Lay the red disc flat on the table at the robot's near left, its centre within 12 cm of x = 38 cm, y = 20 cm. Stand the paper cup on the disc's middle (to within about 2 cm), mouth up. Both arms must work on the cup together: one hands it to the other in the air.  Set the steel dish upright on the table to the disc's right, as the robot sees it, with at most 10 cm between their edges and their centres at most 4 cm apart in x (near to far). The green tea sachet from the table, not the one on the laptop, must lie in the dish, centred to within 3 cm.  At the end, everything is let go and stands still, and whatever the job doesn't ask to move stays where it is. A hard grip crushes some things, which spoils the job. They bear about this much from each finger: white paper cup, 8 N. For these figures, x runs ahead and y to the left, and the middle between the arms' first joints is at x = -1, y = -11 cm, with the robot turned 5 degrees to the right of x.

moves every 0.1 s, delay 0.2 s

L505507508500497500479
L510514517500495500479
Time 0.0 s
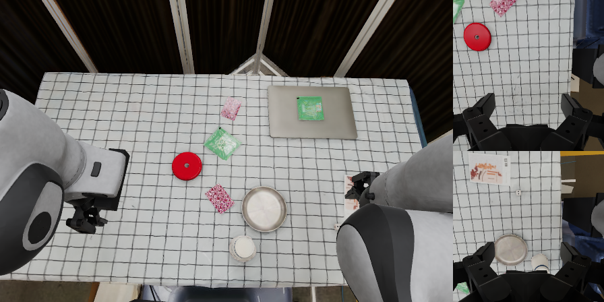C567 R567642271500600497491497400085e555556155 L443641282502600498491498400085e432556167

L515520524500494500483
L516519526500493500492
L515516524500493500500
L515517524500493501500
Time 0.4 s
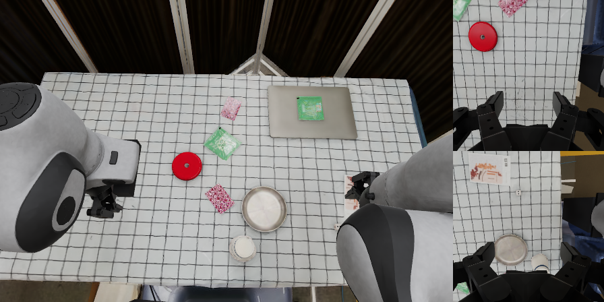C567 R567642271500600497491497400085e555556155 L448648290502600498500498400064e433552176

L515520524500493501500
L514520524501493500500
L513521523501493500500
L512521522500493500500
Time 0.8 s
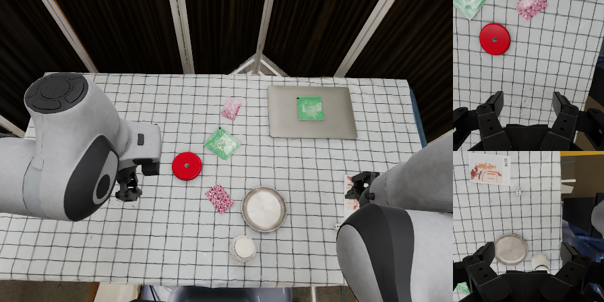C567 R567642271500600497491497400085e555556155 L454656299501600499510499401064e436549190

L513523521500493500500
L512523522500493500500
L511524520500493501500
L511525519500493501500
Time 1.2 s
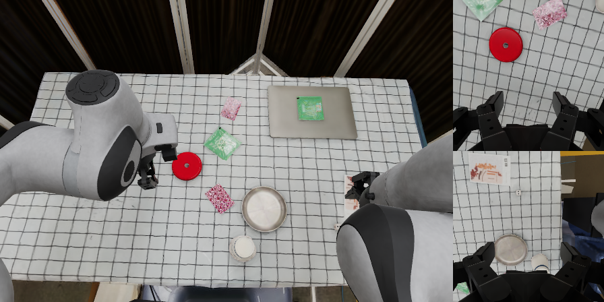C567 R567642271500600497491497400085e555556155 L459665307501600499520499402064e438548204

L510527518501493501500
L508528516501493500500
L507529514500494500500
L507529514500494500500
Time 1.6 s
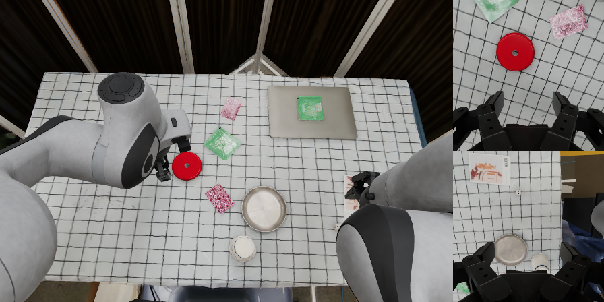C567 R567642271500600497491497400085e555556155 L464676314501600499531499405064e440550218

L506530512501493501500
L505528510501493501500
L504518506500496501500
L503514505500498500500
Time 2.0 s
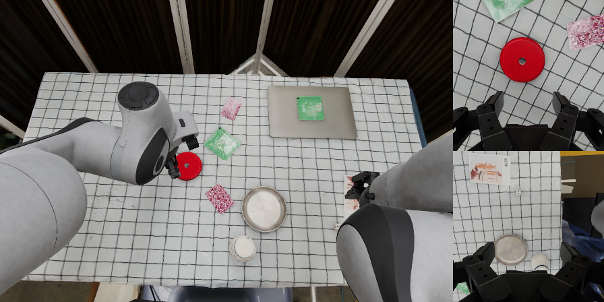C567 R567642271500600497491497400085e555556155 L466689318500600500540500408064e441553229

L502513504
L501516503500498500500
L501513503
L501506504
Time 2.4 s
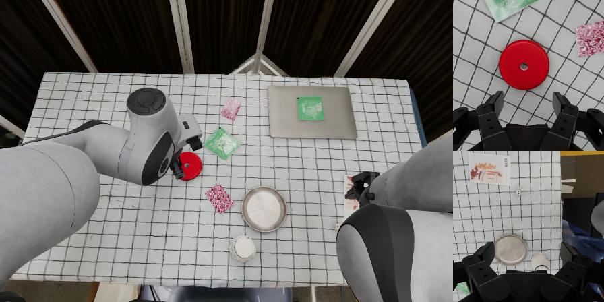C567 R567642271500600497491497400085e555556155 L467695319501600499542499409064e441555235

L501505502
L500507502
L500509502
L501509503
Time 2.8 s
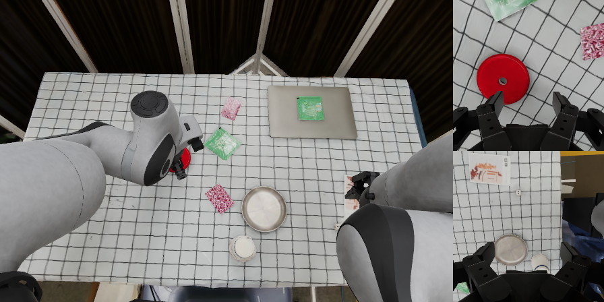C567 R567642271500600497491497400085e555556155 L467697320500600499543499410064e442556238

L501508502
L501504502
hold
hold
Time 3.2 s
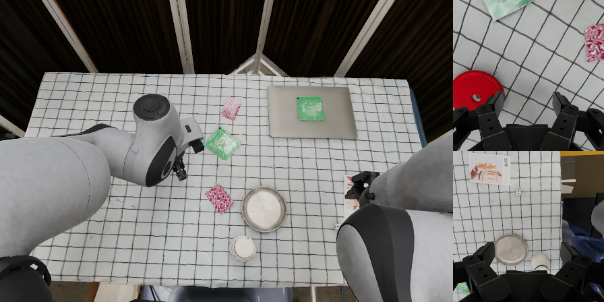C567 R567642271500600497491497400085e555556155 L468700320501600499543499410064e442558240

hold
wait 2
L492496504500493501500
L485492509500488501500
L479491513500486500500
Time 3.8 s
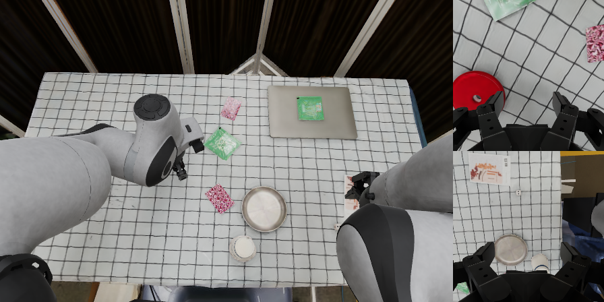C567 R567642271500600497491497400085e555556155 L467700321500600500547500412064e442558240

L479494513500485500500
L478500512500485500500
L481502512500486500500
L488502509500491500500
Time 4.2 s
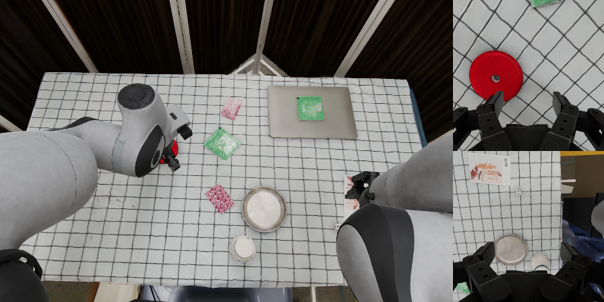C567 R567642271500600497491497400085e555556155 L457697326499600500565500424064e440558240

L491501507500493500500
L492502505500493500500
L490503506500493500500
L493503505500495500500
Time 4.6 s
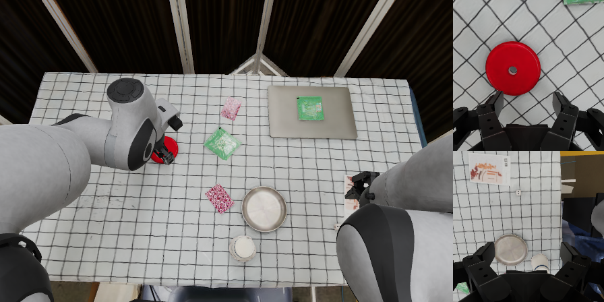C567 R567642271500600497491497400085e555556155 L452697329499600500574501433064e439559242

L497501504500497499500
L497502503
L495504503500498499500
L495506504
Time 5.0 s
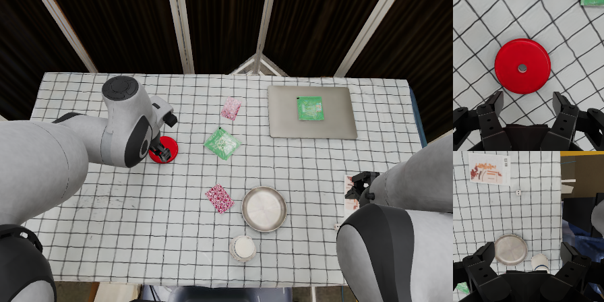C567 R567642271500600497491497400085e555556155 L450698331499600500578501437064e439559244

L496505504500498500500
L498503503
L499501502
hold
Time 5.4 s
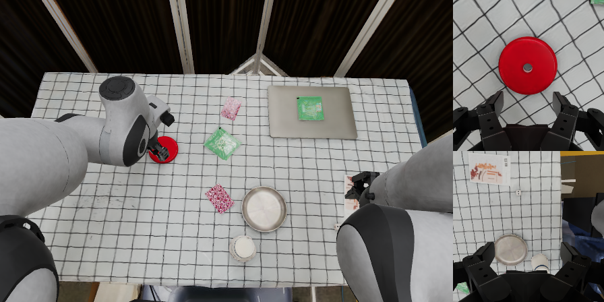C567 R567642271500600497491497400085e555556155 L448700332499600500579501439064e439560245

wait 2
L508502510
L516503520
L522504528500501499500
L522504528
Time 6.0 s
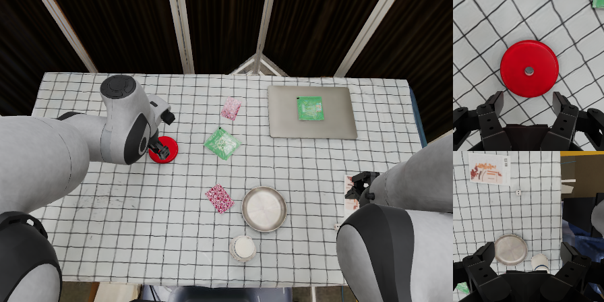C567 R567642271500600497491497400085e555556155 L451700336499600500579501439064e440562248

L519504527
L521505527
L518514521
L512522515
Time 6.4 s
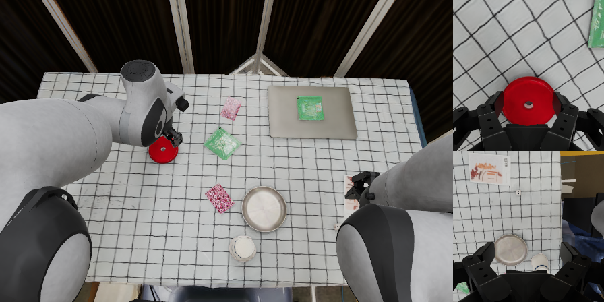C567 R567642271500600497491497400085e555556155 L460702347500600500579500438064e443568255

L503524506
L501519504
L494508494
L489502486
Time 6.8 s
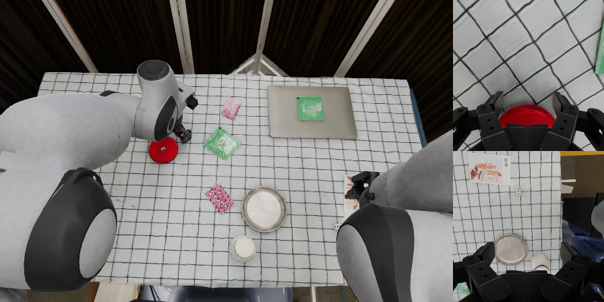C567 R567642271500600497491497400085e555556155 L463711350500600500579500438064e444574261

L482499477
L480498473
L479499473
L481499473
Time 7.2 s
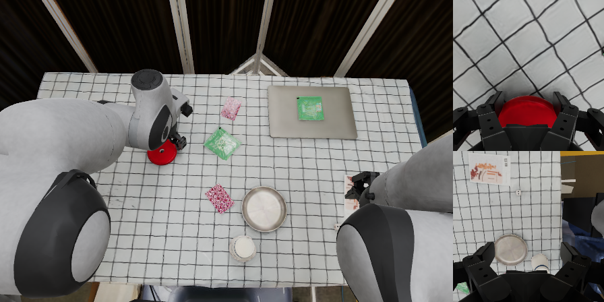C567 R567642271500600497491497400085e555556155 L457712343500600500579500438064e443571258

L481499474
L481499473
L480499473
L480499473
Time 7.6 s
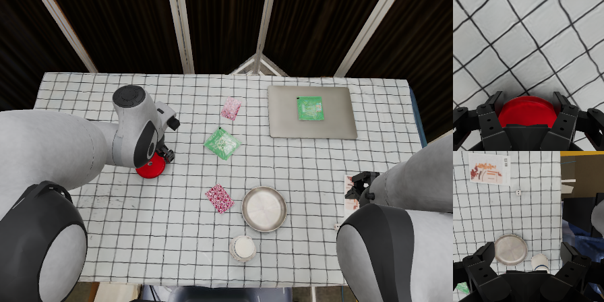C567 R567642271500600497491497400085e555556155 L448712332499600500579500438064e439566253

L481499473
L481499474
L481499473
L480499474
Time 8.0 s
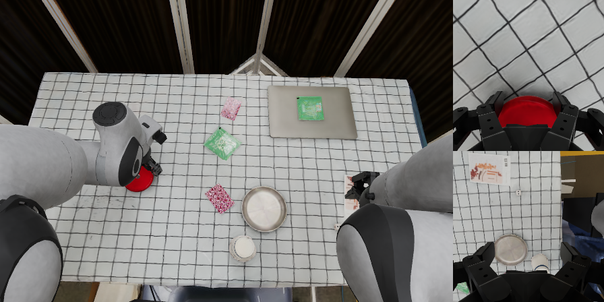C567 R567642271500600497491497400085e555556155 L440712321500600500579500438064e436562248

L481499475
L483499477
L488499483
L491499487
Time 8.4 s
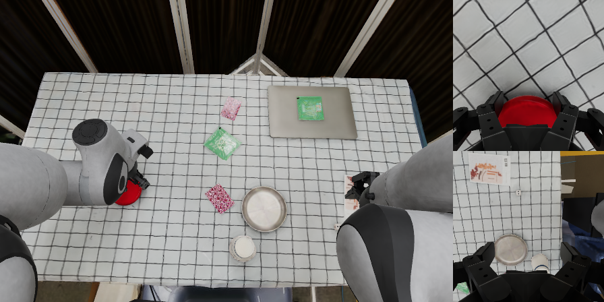C567 R567642271500600497491497400085e555556155 L432712311500600500579500438064e434559243

L498491497
L502484502
L503468503
L502459500
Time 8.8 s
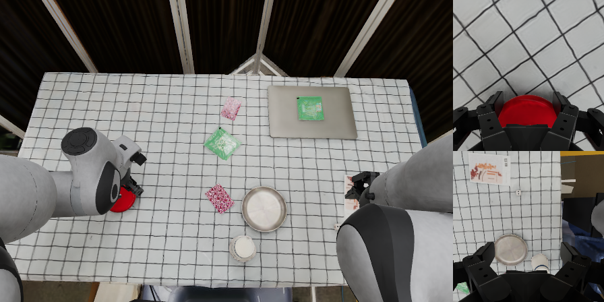C567 R567642271500600497491497400085e555556155 L430709309500600500579500438064e433556237

L493455488
L485458476
L477464468
L477466469
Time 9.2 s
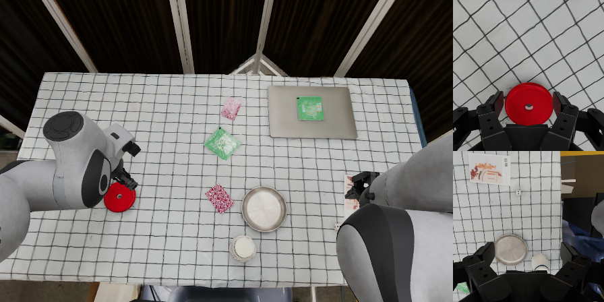C567 R567642271500600497491497400085e555556155 L428692306500600500579500438064e434551221

L480470472
L482474475
L490486486
L497496495
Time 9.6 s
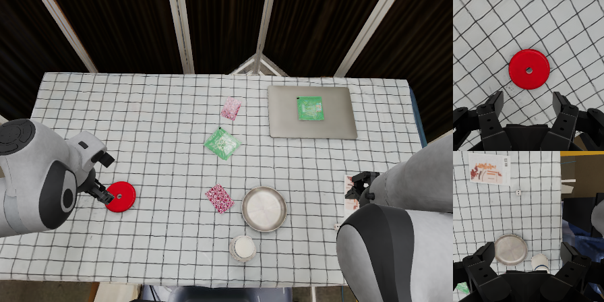C567 R567642271500600497491497400085e555556155 L419679294500600500579500438064e434548202

L502503500
L501502501
hold
hold
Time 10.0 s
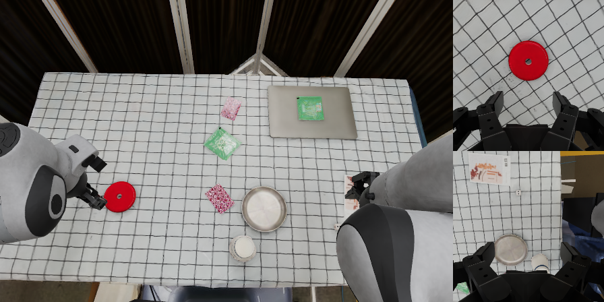C567 R567642271500600497491497400085e555556155 L418678293500600500579500438064e434548198

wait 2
R496508508497504502460
R491517516494507503460
R488523525491509504460
R487523527491509504460
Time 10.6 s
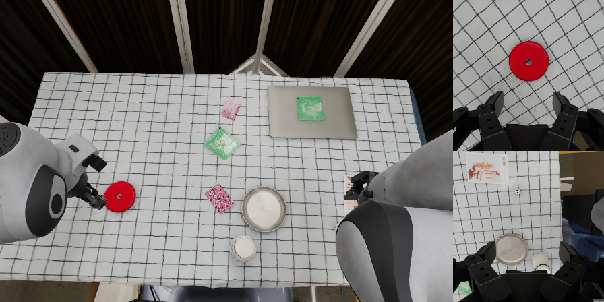C567 R565646273498600493486492401072e556554162 L418678293500600500579500438064e434548198

R488520525491509504460
R488521523491510504460
R488523523491510504460
R488524522491509505467
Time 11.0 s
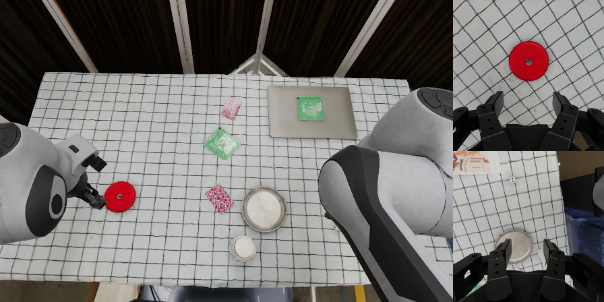C567 R560655283490598480473478406033e558548184 L418678293500600500579500438064e434548198

R489524521492509504477
R489525520491510504487
R490526519491510504500
R491528519491509505500
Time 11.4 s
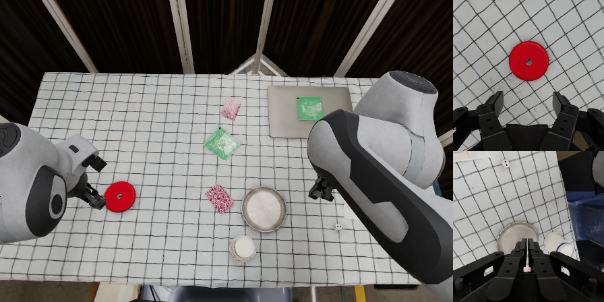C567 R555666291481594470462465414001e560549205 L418678293500600500579500438064e434548198

R492529517492509505500
R492529515491510504500
R493530513491510504499
R494531512491509505499
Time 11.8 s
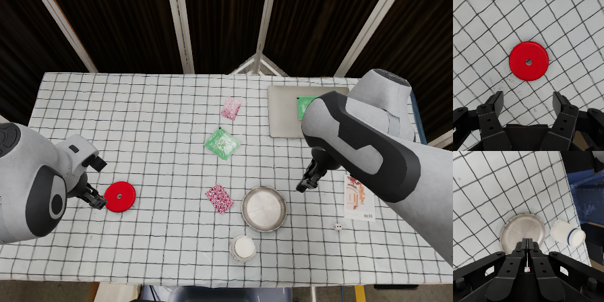C567 R552678297470588462453452426001e562555223 L418678293500600500579500438064e434548198

R496532510492509505499
R496529508492509504499
R496518506495506502499
R497513505497504502499
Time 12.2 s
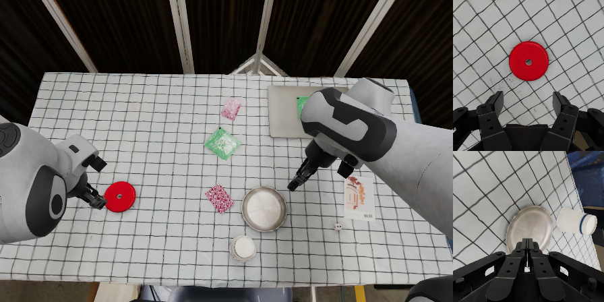C567 R550692301459580457447440440001e565562236 L418678293500600500579500438064e434548198

R498512504497503501499
R499516503497503502499
R499515503497502501499
R500507503
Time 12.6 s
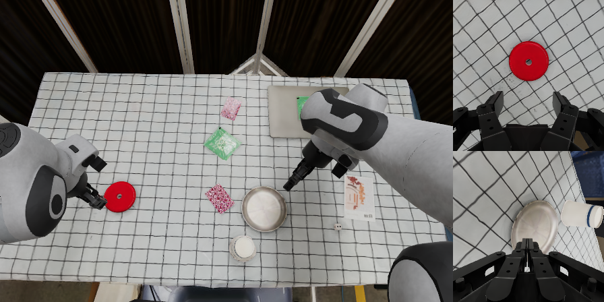C567 R549697302455577455446436445001e566566242 L418678293500600500579500438064e434548198

R499505502
R499507501
R499510501
R500509502
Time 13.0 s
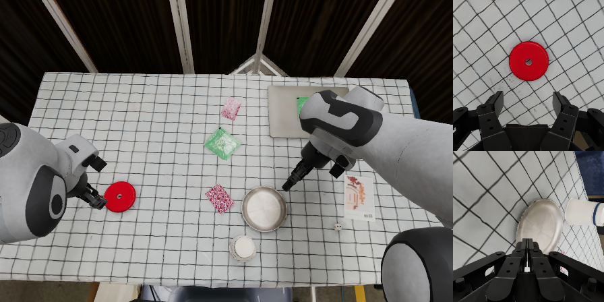C567 R549700302455577454445436446001e567569245 L418678293500600500579500438064e434548198

R499508502
R499505502
R499504502
hold
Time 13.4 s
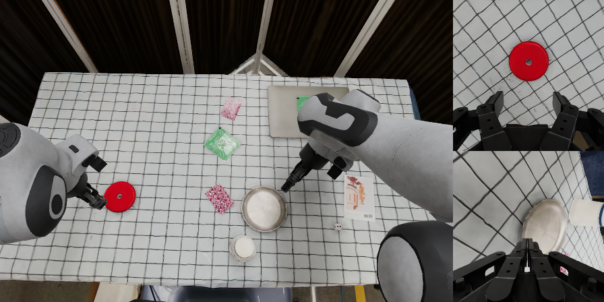C567 R549703303455577454445436446001e567570246 L418678293500600500579500438064e434548198

hold
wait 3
R500503501500501501499
R501505501
R502507502
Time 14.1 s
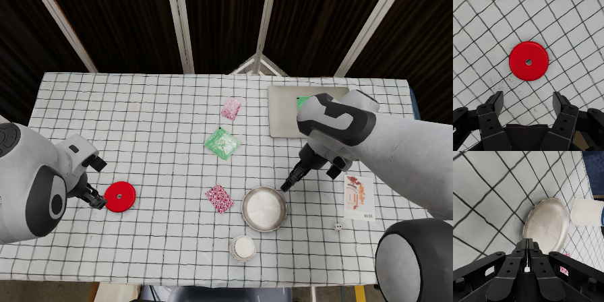C567 R549703303454576455445436447001e567571247 L418678293500600500579500438064e434548198

R502506502
R501506502
R500506501
R500507501
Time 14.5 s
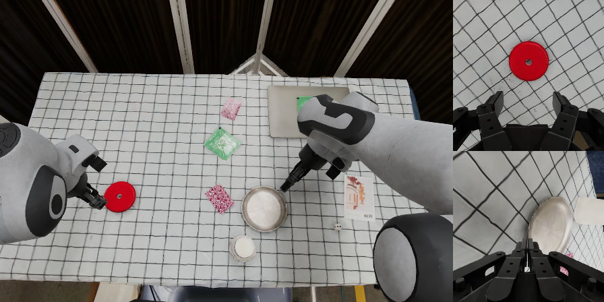C567 R549706304453576455445435447001e567573249 L418678293500600500579500438064e434548198

R500507501
R500506500
R500505500
R500504500
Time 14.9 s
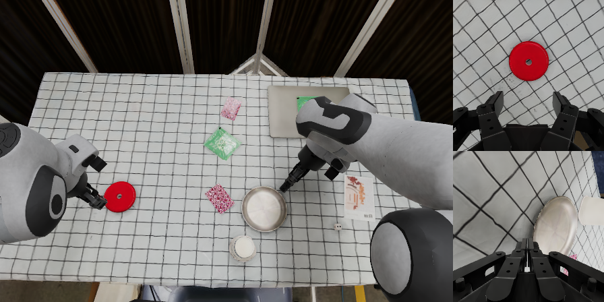C567 R549709304454576455445435447001e568574250 L418678293500600500579500438064e434548198

R500504501
R500505500
R500505500
R500505500
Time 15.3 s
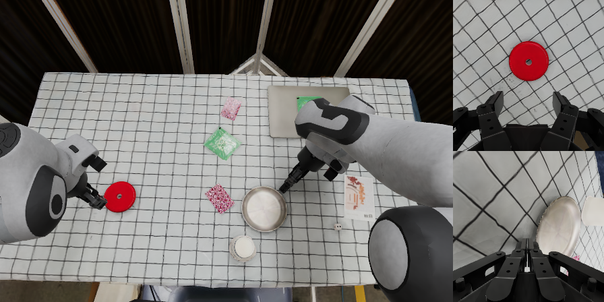C567 R549711304454576455445435447001e568575251 L418678293500600500579500438064e434548198

R500500500
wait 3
R499498499
R498497498
R497495497500500500515
R497494496500500499515
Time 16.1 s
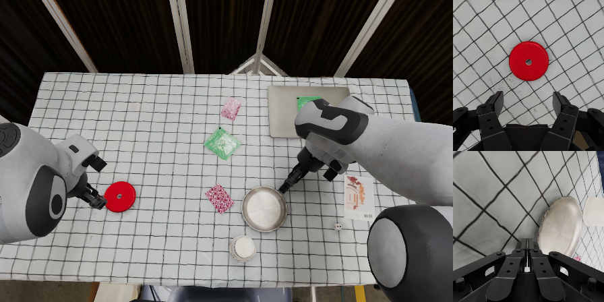C567 R549711304453576455446435447001e568575251 L418678293500600500579500438064e434548198

R496496494500500499513
R494498493
R494500492
R494500493
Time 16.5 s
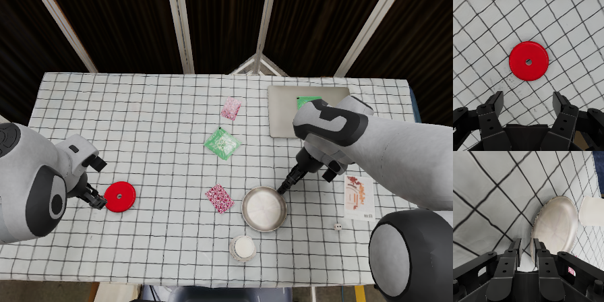C567 R547709302454576455445435447016e567573249 L418678293500600500579500438064e434548198

R494499492
R494499492
R497499495500500500484
R499498498500500500484
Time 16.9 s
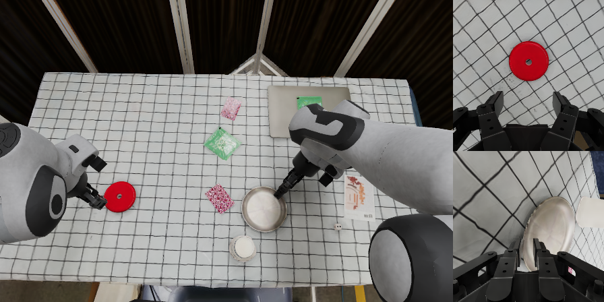C567 R545710299454576455445435447016e566572248 L418678293500600500579500438064e434548198

R500498500500500500487
hold
hold
hold
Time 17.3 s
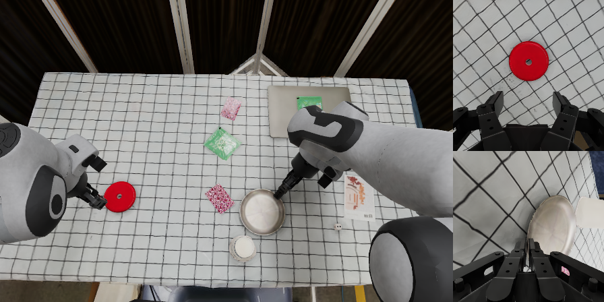C567 R544709299454576455445436446003e566571247 L418678293500600500579500438064e434548198

R500490500
R500481499
R501471499
R502468498
R502481499
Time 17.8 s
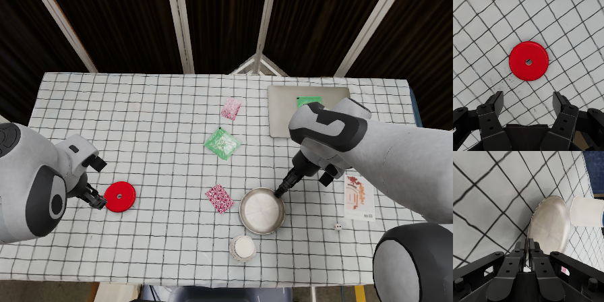C567 R544703299454576455446436446003e565569245 L418678293500600500579500438064e434548198

R501495499
R500505498
R500503500
hold
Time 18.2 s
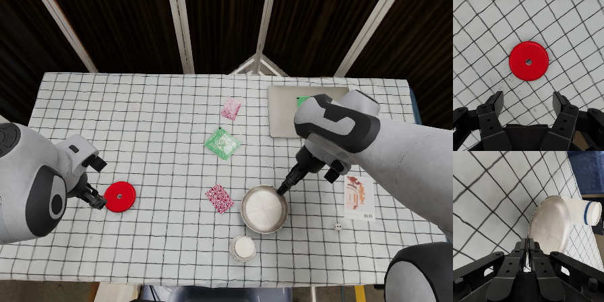C567 R544698299454576455445435447003e565566241 L418678293500600500579500438064e434548198

hold
hold
hold
hold
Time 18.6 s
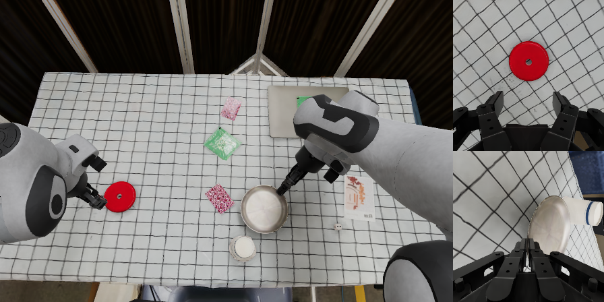C567 R544698299454576455446435446003e565565241 L418678293500600500579500438064e434548198

R491492501
R481483503
R471481506
R468485506
R468493506
R467494507
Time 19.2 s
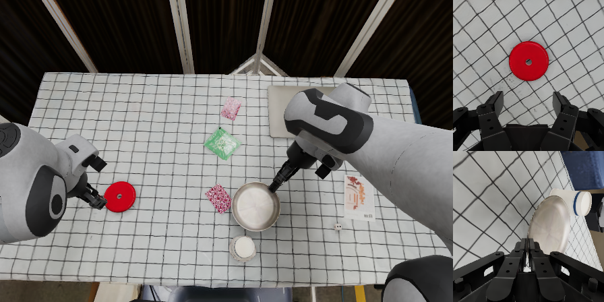C567 R534691301455577454445436446003e562564239 L418678293500600500579500438064e434548198

R466496509
R466498508
R467501508
R467501508
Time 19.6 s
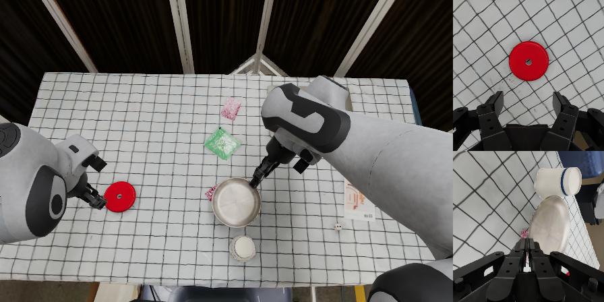C567 R520689303455576454446436446003e558564240 L418678293500600500579500438064e434548198

R466502509
R465504508
R466506508
R466506508
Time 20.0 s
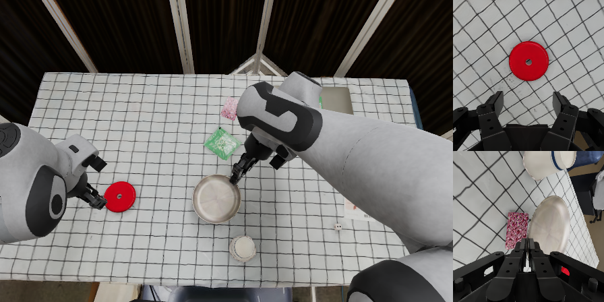C567 R506689306455577454446436446003e554567243 L418678293500600500579500438064e434548198

R467508509
R467509509
R468513508
R468514508
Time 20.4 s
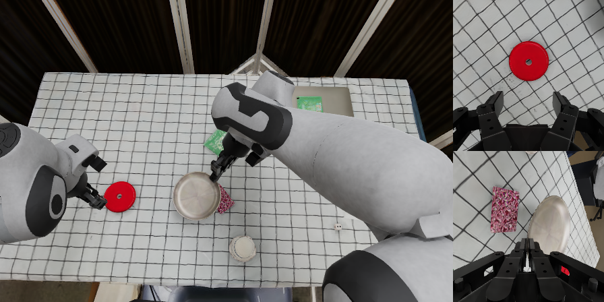C567 R494692308455577454445436446003e551570246 L418678293500600500579500438064e434548198

R472517508
R477518507
R484515505
R489513504
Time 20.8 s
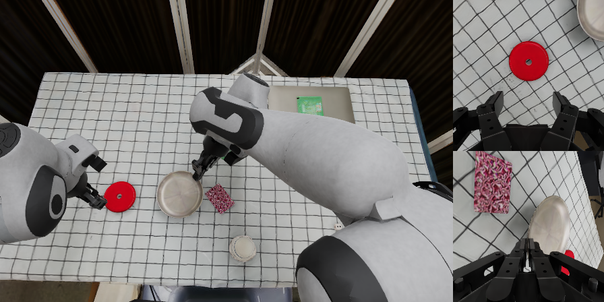C567 R481699311455577454445436446003e546577251 L418678293500600500579500438064e434548198

R492512503
R494513503
R495511503
R496507503
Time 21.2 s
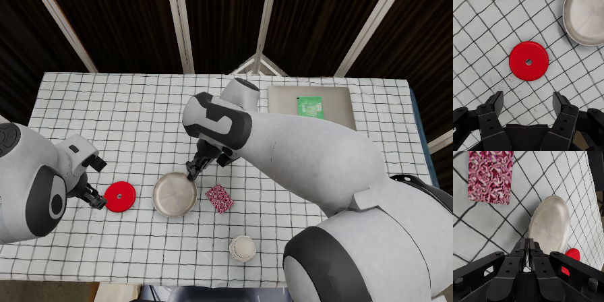C567 R478703312455577454445436446003e544580254 L418678293500600500579500438064e434548198

R497506502
R498508501
R498509501
R498509502
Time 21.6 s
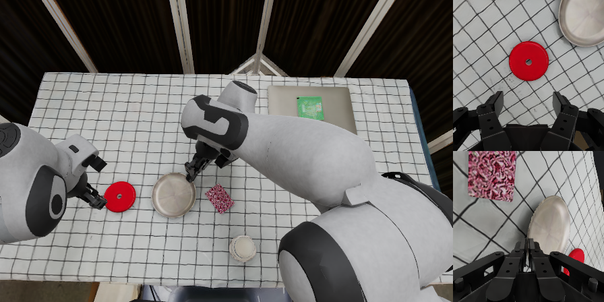C567 R477707312455576454445436447003e543583256 L418678293500600500579500438064e434548198

R499507502
R499505501
R499503501
R499503501
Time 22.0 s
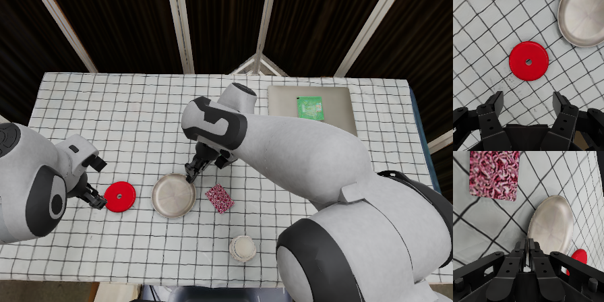C567 R477708312454576454445435447003e543584256 L418678293500600500579500438064e434548198

R499503501
R500503501
R500502501
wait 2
R500501500500501500514
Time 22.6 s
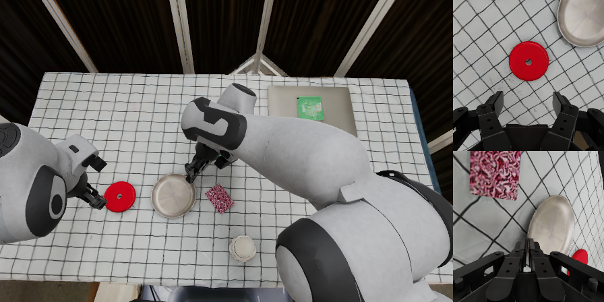C567 R477709312454576454445435447003e543584257 L418678293500600500579500438064e434548198

R500500500500501500513
R500500500500500500511
R499497499
R505496505
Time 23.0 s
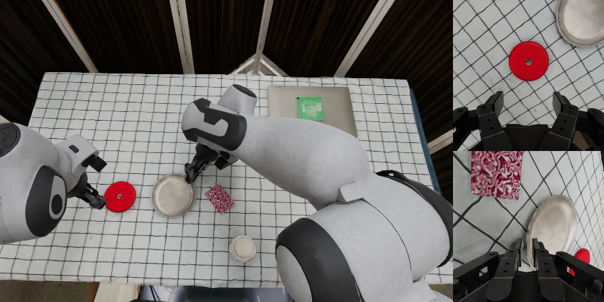C567 R477710312454577455445436447015e543584257 L418678293500600500579500438064e434548198

R511496510
R514483513
R512471511
R509463508
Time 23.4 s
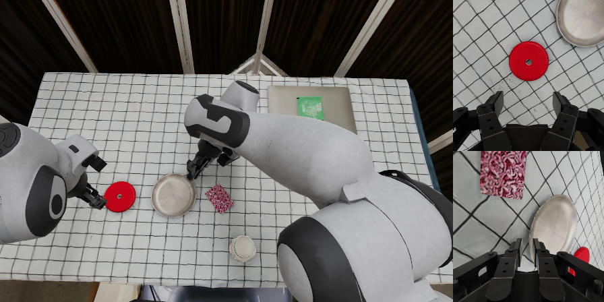C567 R480707316454576455445435447015e544583256 L418678293500600500579500438064e434548198

R507463505
R504481502
R502496500
R501504499
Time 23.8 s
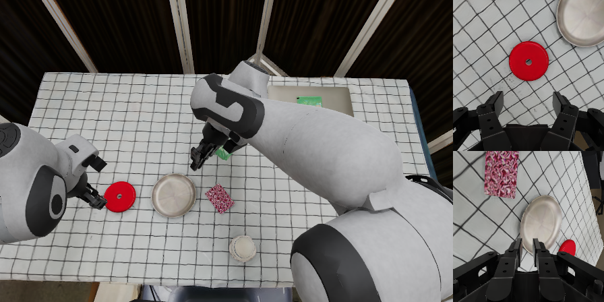C567 R483693319454576455445436446015e546579254 L418678293500600500579500438064e434548198

hold
hold
hold
hold
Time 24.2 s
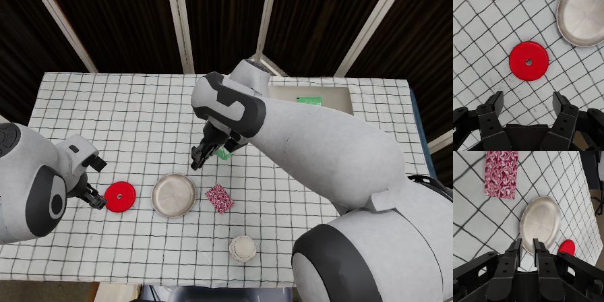C567 R483694319454576455445435447015e547579253 L418678293500600500579500438064e434548198

hold
R503492501500508501485 L509502508500503500460
R506483502500516502485 L518503515500505500460
R511480503501519504488 L526506522500505500460
R512483502500518504500 L526507522500505500460
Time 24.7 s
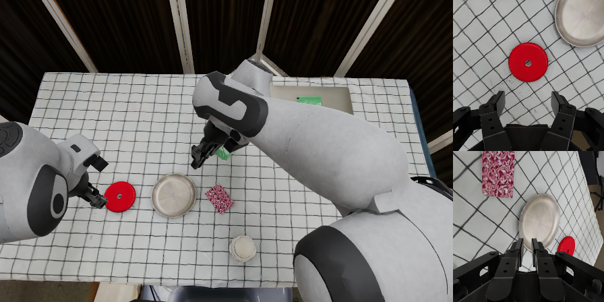C567 R484691320448576460440435453003e548576251 L422678296500600500576500435051e434548200

R512489505500518504500 L525506522500505500460
R514490506500518504500 L525505522500505500467
R517491506501518504500 L525505522500505500476
R518494506500518503499 L525506521500505500485
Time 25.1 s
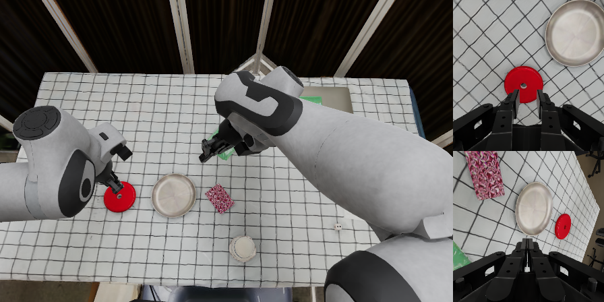C567 R490685322436573476434431471001e552568244 L432680304500600500570500429015e435548209

R518499507500518503499 L526507521500505500494
R517500507500518504499 L526507522500505500500
R518502507501518504499 L526507522500505500500
R518504506501518503499 L525506522500505500500
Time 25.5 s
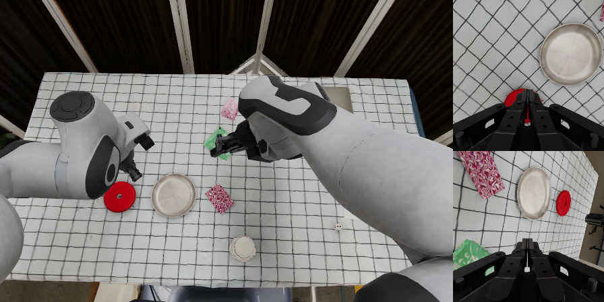C567 R498683325428569494431428489001e556564239 L443683312500600500564500423001e436550218

R517506507501518503499 L525506522500505500499
R516508507501518504499 L524507522500505500499
R516511507501518504499 L524507521500505500499
R515513506500518503499 L525507521500506501499
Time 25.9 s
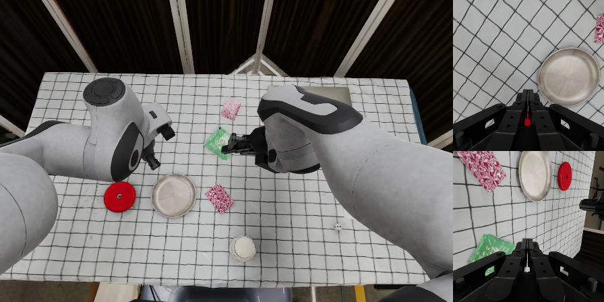C567 R505686328426566514434425507001e557562237 L454685321501600500558500419001e439552228

R512514506500518503499 L525507521500506501499
R511516506501518503499 L525508522500505501499
R511519506501518503499 L524509521500505500499
R510520505501518503499 L524509521499505500499
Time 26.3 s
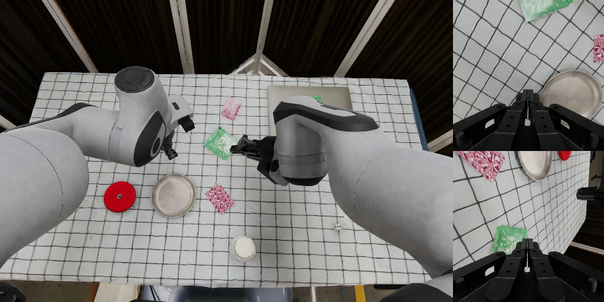C567 R511691330429563533442422524001e558563238 L465687329500600500551500414001e441556237

R507520505501517503499 L524510521499506500499
R506520504501516503499 L524510522500506501499
R504520503500509501499 L524512521500505501499
R503519502 L524513520500505501499
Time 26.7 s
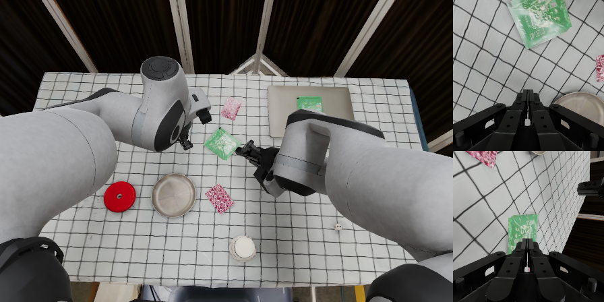C567 R515699332437559550454419537001e559566242 L475691338500600500543500410001e444561246

R502510504 L523514520500505500499
R501503503 L520514518500505500499
L513510511500503500499
L509509509
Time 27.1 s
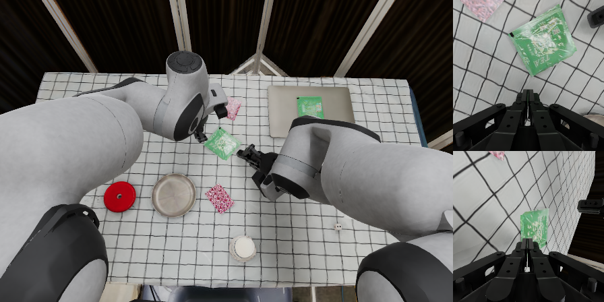C567 R516704332438560551454420538001e559568245 L485696345500600500536500407001e448567253

L508509508500501501499
L509511509
L509510507
L504506505
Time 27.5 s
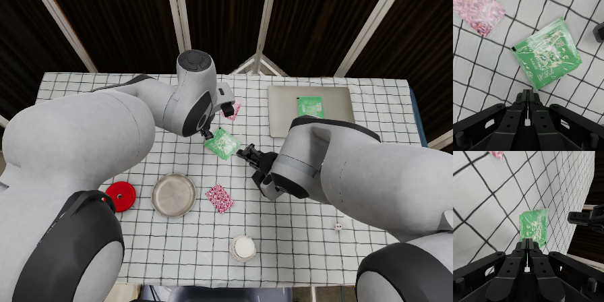C567 R516704332438560551454420538001e559568245 L489700348500600499534499406001e449571257

L502505504
L502506503
L503508503
L504508504
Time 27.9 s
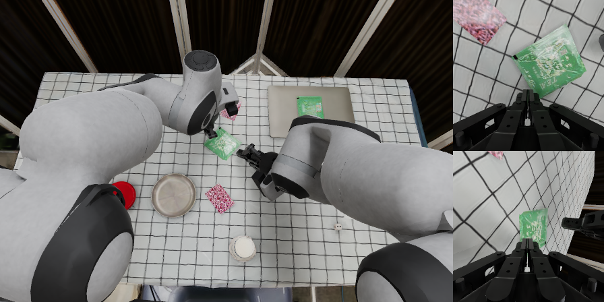C567 R516704332438560551454420538001e559568245 L490701350500600499534499406001e451574259

L504507505
L502505504
L500503502
hold
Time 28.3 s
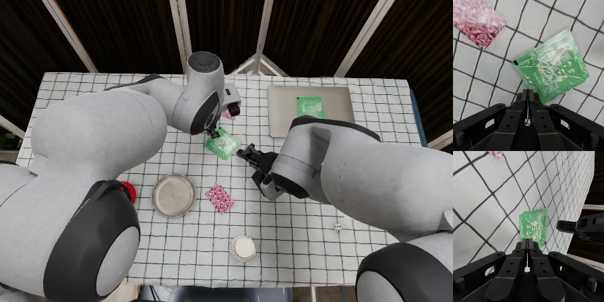C567 R516704332438560551454420538001e559568245 L492704351500600499534499406001e451576261

hold
hold
R500502501 L499504501
R499505502 L498506502
R498506502 L498506503
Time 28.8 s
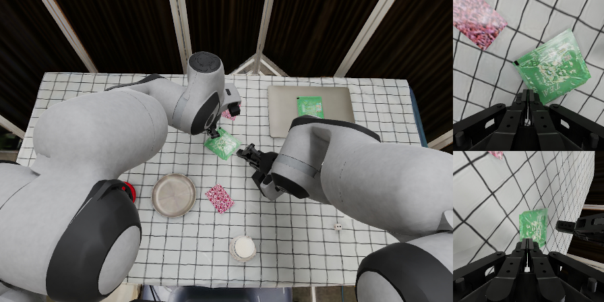C567 R516704332438560551454420538001e559569245 L491704351500600499534500406001e452576261

R498507502501500501499 L499506503
R498506502 L499506502
R499505502 L499505501501499500499
R499505502 L499506501
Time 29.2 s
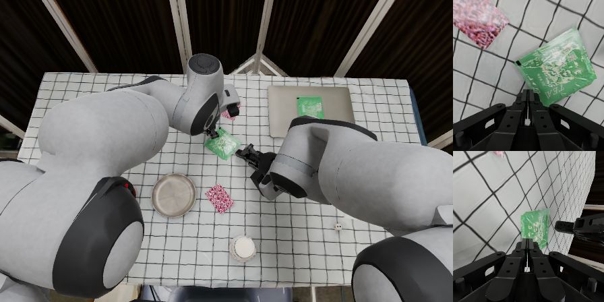C567 R515706333438559552455419538001e559570247 L491707351499600500535500406001e452577262

R498505503500499500499 L500506500
R498505502 L500506500
R499504501 L500505501
L500504501
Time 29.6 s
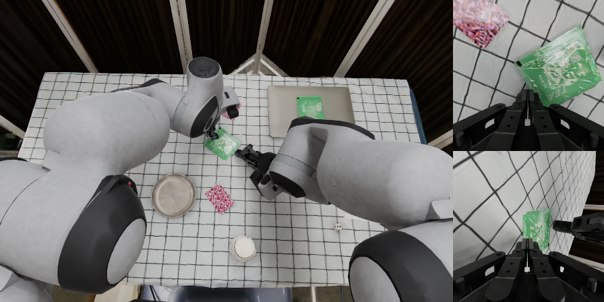C567 R514708334437559551455419537001e559571248 L491709352500600500535500406001e452578263

L500505501
L500506500
L500506501
L500507500
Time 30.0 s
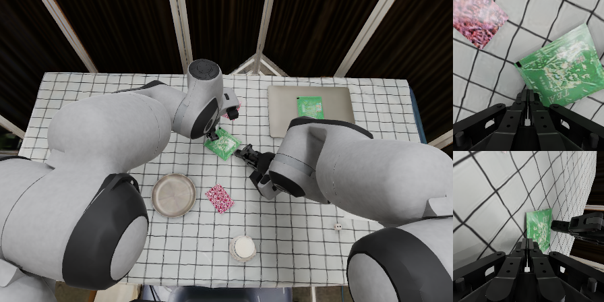C567 R514708334438559551455419537001e559572249 L491710352500600500535500407001e452579264

L500500500
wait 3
L500502500
L500504500
L500504500
L500503500
L500503500
L500503500
L500503500
L500503500
L500503500
L500503500
R500501500 L500503500
R499503501 L500503500
R500505501 L500503500
R500505501 L500503500
R500505501 L500503500
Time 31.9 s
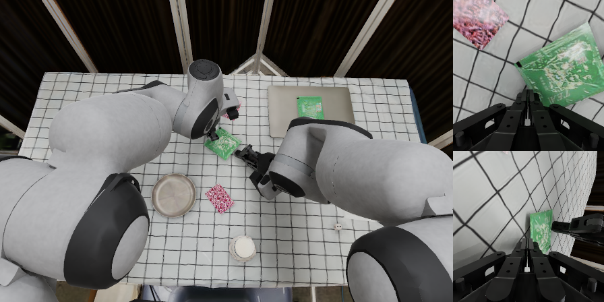C567 R514709334437559551455419538001e559572249 L491710352500600500535501407001e453579264

R500504501 L500503500
R500505501 L500503500
R500505501 L500503500
R500506501 L500503500
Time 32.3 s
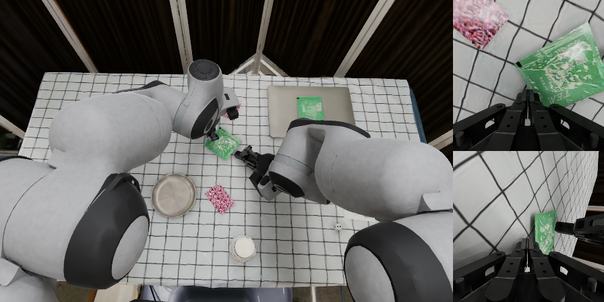C567 R514711334437559551455419537001e559574250 L491710352500600500535501407001e453579264

R500500500 L500503500
L500503500
L500503500
L500503500
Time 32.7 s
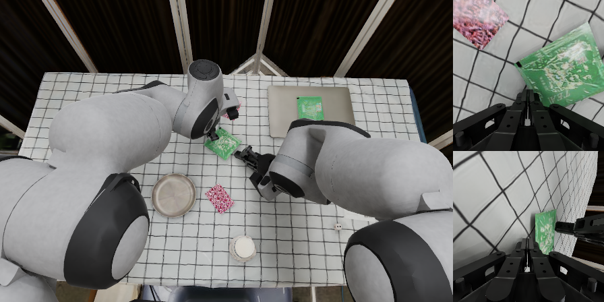C567 R514711334437558551455419537001e559573250 L491710352500600500535501407001e453579264

R498497501 L500503500
R497494502 L500503500
R495491504500500500525 L500503500
R496491504500499500525 L500503500
R498495502500499499522 L500503500
R500498500500500500513 L500503500
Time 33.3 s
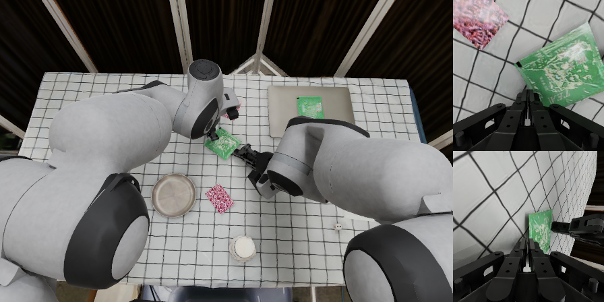C567 R513708335437559551455419537013e559573249 L491710352500600500535501407001e453579264

R495499503 L500502500
R491499506 L500501500
R488499509 L500500500
R489500509 L500499500
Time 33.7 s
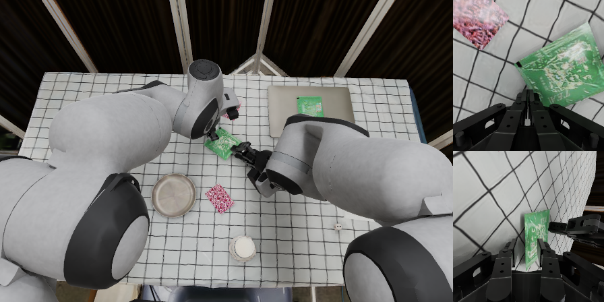C567 R511708336437558551455419537026e558573249 L491710352500600500535501407001e453579264

R490499509 L500498500
R490498509 L500497499
R493497506 L500496499
R496495504 L500494499
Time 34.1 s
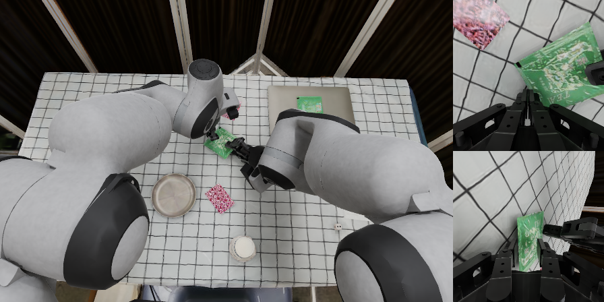C567 R507707339437559551455419537026e556574250 L491710352500600501536501407001e452579263

R498491503 L495483502
R496486504 L490472506
R496487503 L484467510
R496490502 L483470512
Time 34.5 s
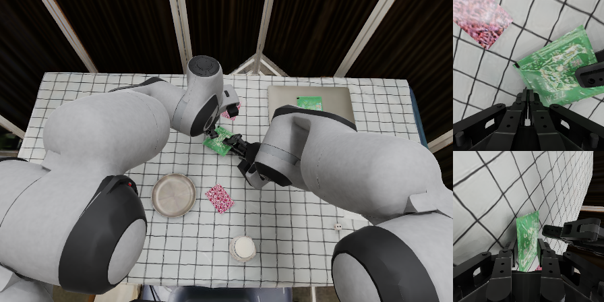C567 R506705341437559551455419537026e556574250 L490706353499600501536501407001e452578262

R498494501 L487479510
R499496501500500500474 L487478510
R499497500500500500474 L487477510
R499499500499500500477 L487478510
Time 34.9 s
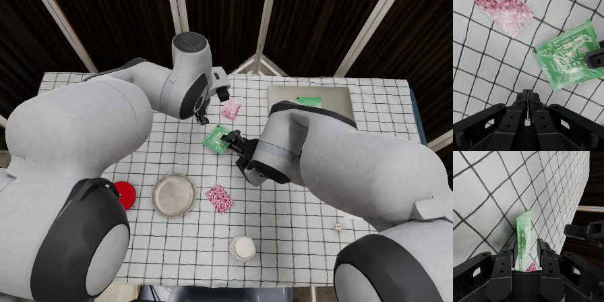C567 R505701342437559551455419537025e555572248 L483694358499600501536501407001e449574260

R499499500500500500487 L493487505
R500499500500500499494 L499497500
R500499500500500500494 L501501499
R500492500500500500494
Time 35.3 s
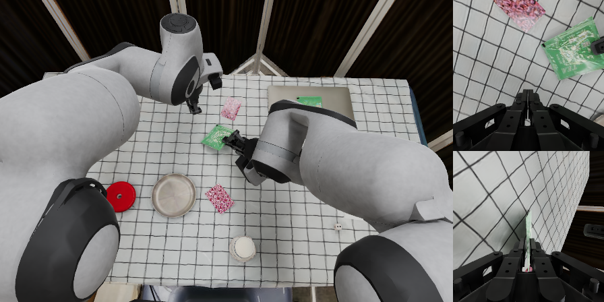C567 R505701342437559551454419537006e555571248 L479687361499600501536501407001e447572259

R500487500
R500487499
R500491499
R500494499
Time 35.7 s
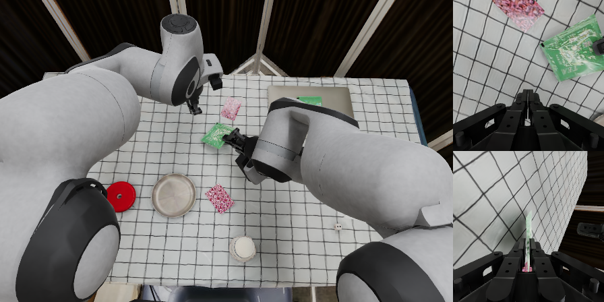C567 R505697342437559551454419537006e555570246 L479687361499600501536501407001e447572259

R501493500
R501492499
R500492499
R500493499
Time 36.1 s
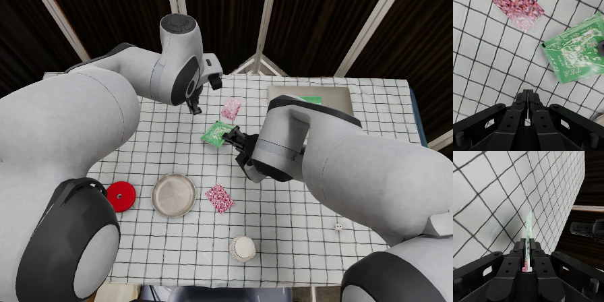C567 R505694342437559551454419537005e555568244 L479687361499600501536501407001e447572259

R500495499
R501498499
hold
hold
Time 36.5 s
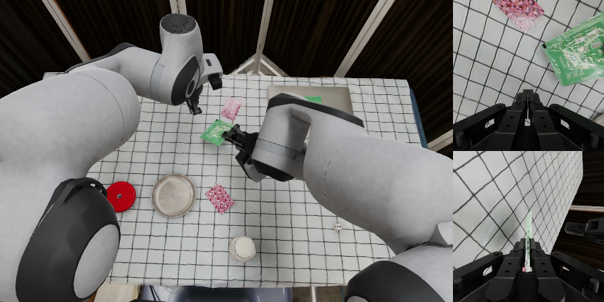C567 R504692342437559551454419537005e555567243 L479687361500600501536501407001e447572259

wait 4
R492497490500494499494
R483495481500489499494
R477494474499485500494
R478496473499484499494
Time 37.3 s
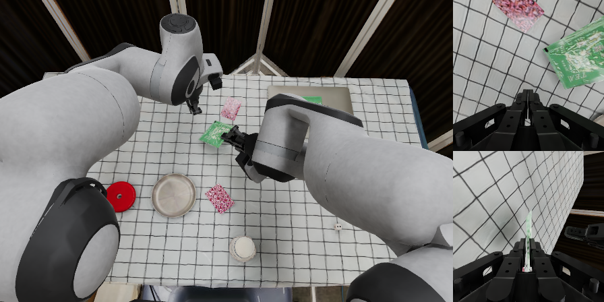C567 R501691338434560546451420533005e555566242 L479687361500600500536501407001e447572259

R479498473499483499494
R478497473499483499494
R477497473499483499494
R478498473499483498494
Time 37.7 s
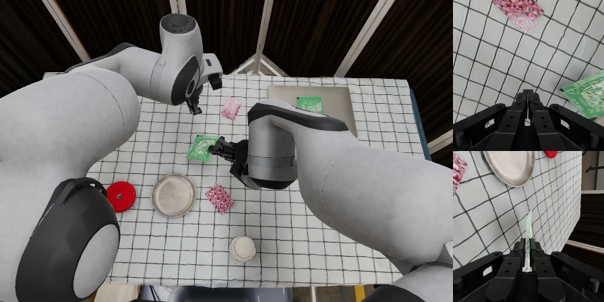C567 R491690327426561528443421520005e554564239 L479687361500600500536501407001e447572259

R478499474499483498494
R478499474499483499494
R479498474499483499494
R481498476500484499494
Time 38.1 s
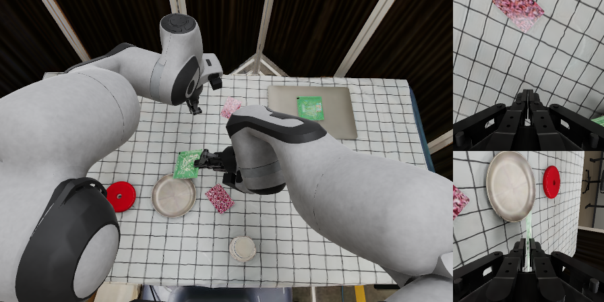C567 R482689315423563508437422506005e552563237 L479687361500600500536501407001e447572259

R487499486500490499494
R489499489499493500494
R491500489499492500494
R489500489499492499494
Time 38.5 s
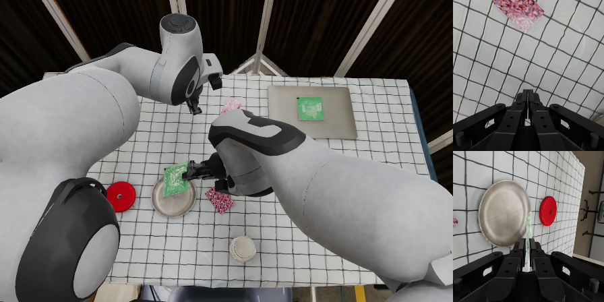C567 R475689307423564494436423495005e550563236 L479687361500600500536501407001e447572259

R491501493500494499494
R494501495500496500494
R496501496
R496500496
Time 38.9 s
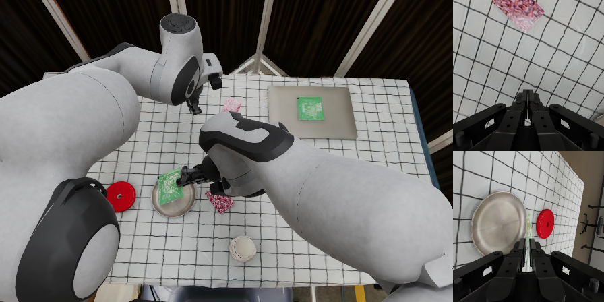C567 R472688303425565487436424489005e549563236 L479687361500600500536501407001e447572259

R494500495
R494500495
R495500495
R496500497
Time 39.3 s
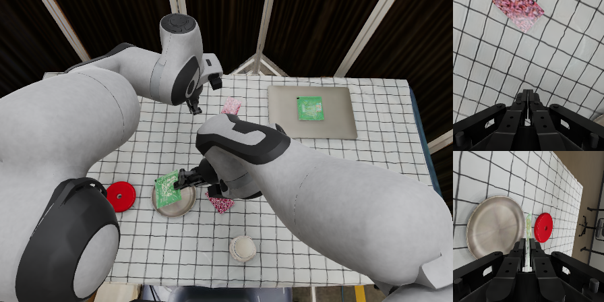C567 R470688301425564486436424489005e549563236 L479687361500600500536501407001e447572259

R498500499
hold
hold
hold
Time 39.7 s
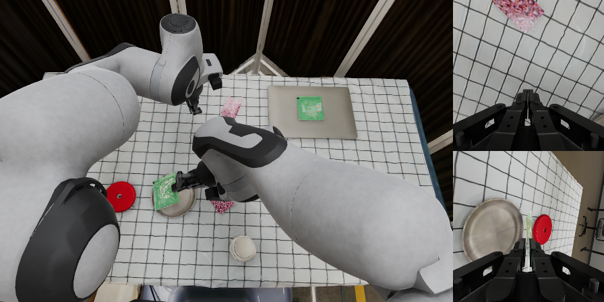C567 R469688300425564486437424489005e548562236 L479687361500600500536501407001e447572259

hold
R500506501
R500511502
R499514502
R499511503
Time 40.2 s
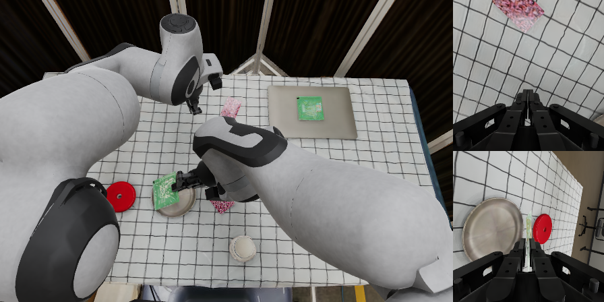C567 R469690300425564486436424489005e548563237 L479687361500600500536501407001e447572259

R499505502
R499505501
R499507501
R499510501
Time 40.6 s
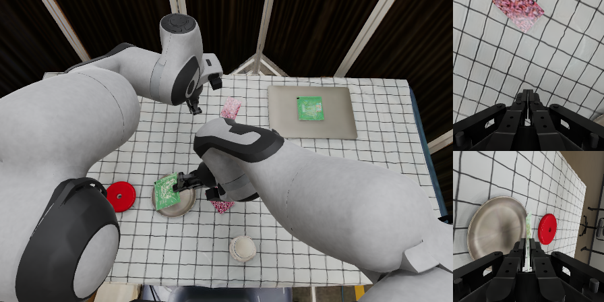C567 R469693301425564486437423489005e548565239 L479687361500600500536501407001e447572259

R499509501
R499505501
hold
hold
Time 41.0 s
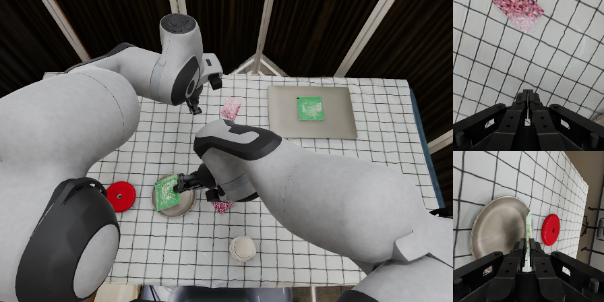C567 R469696301425564486437423489005e548566241 L479687361500600500536501407001e447572259

hold
R503505501501500500514
R507509501501500500514
R510512501500500500514
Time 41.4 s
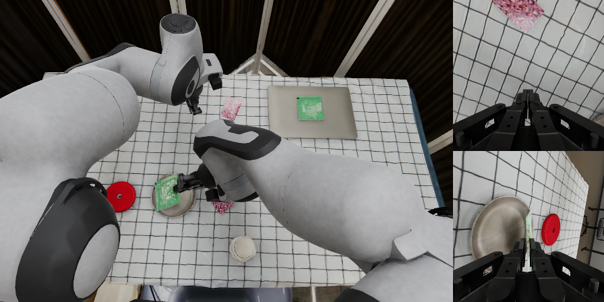C567 R469696301425564487437424488006e548567242 L479687361500600500536501407001e447572259

R511512501499500500511
R510511502
R509511502
R509511502
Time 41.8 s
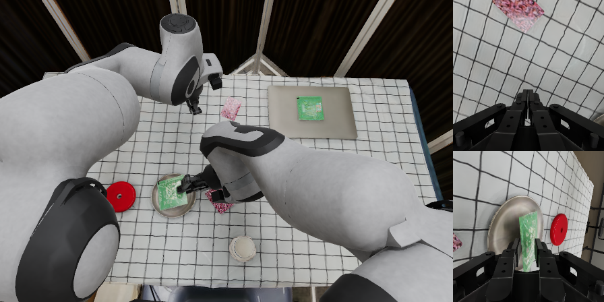C567 R473701302425565487436424489020e549569244 L479687361500600500536501407001e447572259

R509511502
R512498502
R515487502
R517470502
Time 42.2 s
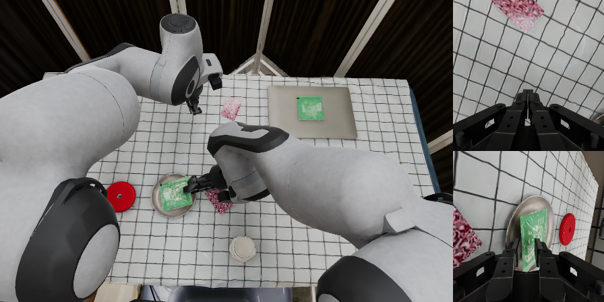C567 R477705303425565487436424489020e550569245 L479687361500600500536501407001e447572259

R518461501
R517461500
R516465500
R510482499
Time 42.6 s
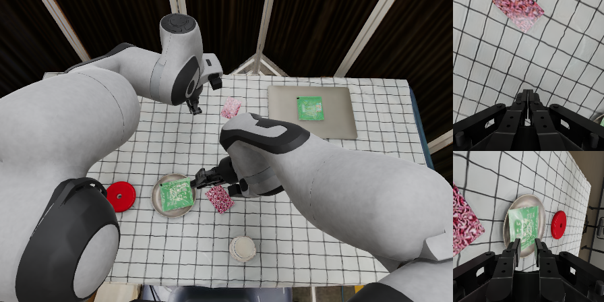C567 R484691304425564487437424489020e552564238 L479687361500600500536501407001e447572259

R503494498
R500503497
R500502498
hold
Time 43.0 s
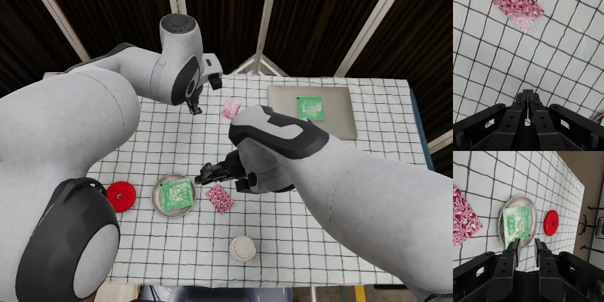C567 R486687304425564486437423489020e554560234 L479687361500600500535501407001e447572259

hold
R506495493495498494540
R512491487490497488540
R516488483488496485540
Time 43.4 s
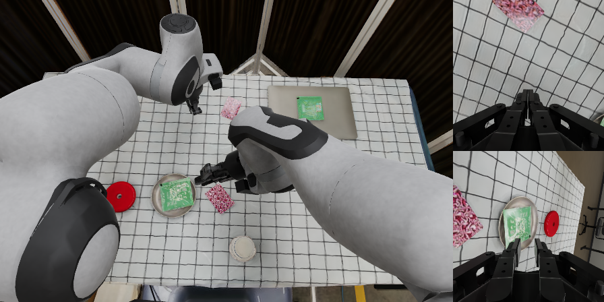C567 R487687303426566485435425490022e553560232 L479687361500600500535501407001e447572259

R516491482488496485540
R518498481487496485540
R518498482487496485535
R518497482487496485526
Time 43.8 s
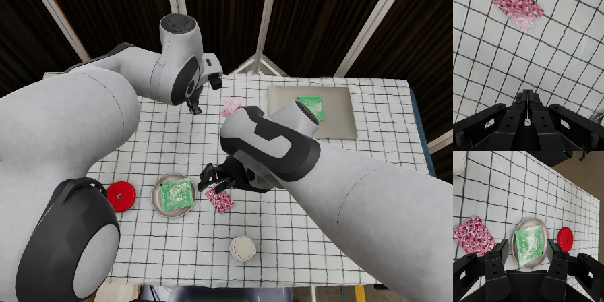C567 R494684296443576468420440499059e553557229 L479687361500600500535501407001e447572259

R518497482488496484516
R517499483488496485507
R516500483487496485500
R517502483487497485500
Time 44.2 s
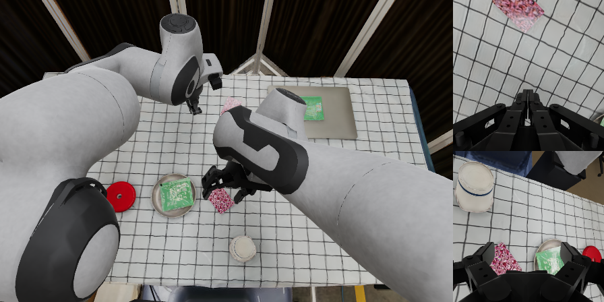C567 R501682288463579451409459503085e552558229 L479687361500600500535501407001e447572259

R518502484488496485500
R517501483488496485500
R516502484488496485500
R509502492493498491500
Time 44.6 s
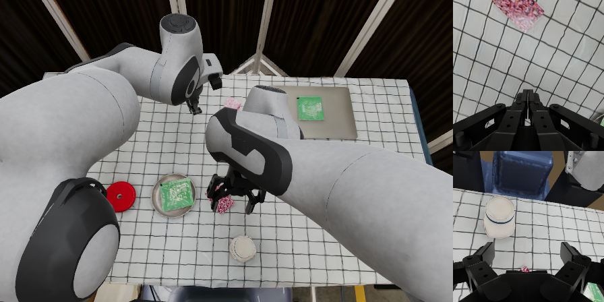C567 R508683280482574435402480504085e550560233 L479687361500600500535501407001e447572259

R508503493494498493500
R510502491493499492500
R509504490492498491500
R505504495495498494500
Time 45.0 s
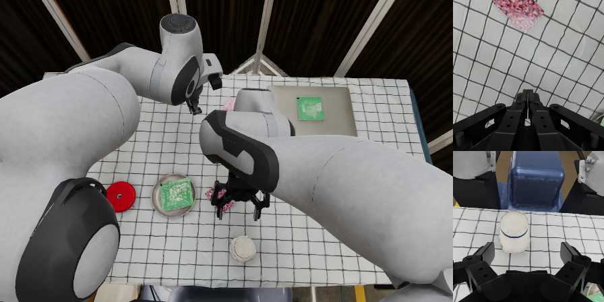C567 R513684275494568427400493502085e549563237 L479687361500600500535501407001e447572259

R505502496498499497500
R505502497
R505504496
R504505495499500499500
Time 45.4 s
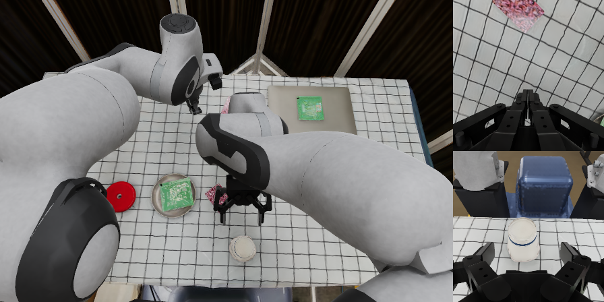C567 R514686274498565424400499501085e548565239 L479687361500600500535501407001e447572259

R504504495
R503503497
R502502499e495499498
Re495499498
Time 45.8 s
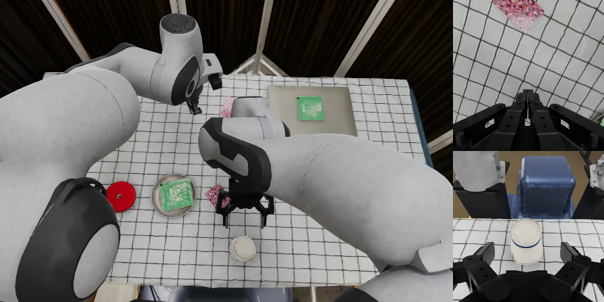C567 R516687272498564423400499501085e548565239 L479687361500600500535501407001e447572259

hold
hold
hold
hold
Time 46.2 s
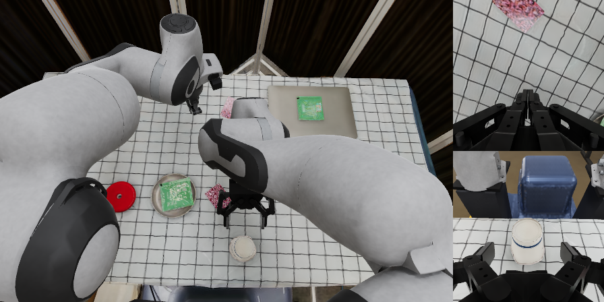C567 R516688272499564423400500501085e547565239 L479687361500600500535501407001e447572259

hold
R499504491493499500500
R499508482485499500500
R499515480481500500500
R499516484481500500500
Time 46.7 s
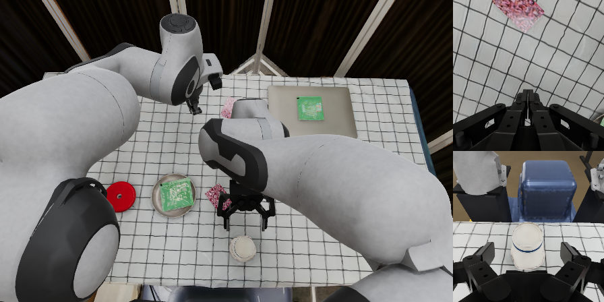C567 R516688269499559419400500501085e546567241 L479687361500600500535501407001e447572259

R500511484482500500500
R499510484482500500500
R499511482488500500490
R500511481493500500490e491510505
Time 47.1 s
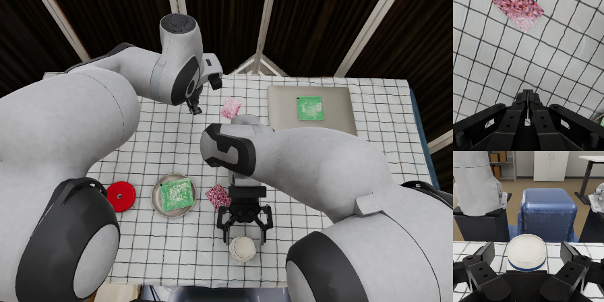C567 R516694259499531405400500501085e544578252 L479687361500600500535501407001e447572259

R500505484499500500493e491498496
R500503487
R500502494
R501501498
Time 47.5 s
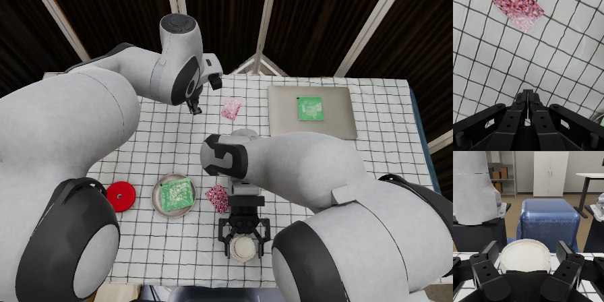C567 R516697253499525403400500501075e542582255 L479687361500600500535501407001e447572259

R501501500500500500476
R500501500500500500476
R500501500500500500479
R500501500500500500489
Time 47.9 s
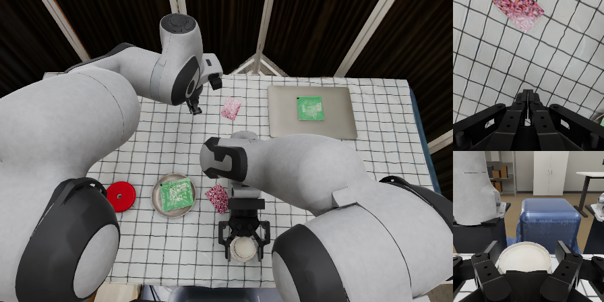C567 R516697252499526403400500501062e542581254 L479687361500600500535501407001e447572259

hold
hold
hold
hold
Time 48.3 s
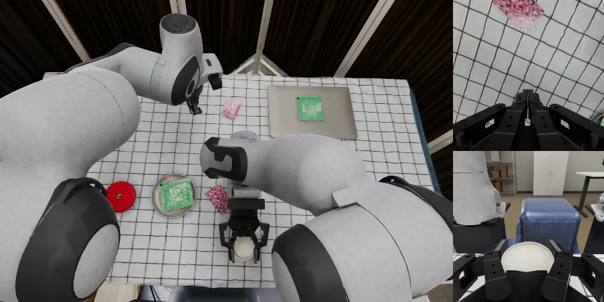C567 R516697252499526403400500501051e542581254 L479687361500600500535501407001e447572259

R500491500
R500483500
R500470500
R501465499
R501478498
R501493499
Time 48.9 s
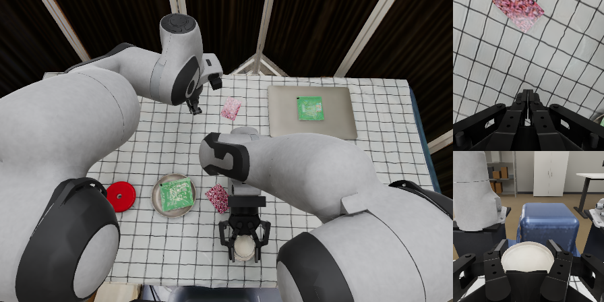C567 R516687252499526403400499501051e542577251 L479687361500600500535501407001e447572259

R500503499
hold
R500498501
R500497500
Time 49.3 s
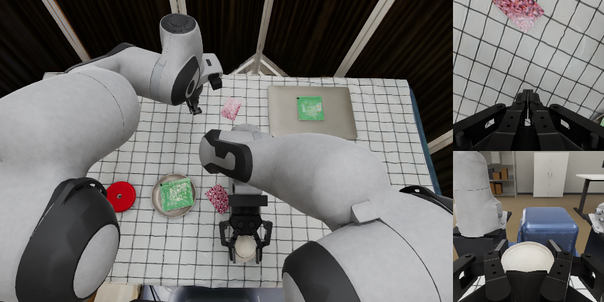C567 R516686252499526403400500501051e543575249 L479687361500600500536501407001e447572259

R500498499
hold
hold
hold
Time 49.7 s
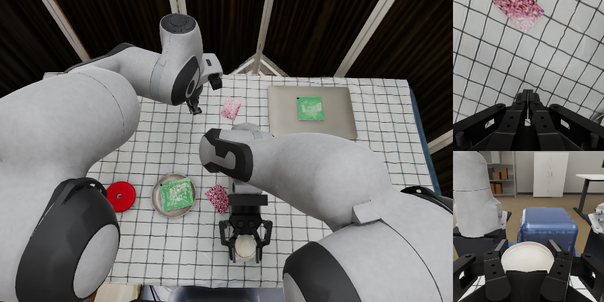C567 R516686252499526403400500501051e543574248 L479687361500600500536501407001e447572259

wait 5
R494494503501500504500
R487488507503501509500
R484487509505502514500
R485491508505502517500
R487496506505503518500
R485496506505503517500
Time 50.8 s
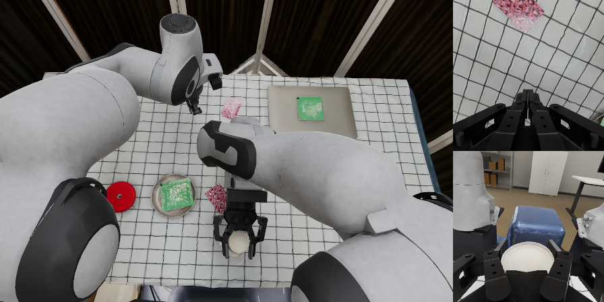C567 R510681255492531405402481502051e545571246 L479687361500600500535501407001e447572259

R485494507505503517500
R484495507505502518500
R485497507505502518500
R485497507505502518500
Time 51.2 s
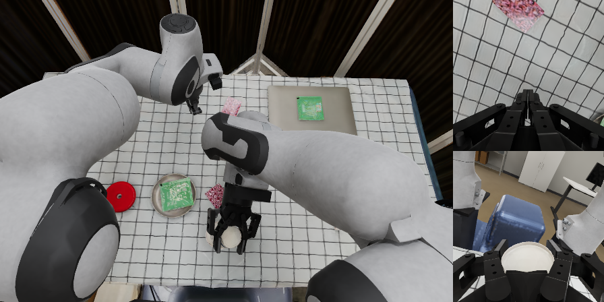C567 R503679259479535409410456504051e548569244 L479687361500600500535501407001e447572259

R484496507505503518500 L498488495497497497540
R484497507505503518500 L495476490493494495540
R486498506505502516500 L490467484491493493540
R488498506504502513500 L489468481491494492540
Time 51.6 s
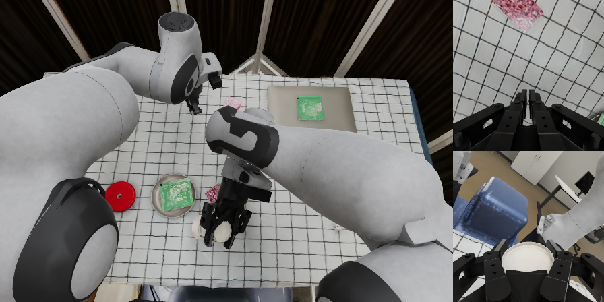C567 R497678262466534412426433502051e549568244 L478683360503600496540495408013e445571257

R489498505503502511500 L491477481492494492540
R489498505504502513500 L489480479492494493540
R487498507505502516500 L488479477492493493540
R490499505503501511500 L492485482494496494537
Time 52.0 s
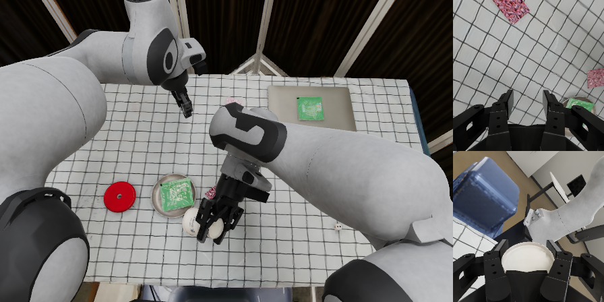C567 R492677264457533416440420500051e551568244 L473672352513598484548480414048e441566253

R489500505503501511500 L490487482495496494529
R485499507505502516500 L490488478493494494520
R483498509505503518500 L485484472492493493512
R485498509504502518500 L483482473492493493500
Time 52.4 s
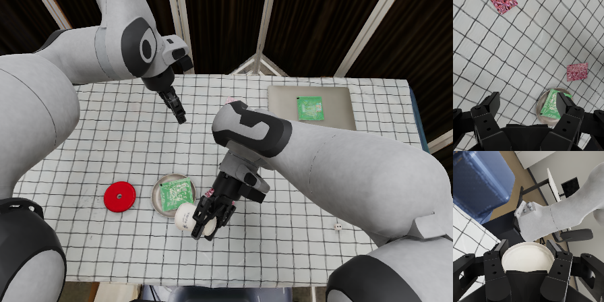C567 R486676267449529419457410495051e552569245 L469666344523594476552467421082e437562248

R484499509505502518500 L486486473492493492500
R483498509505502518500 L486489473492494492500
R484498509505503518500 L484488473492494492500
R484498509505503518500 L484487473492493493500
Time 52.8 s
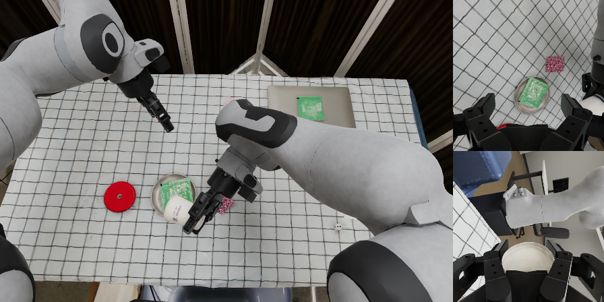C567 R480674270440520423481402489051e554572249 L462660333535588468556453432085e434559242

R484499509505502518500 L485488473493493493500
R484498509505502519500 L485489472493493493500
R483497509505502519500 L485489472492493492500
R485498509504502518500 L484489473492493492500
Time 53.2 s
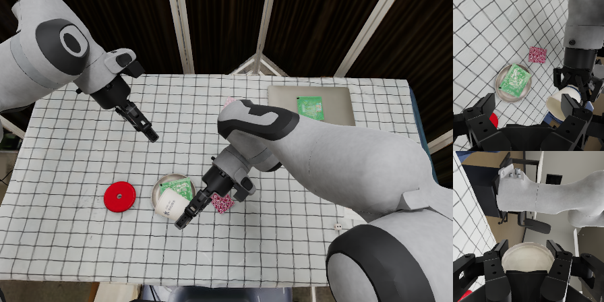C567 R473673274433510427507402480051e555577253 L455655322546580462558440444085e431556237

R485498509505502518500 L485490474493493492500
R484497509505502518500 L485490473493493493500
R484498508505502518500 L488493471494494494500
R485498508504502517500 L492496473496496496500
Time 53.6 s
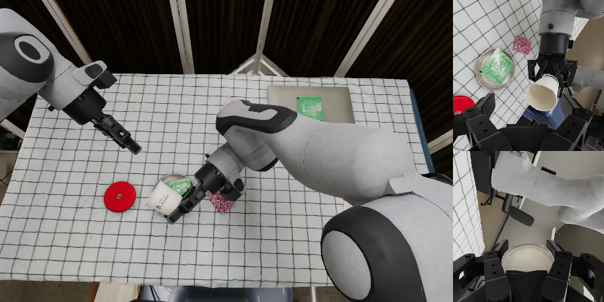C567 R467672277429497430531409472051e556584258 L447651310558570458556428459085e429554232

R491500506502501511500 L498498482499498498500
R494499505502501509500 L506503489
R494498504503501509500 L509508492
R492498504502501508500 L510511491
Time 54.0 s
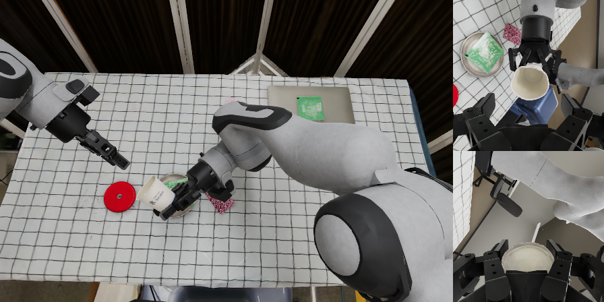C567 R462672279429488431547418466051e556590262 L445650302562566457555425464085e429552227

R494501503502501507500 L508508493
R497500503501500505500 L504503497
R499500502 L505503498
L506504498
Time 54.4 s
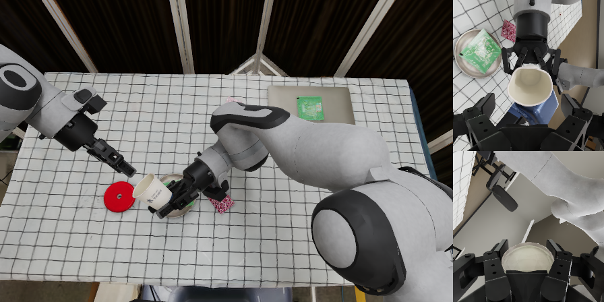C567 R460671281429483431553424463051e557593264 L448654299562566457555425464085e429552226

L507505497
L506505497
L505504497
L504502499
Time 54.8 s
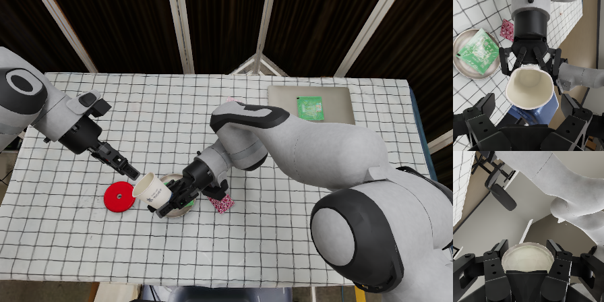C567 R460671281429483431554424464051e556594264 L450655298562566457555425464085e430551225

L502501500
hold
hold
hold
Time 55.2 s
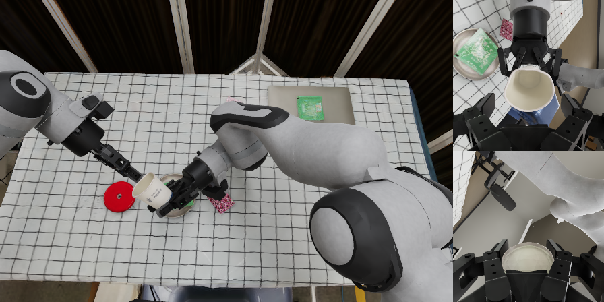C567 R460671281430483431554424464051e556594264 L451656298562566457555425463085e430551225

L505503498505504496500
L509506495509509493500
L512509493510510492500
L511509494510510492500
L511510494506506495500
L511511493503502498500
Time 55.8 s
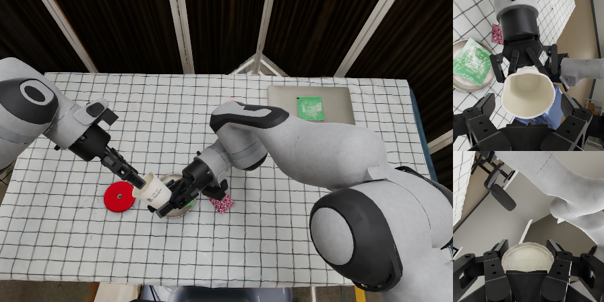C567 R460671281430483431554424464051e556594264 L454659295563565457540426446085e431551225

L509508496
L507506496
L505504497
L507506496
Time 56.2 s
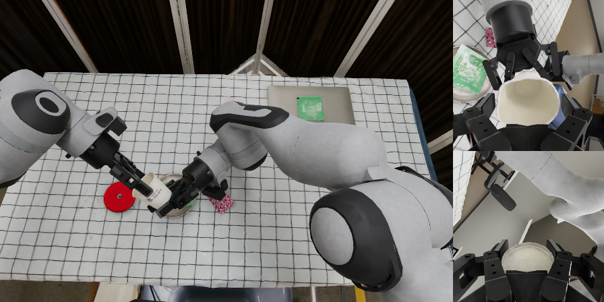C567 R460671281430483431554424464051e556594264 L458663293563565457537426444085e431551224

L507506497
L504503498
L503502498
L504503498
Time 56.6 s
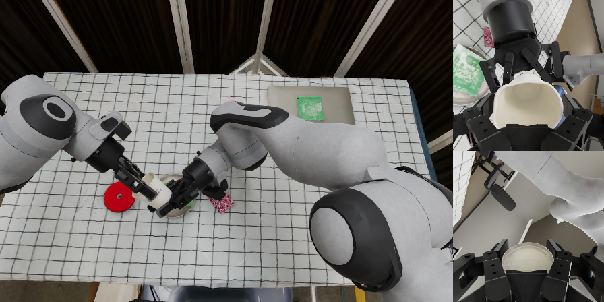C567 R460671281430483431554424464051e556594264 L460665292563565457537426444085e432551224

L505504498
L504503499
L502501500
L501501500500500500486
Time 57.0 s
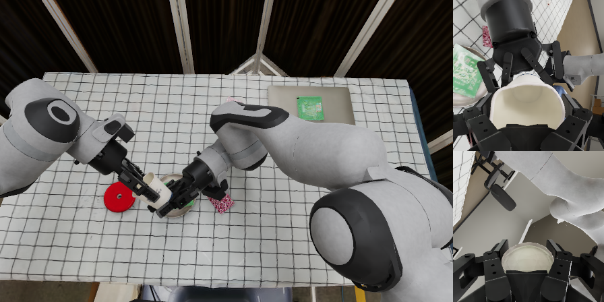C567 R460671281430483431554424464051e556594264 L461666291563565457537426444085e432551224

L501501500500500500486
L501501500500500500490
hold
R500500500500500500509
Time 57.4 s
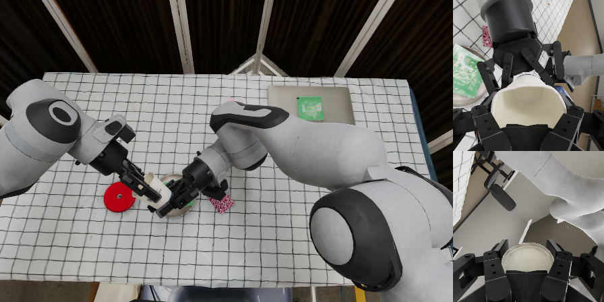C567 R460671281430482431554424464051e556594264 L461666291563565457537426444071e432551224

R500500500500500500509
R500500500500500500507
hold
hold
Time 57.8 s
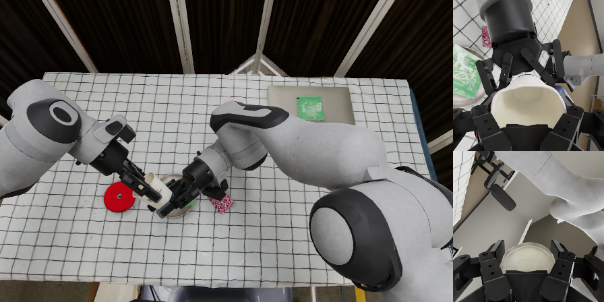C567 R460671281430483431554424464060e556594264 L461666291563565457537426444071e432551224

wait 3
R509502509500500500524
R518504518500500500524
R526505525500500500521 L492497503501500501500
R526505524500500500512 L484495507502500502500
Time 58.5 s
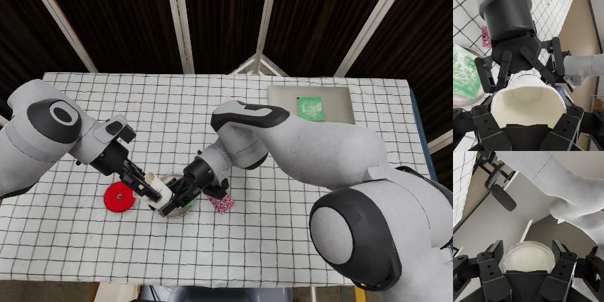C567 R462672283430483431554424464068e557595264 L461666291563565457537426444071e432551224

R525505519 L473501507506500509500
R526504516 L470508505509500514500
R531502511 L472513503510500517500
R533501507 L473513502510500517500
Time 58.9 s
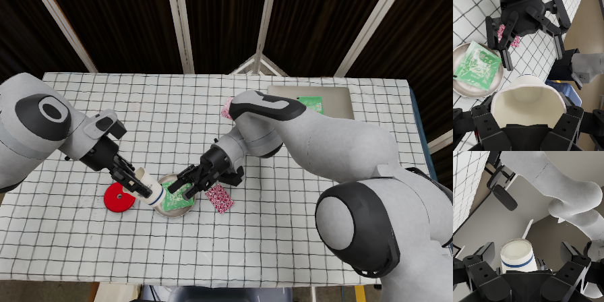C567 R474674293429483431554424463085e562600266 L452667295556575464546436438071e432550221

R532500503 L471514504510501517500
R530500502 L471514503511500517500
R525499501 L472516503511500517500
R520499501 L474518503511500517500
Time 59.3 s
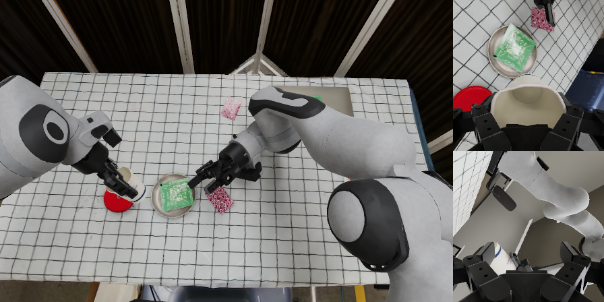C567 R487675295429483431554424464085e567601267 L440673297536590476558459430071e434549214

R510499500 L475520503510500517500
R502499499 L477520504510500516500
L486513501506500510500
L491511500504500507500
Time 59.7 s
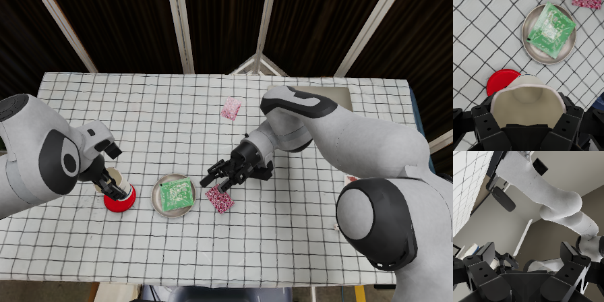C567 R492675296429483431554424464085e569601266 L429681299513599492565485425071e435548210

L491511502504500507500
L490514502505500508500
L493513500504500506500
L495506501502500504500
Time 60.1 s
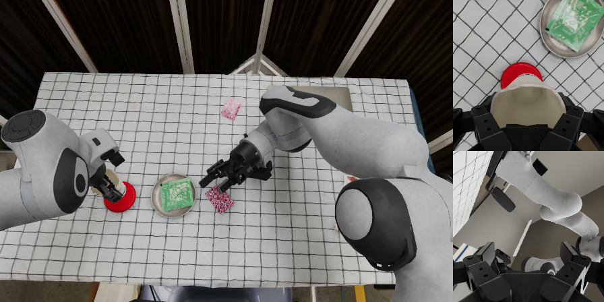C567 R492675296429483431554424464085e569600266 L426686300504600498566496425071e435548211

L497504500
L498506501
L497507501
L497507501
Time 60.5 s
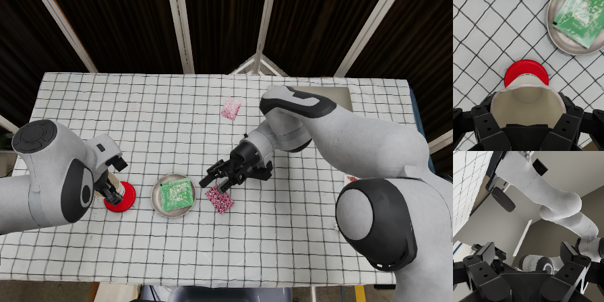C567 R492675295430483431554424464085e569600266 L425688300500600500566499425071e435549213

L497506501
L498504501
L498502501
hold
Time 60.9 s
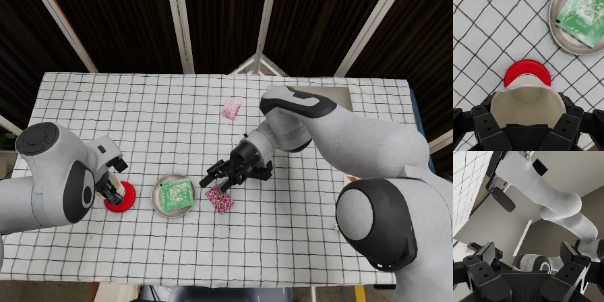C567 R492675295429483431554424464085e569600266 L424691300500600500566500425071e434549216

hold
hold
hold
hold
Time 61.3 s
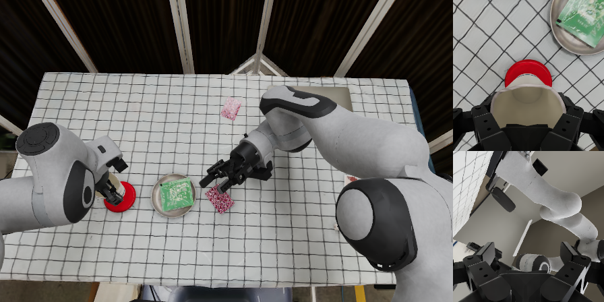C567 R492675295429483431554424464085e569600266 L424691300500600500566500425071e434549216

L499506499
L499511498
L499513498
L499510499
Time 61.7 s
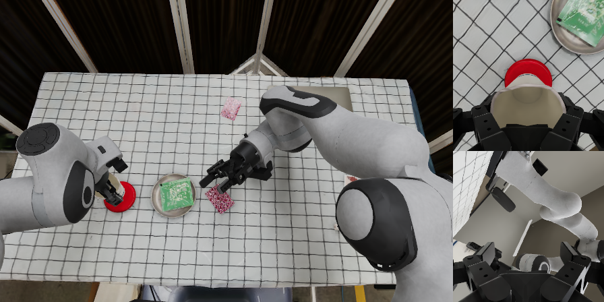C567 R492675295429483431554424464085e569600266 L424693300500600499566499425071e434549217

L499505500
L499506500
L500507500
L500509500
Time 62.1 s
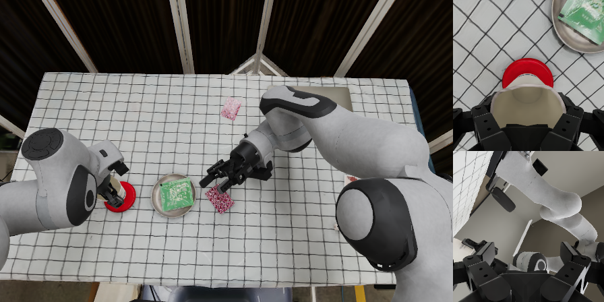C567 R492675295429483431554424464085e569600266 L423696299500600499566499425071e433550221

L500507501
L500504501
hold
hold
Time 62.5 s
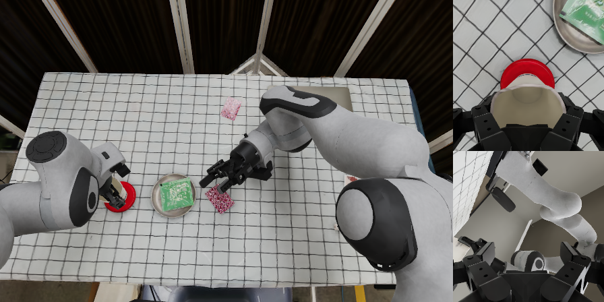C567 R492675295429483431554424464085e569600266 L423699299500600499566500425071e432551223

hold
L500500500500500500514
L500500500500500500514
L500500500500500500510
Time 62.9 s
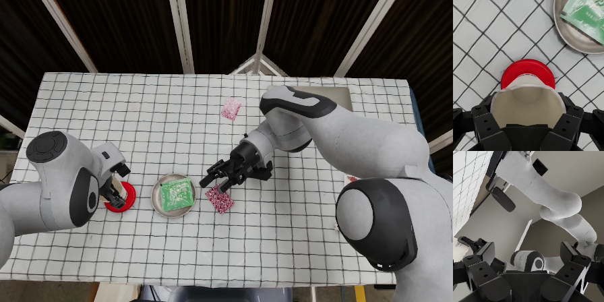C567 R492675295429483431554424464085e569600266 L423699299500600500566500425073e432551223

hold
hold
hold
L500491500
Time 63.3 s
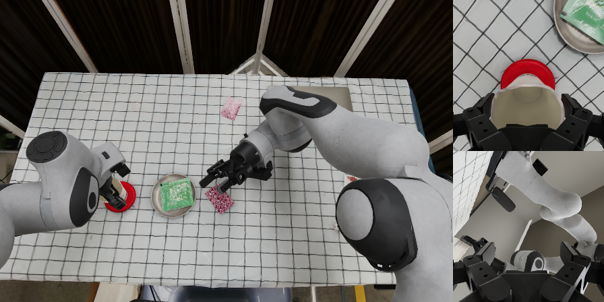C567 R492675295429483431554424464085e569600266 L423699299500600500566500425085e433550222

L500482500
L500467499
L501460499
L502456499
L502455498
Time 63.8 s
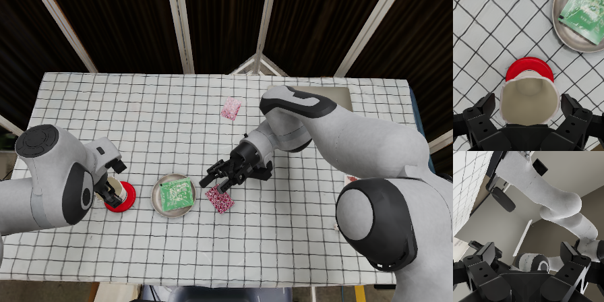C567 R492675295429483431554424464085e569600266 L423687300499600500566501425085e435549213

L502459498
L502462499
L502480499
L502495499
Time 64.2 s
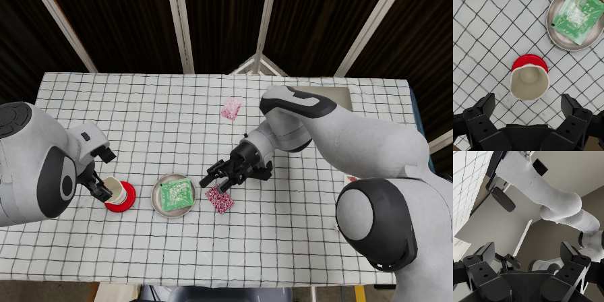C567 R492675295429483431554424464085e569600266 L423670300499600500566501425085e438548200

L502504499
L502502500
hold
hold
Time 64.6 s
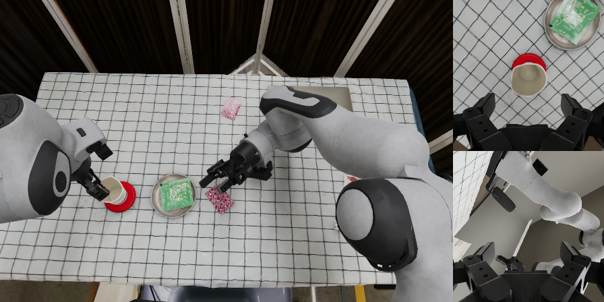C567 R492675295429483431554424464085e569600266 L423669299499600500566500425085e439548197

hold
hold
hold
hold
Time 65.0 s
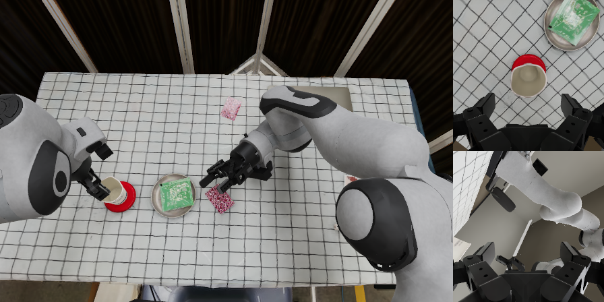C567 R492675295429483431554424464085e569600266 L423668300500600500566500425085e439548197

hold
hold
hold
hold
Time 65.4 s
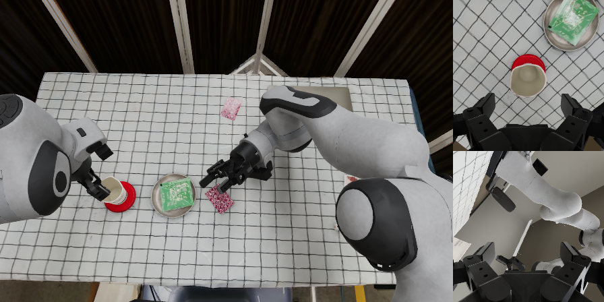C567 R492675295429483431554424464085e569600266 L423668299500600500566500425085e439548197

hold
hold
hold
hold
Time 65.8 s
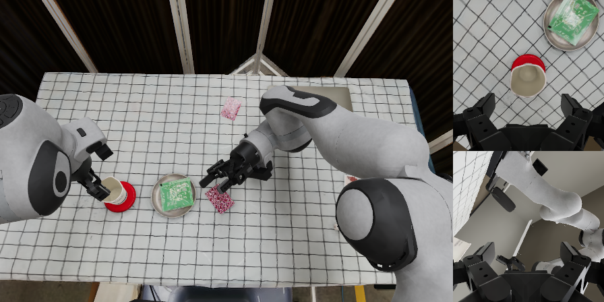C567 R492675295429483431554424464085e569600266 L423668299500600500566500425085e439548197

hold
hold
hold
hold
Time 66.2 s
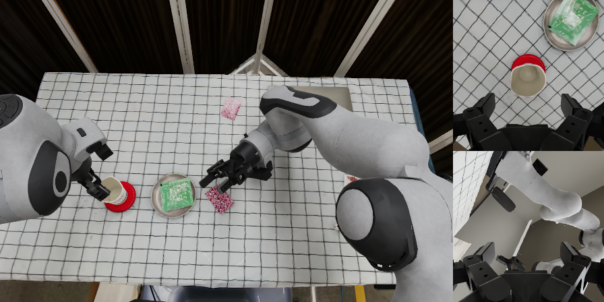C567 R492675295429483431554424464085e569600266 L423668299500600500566500425085e439548197

done
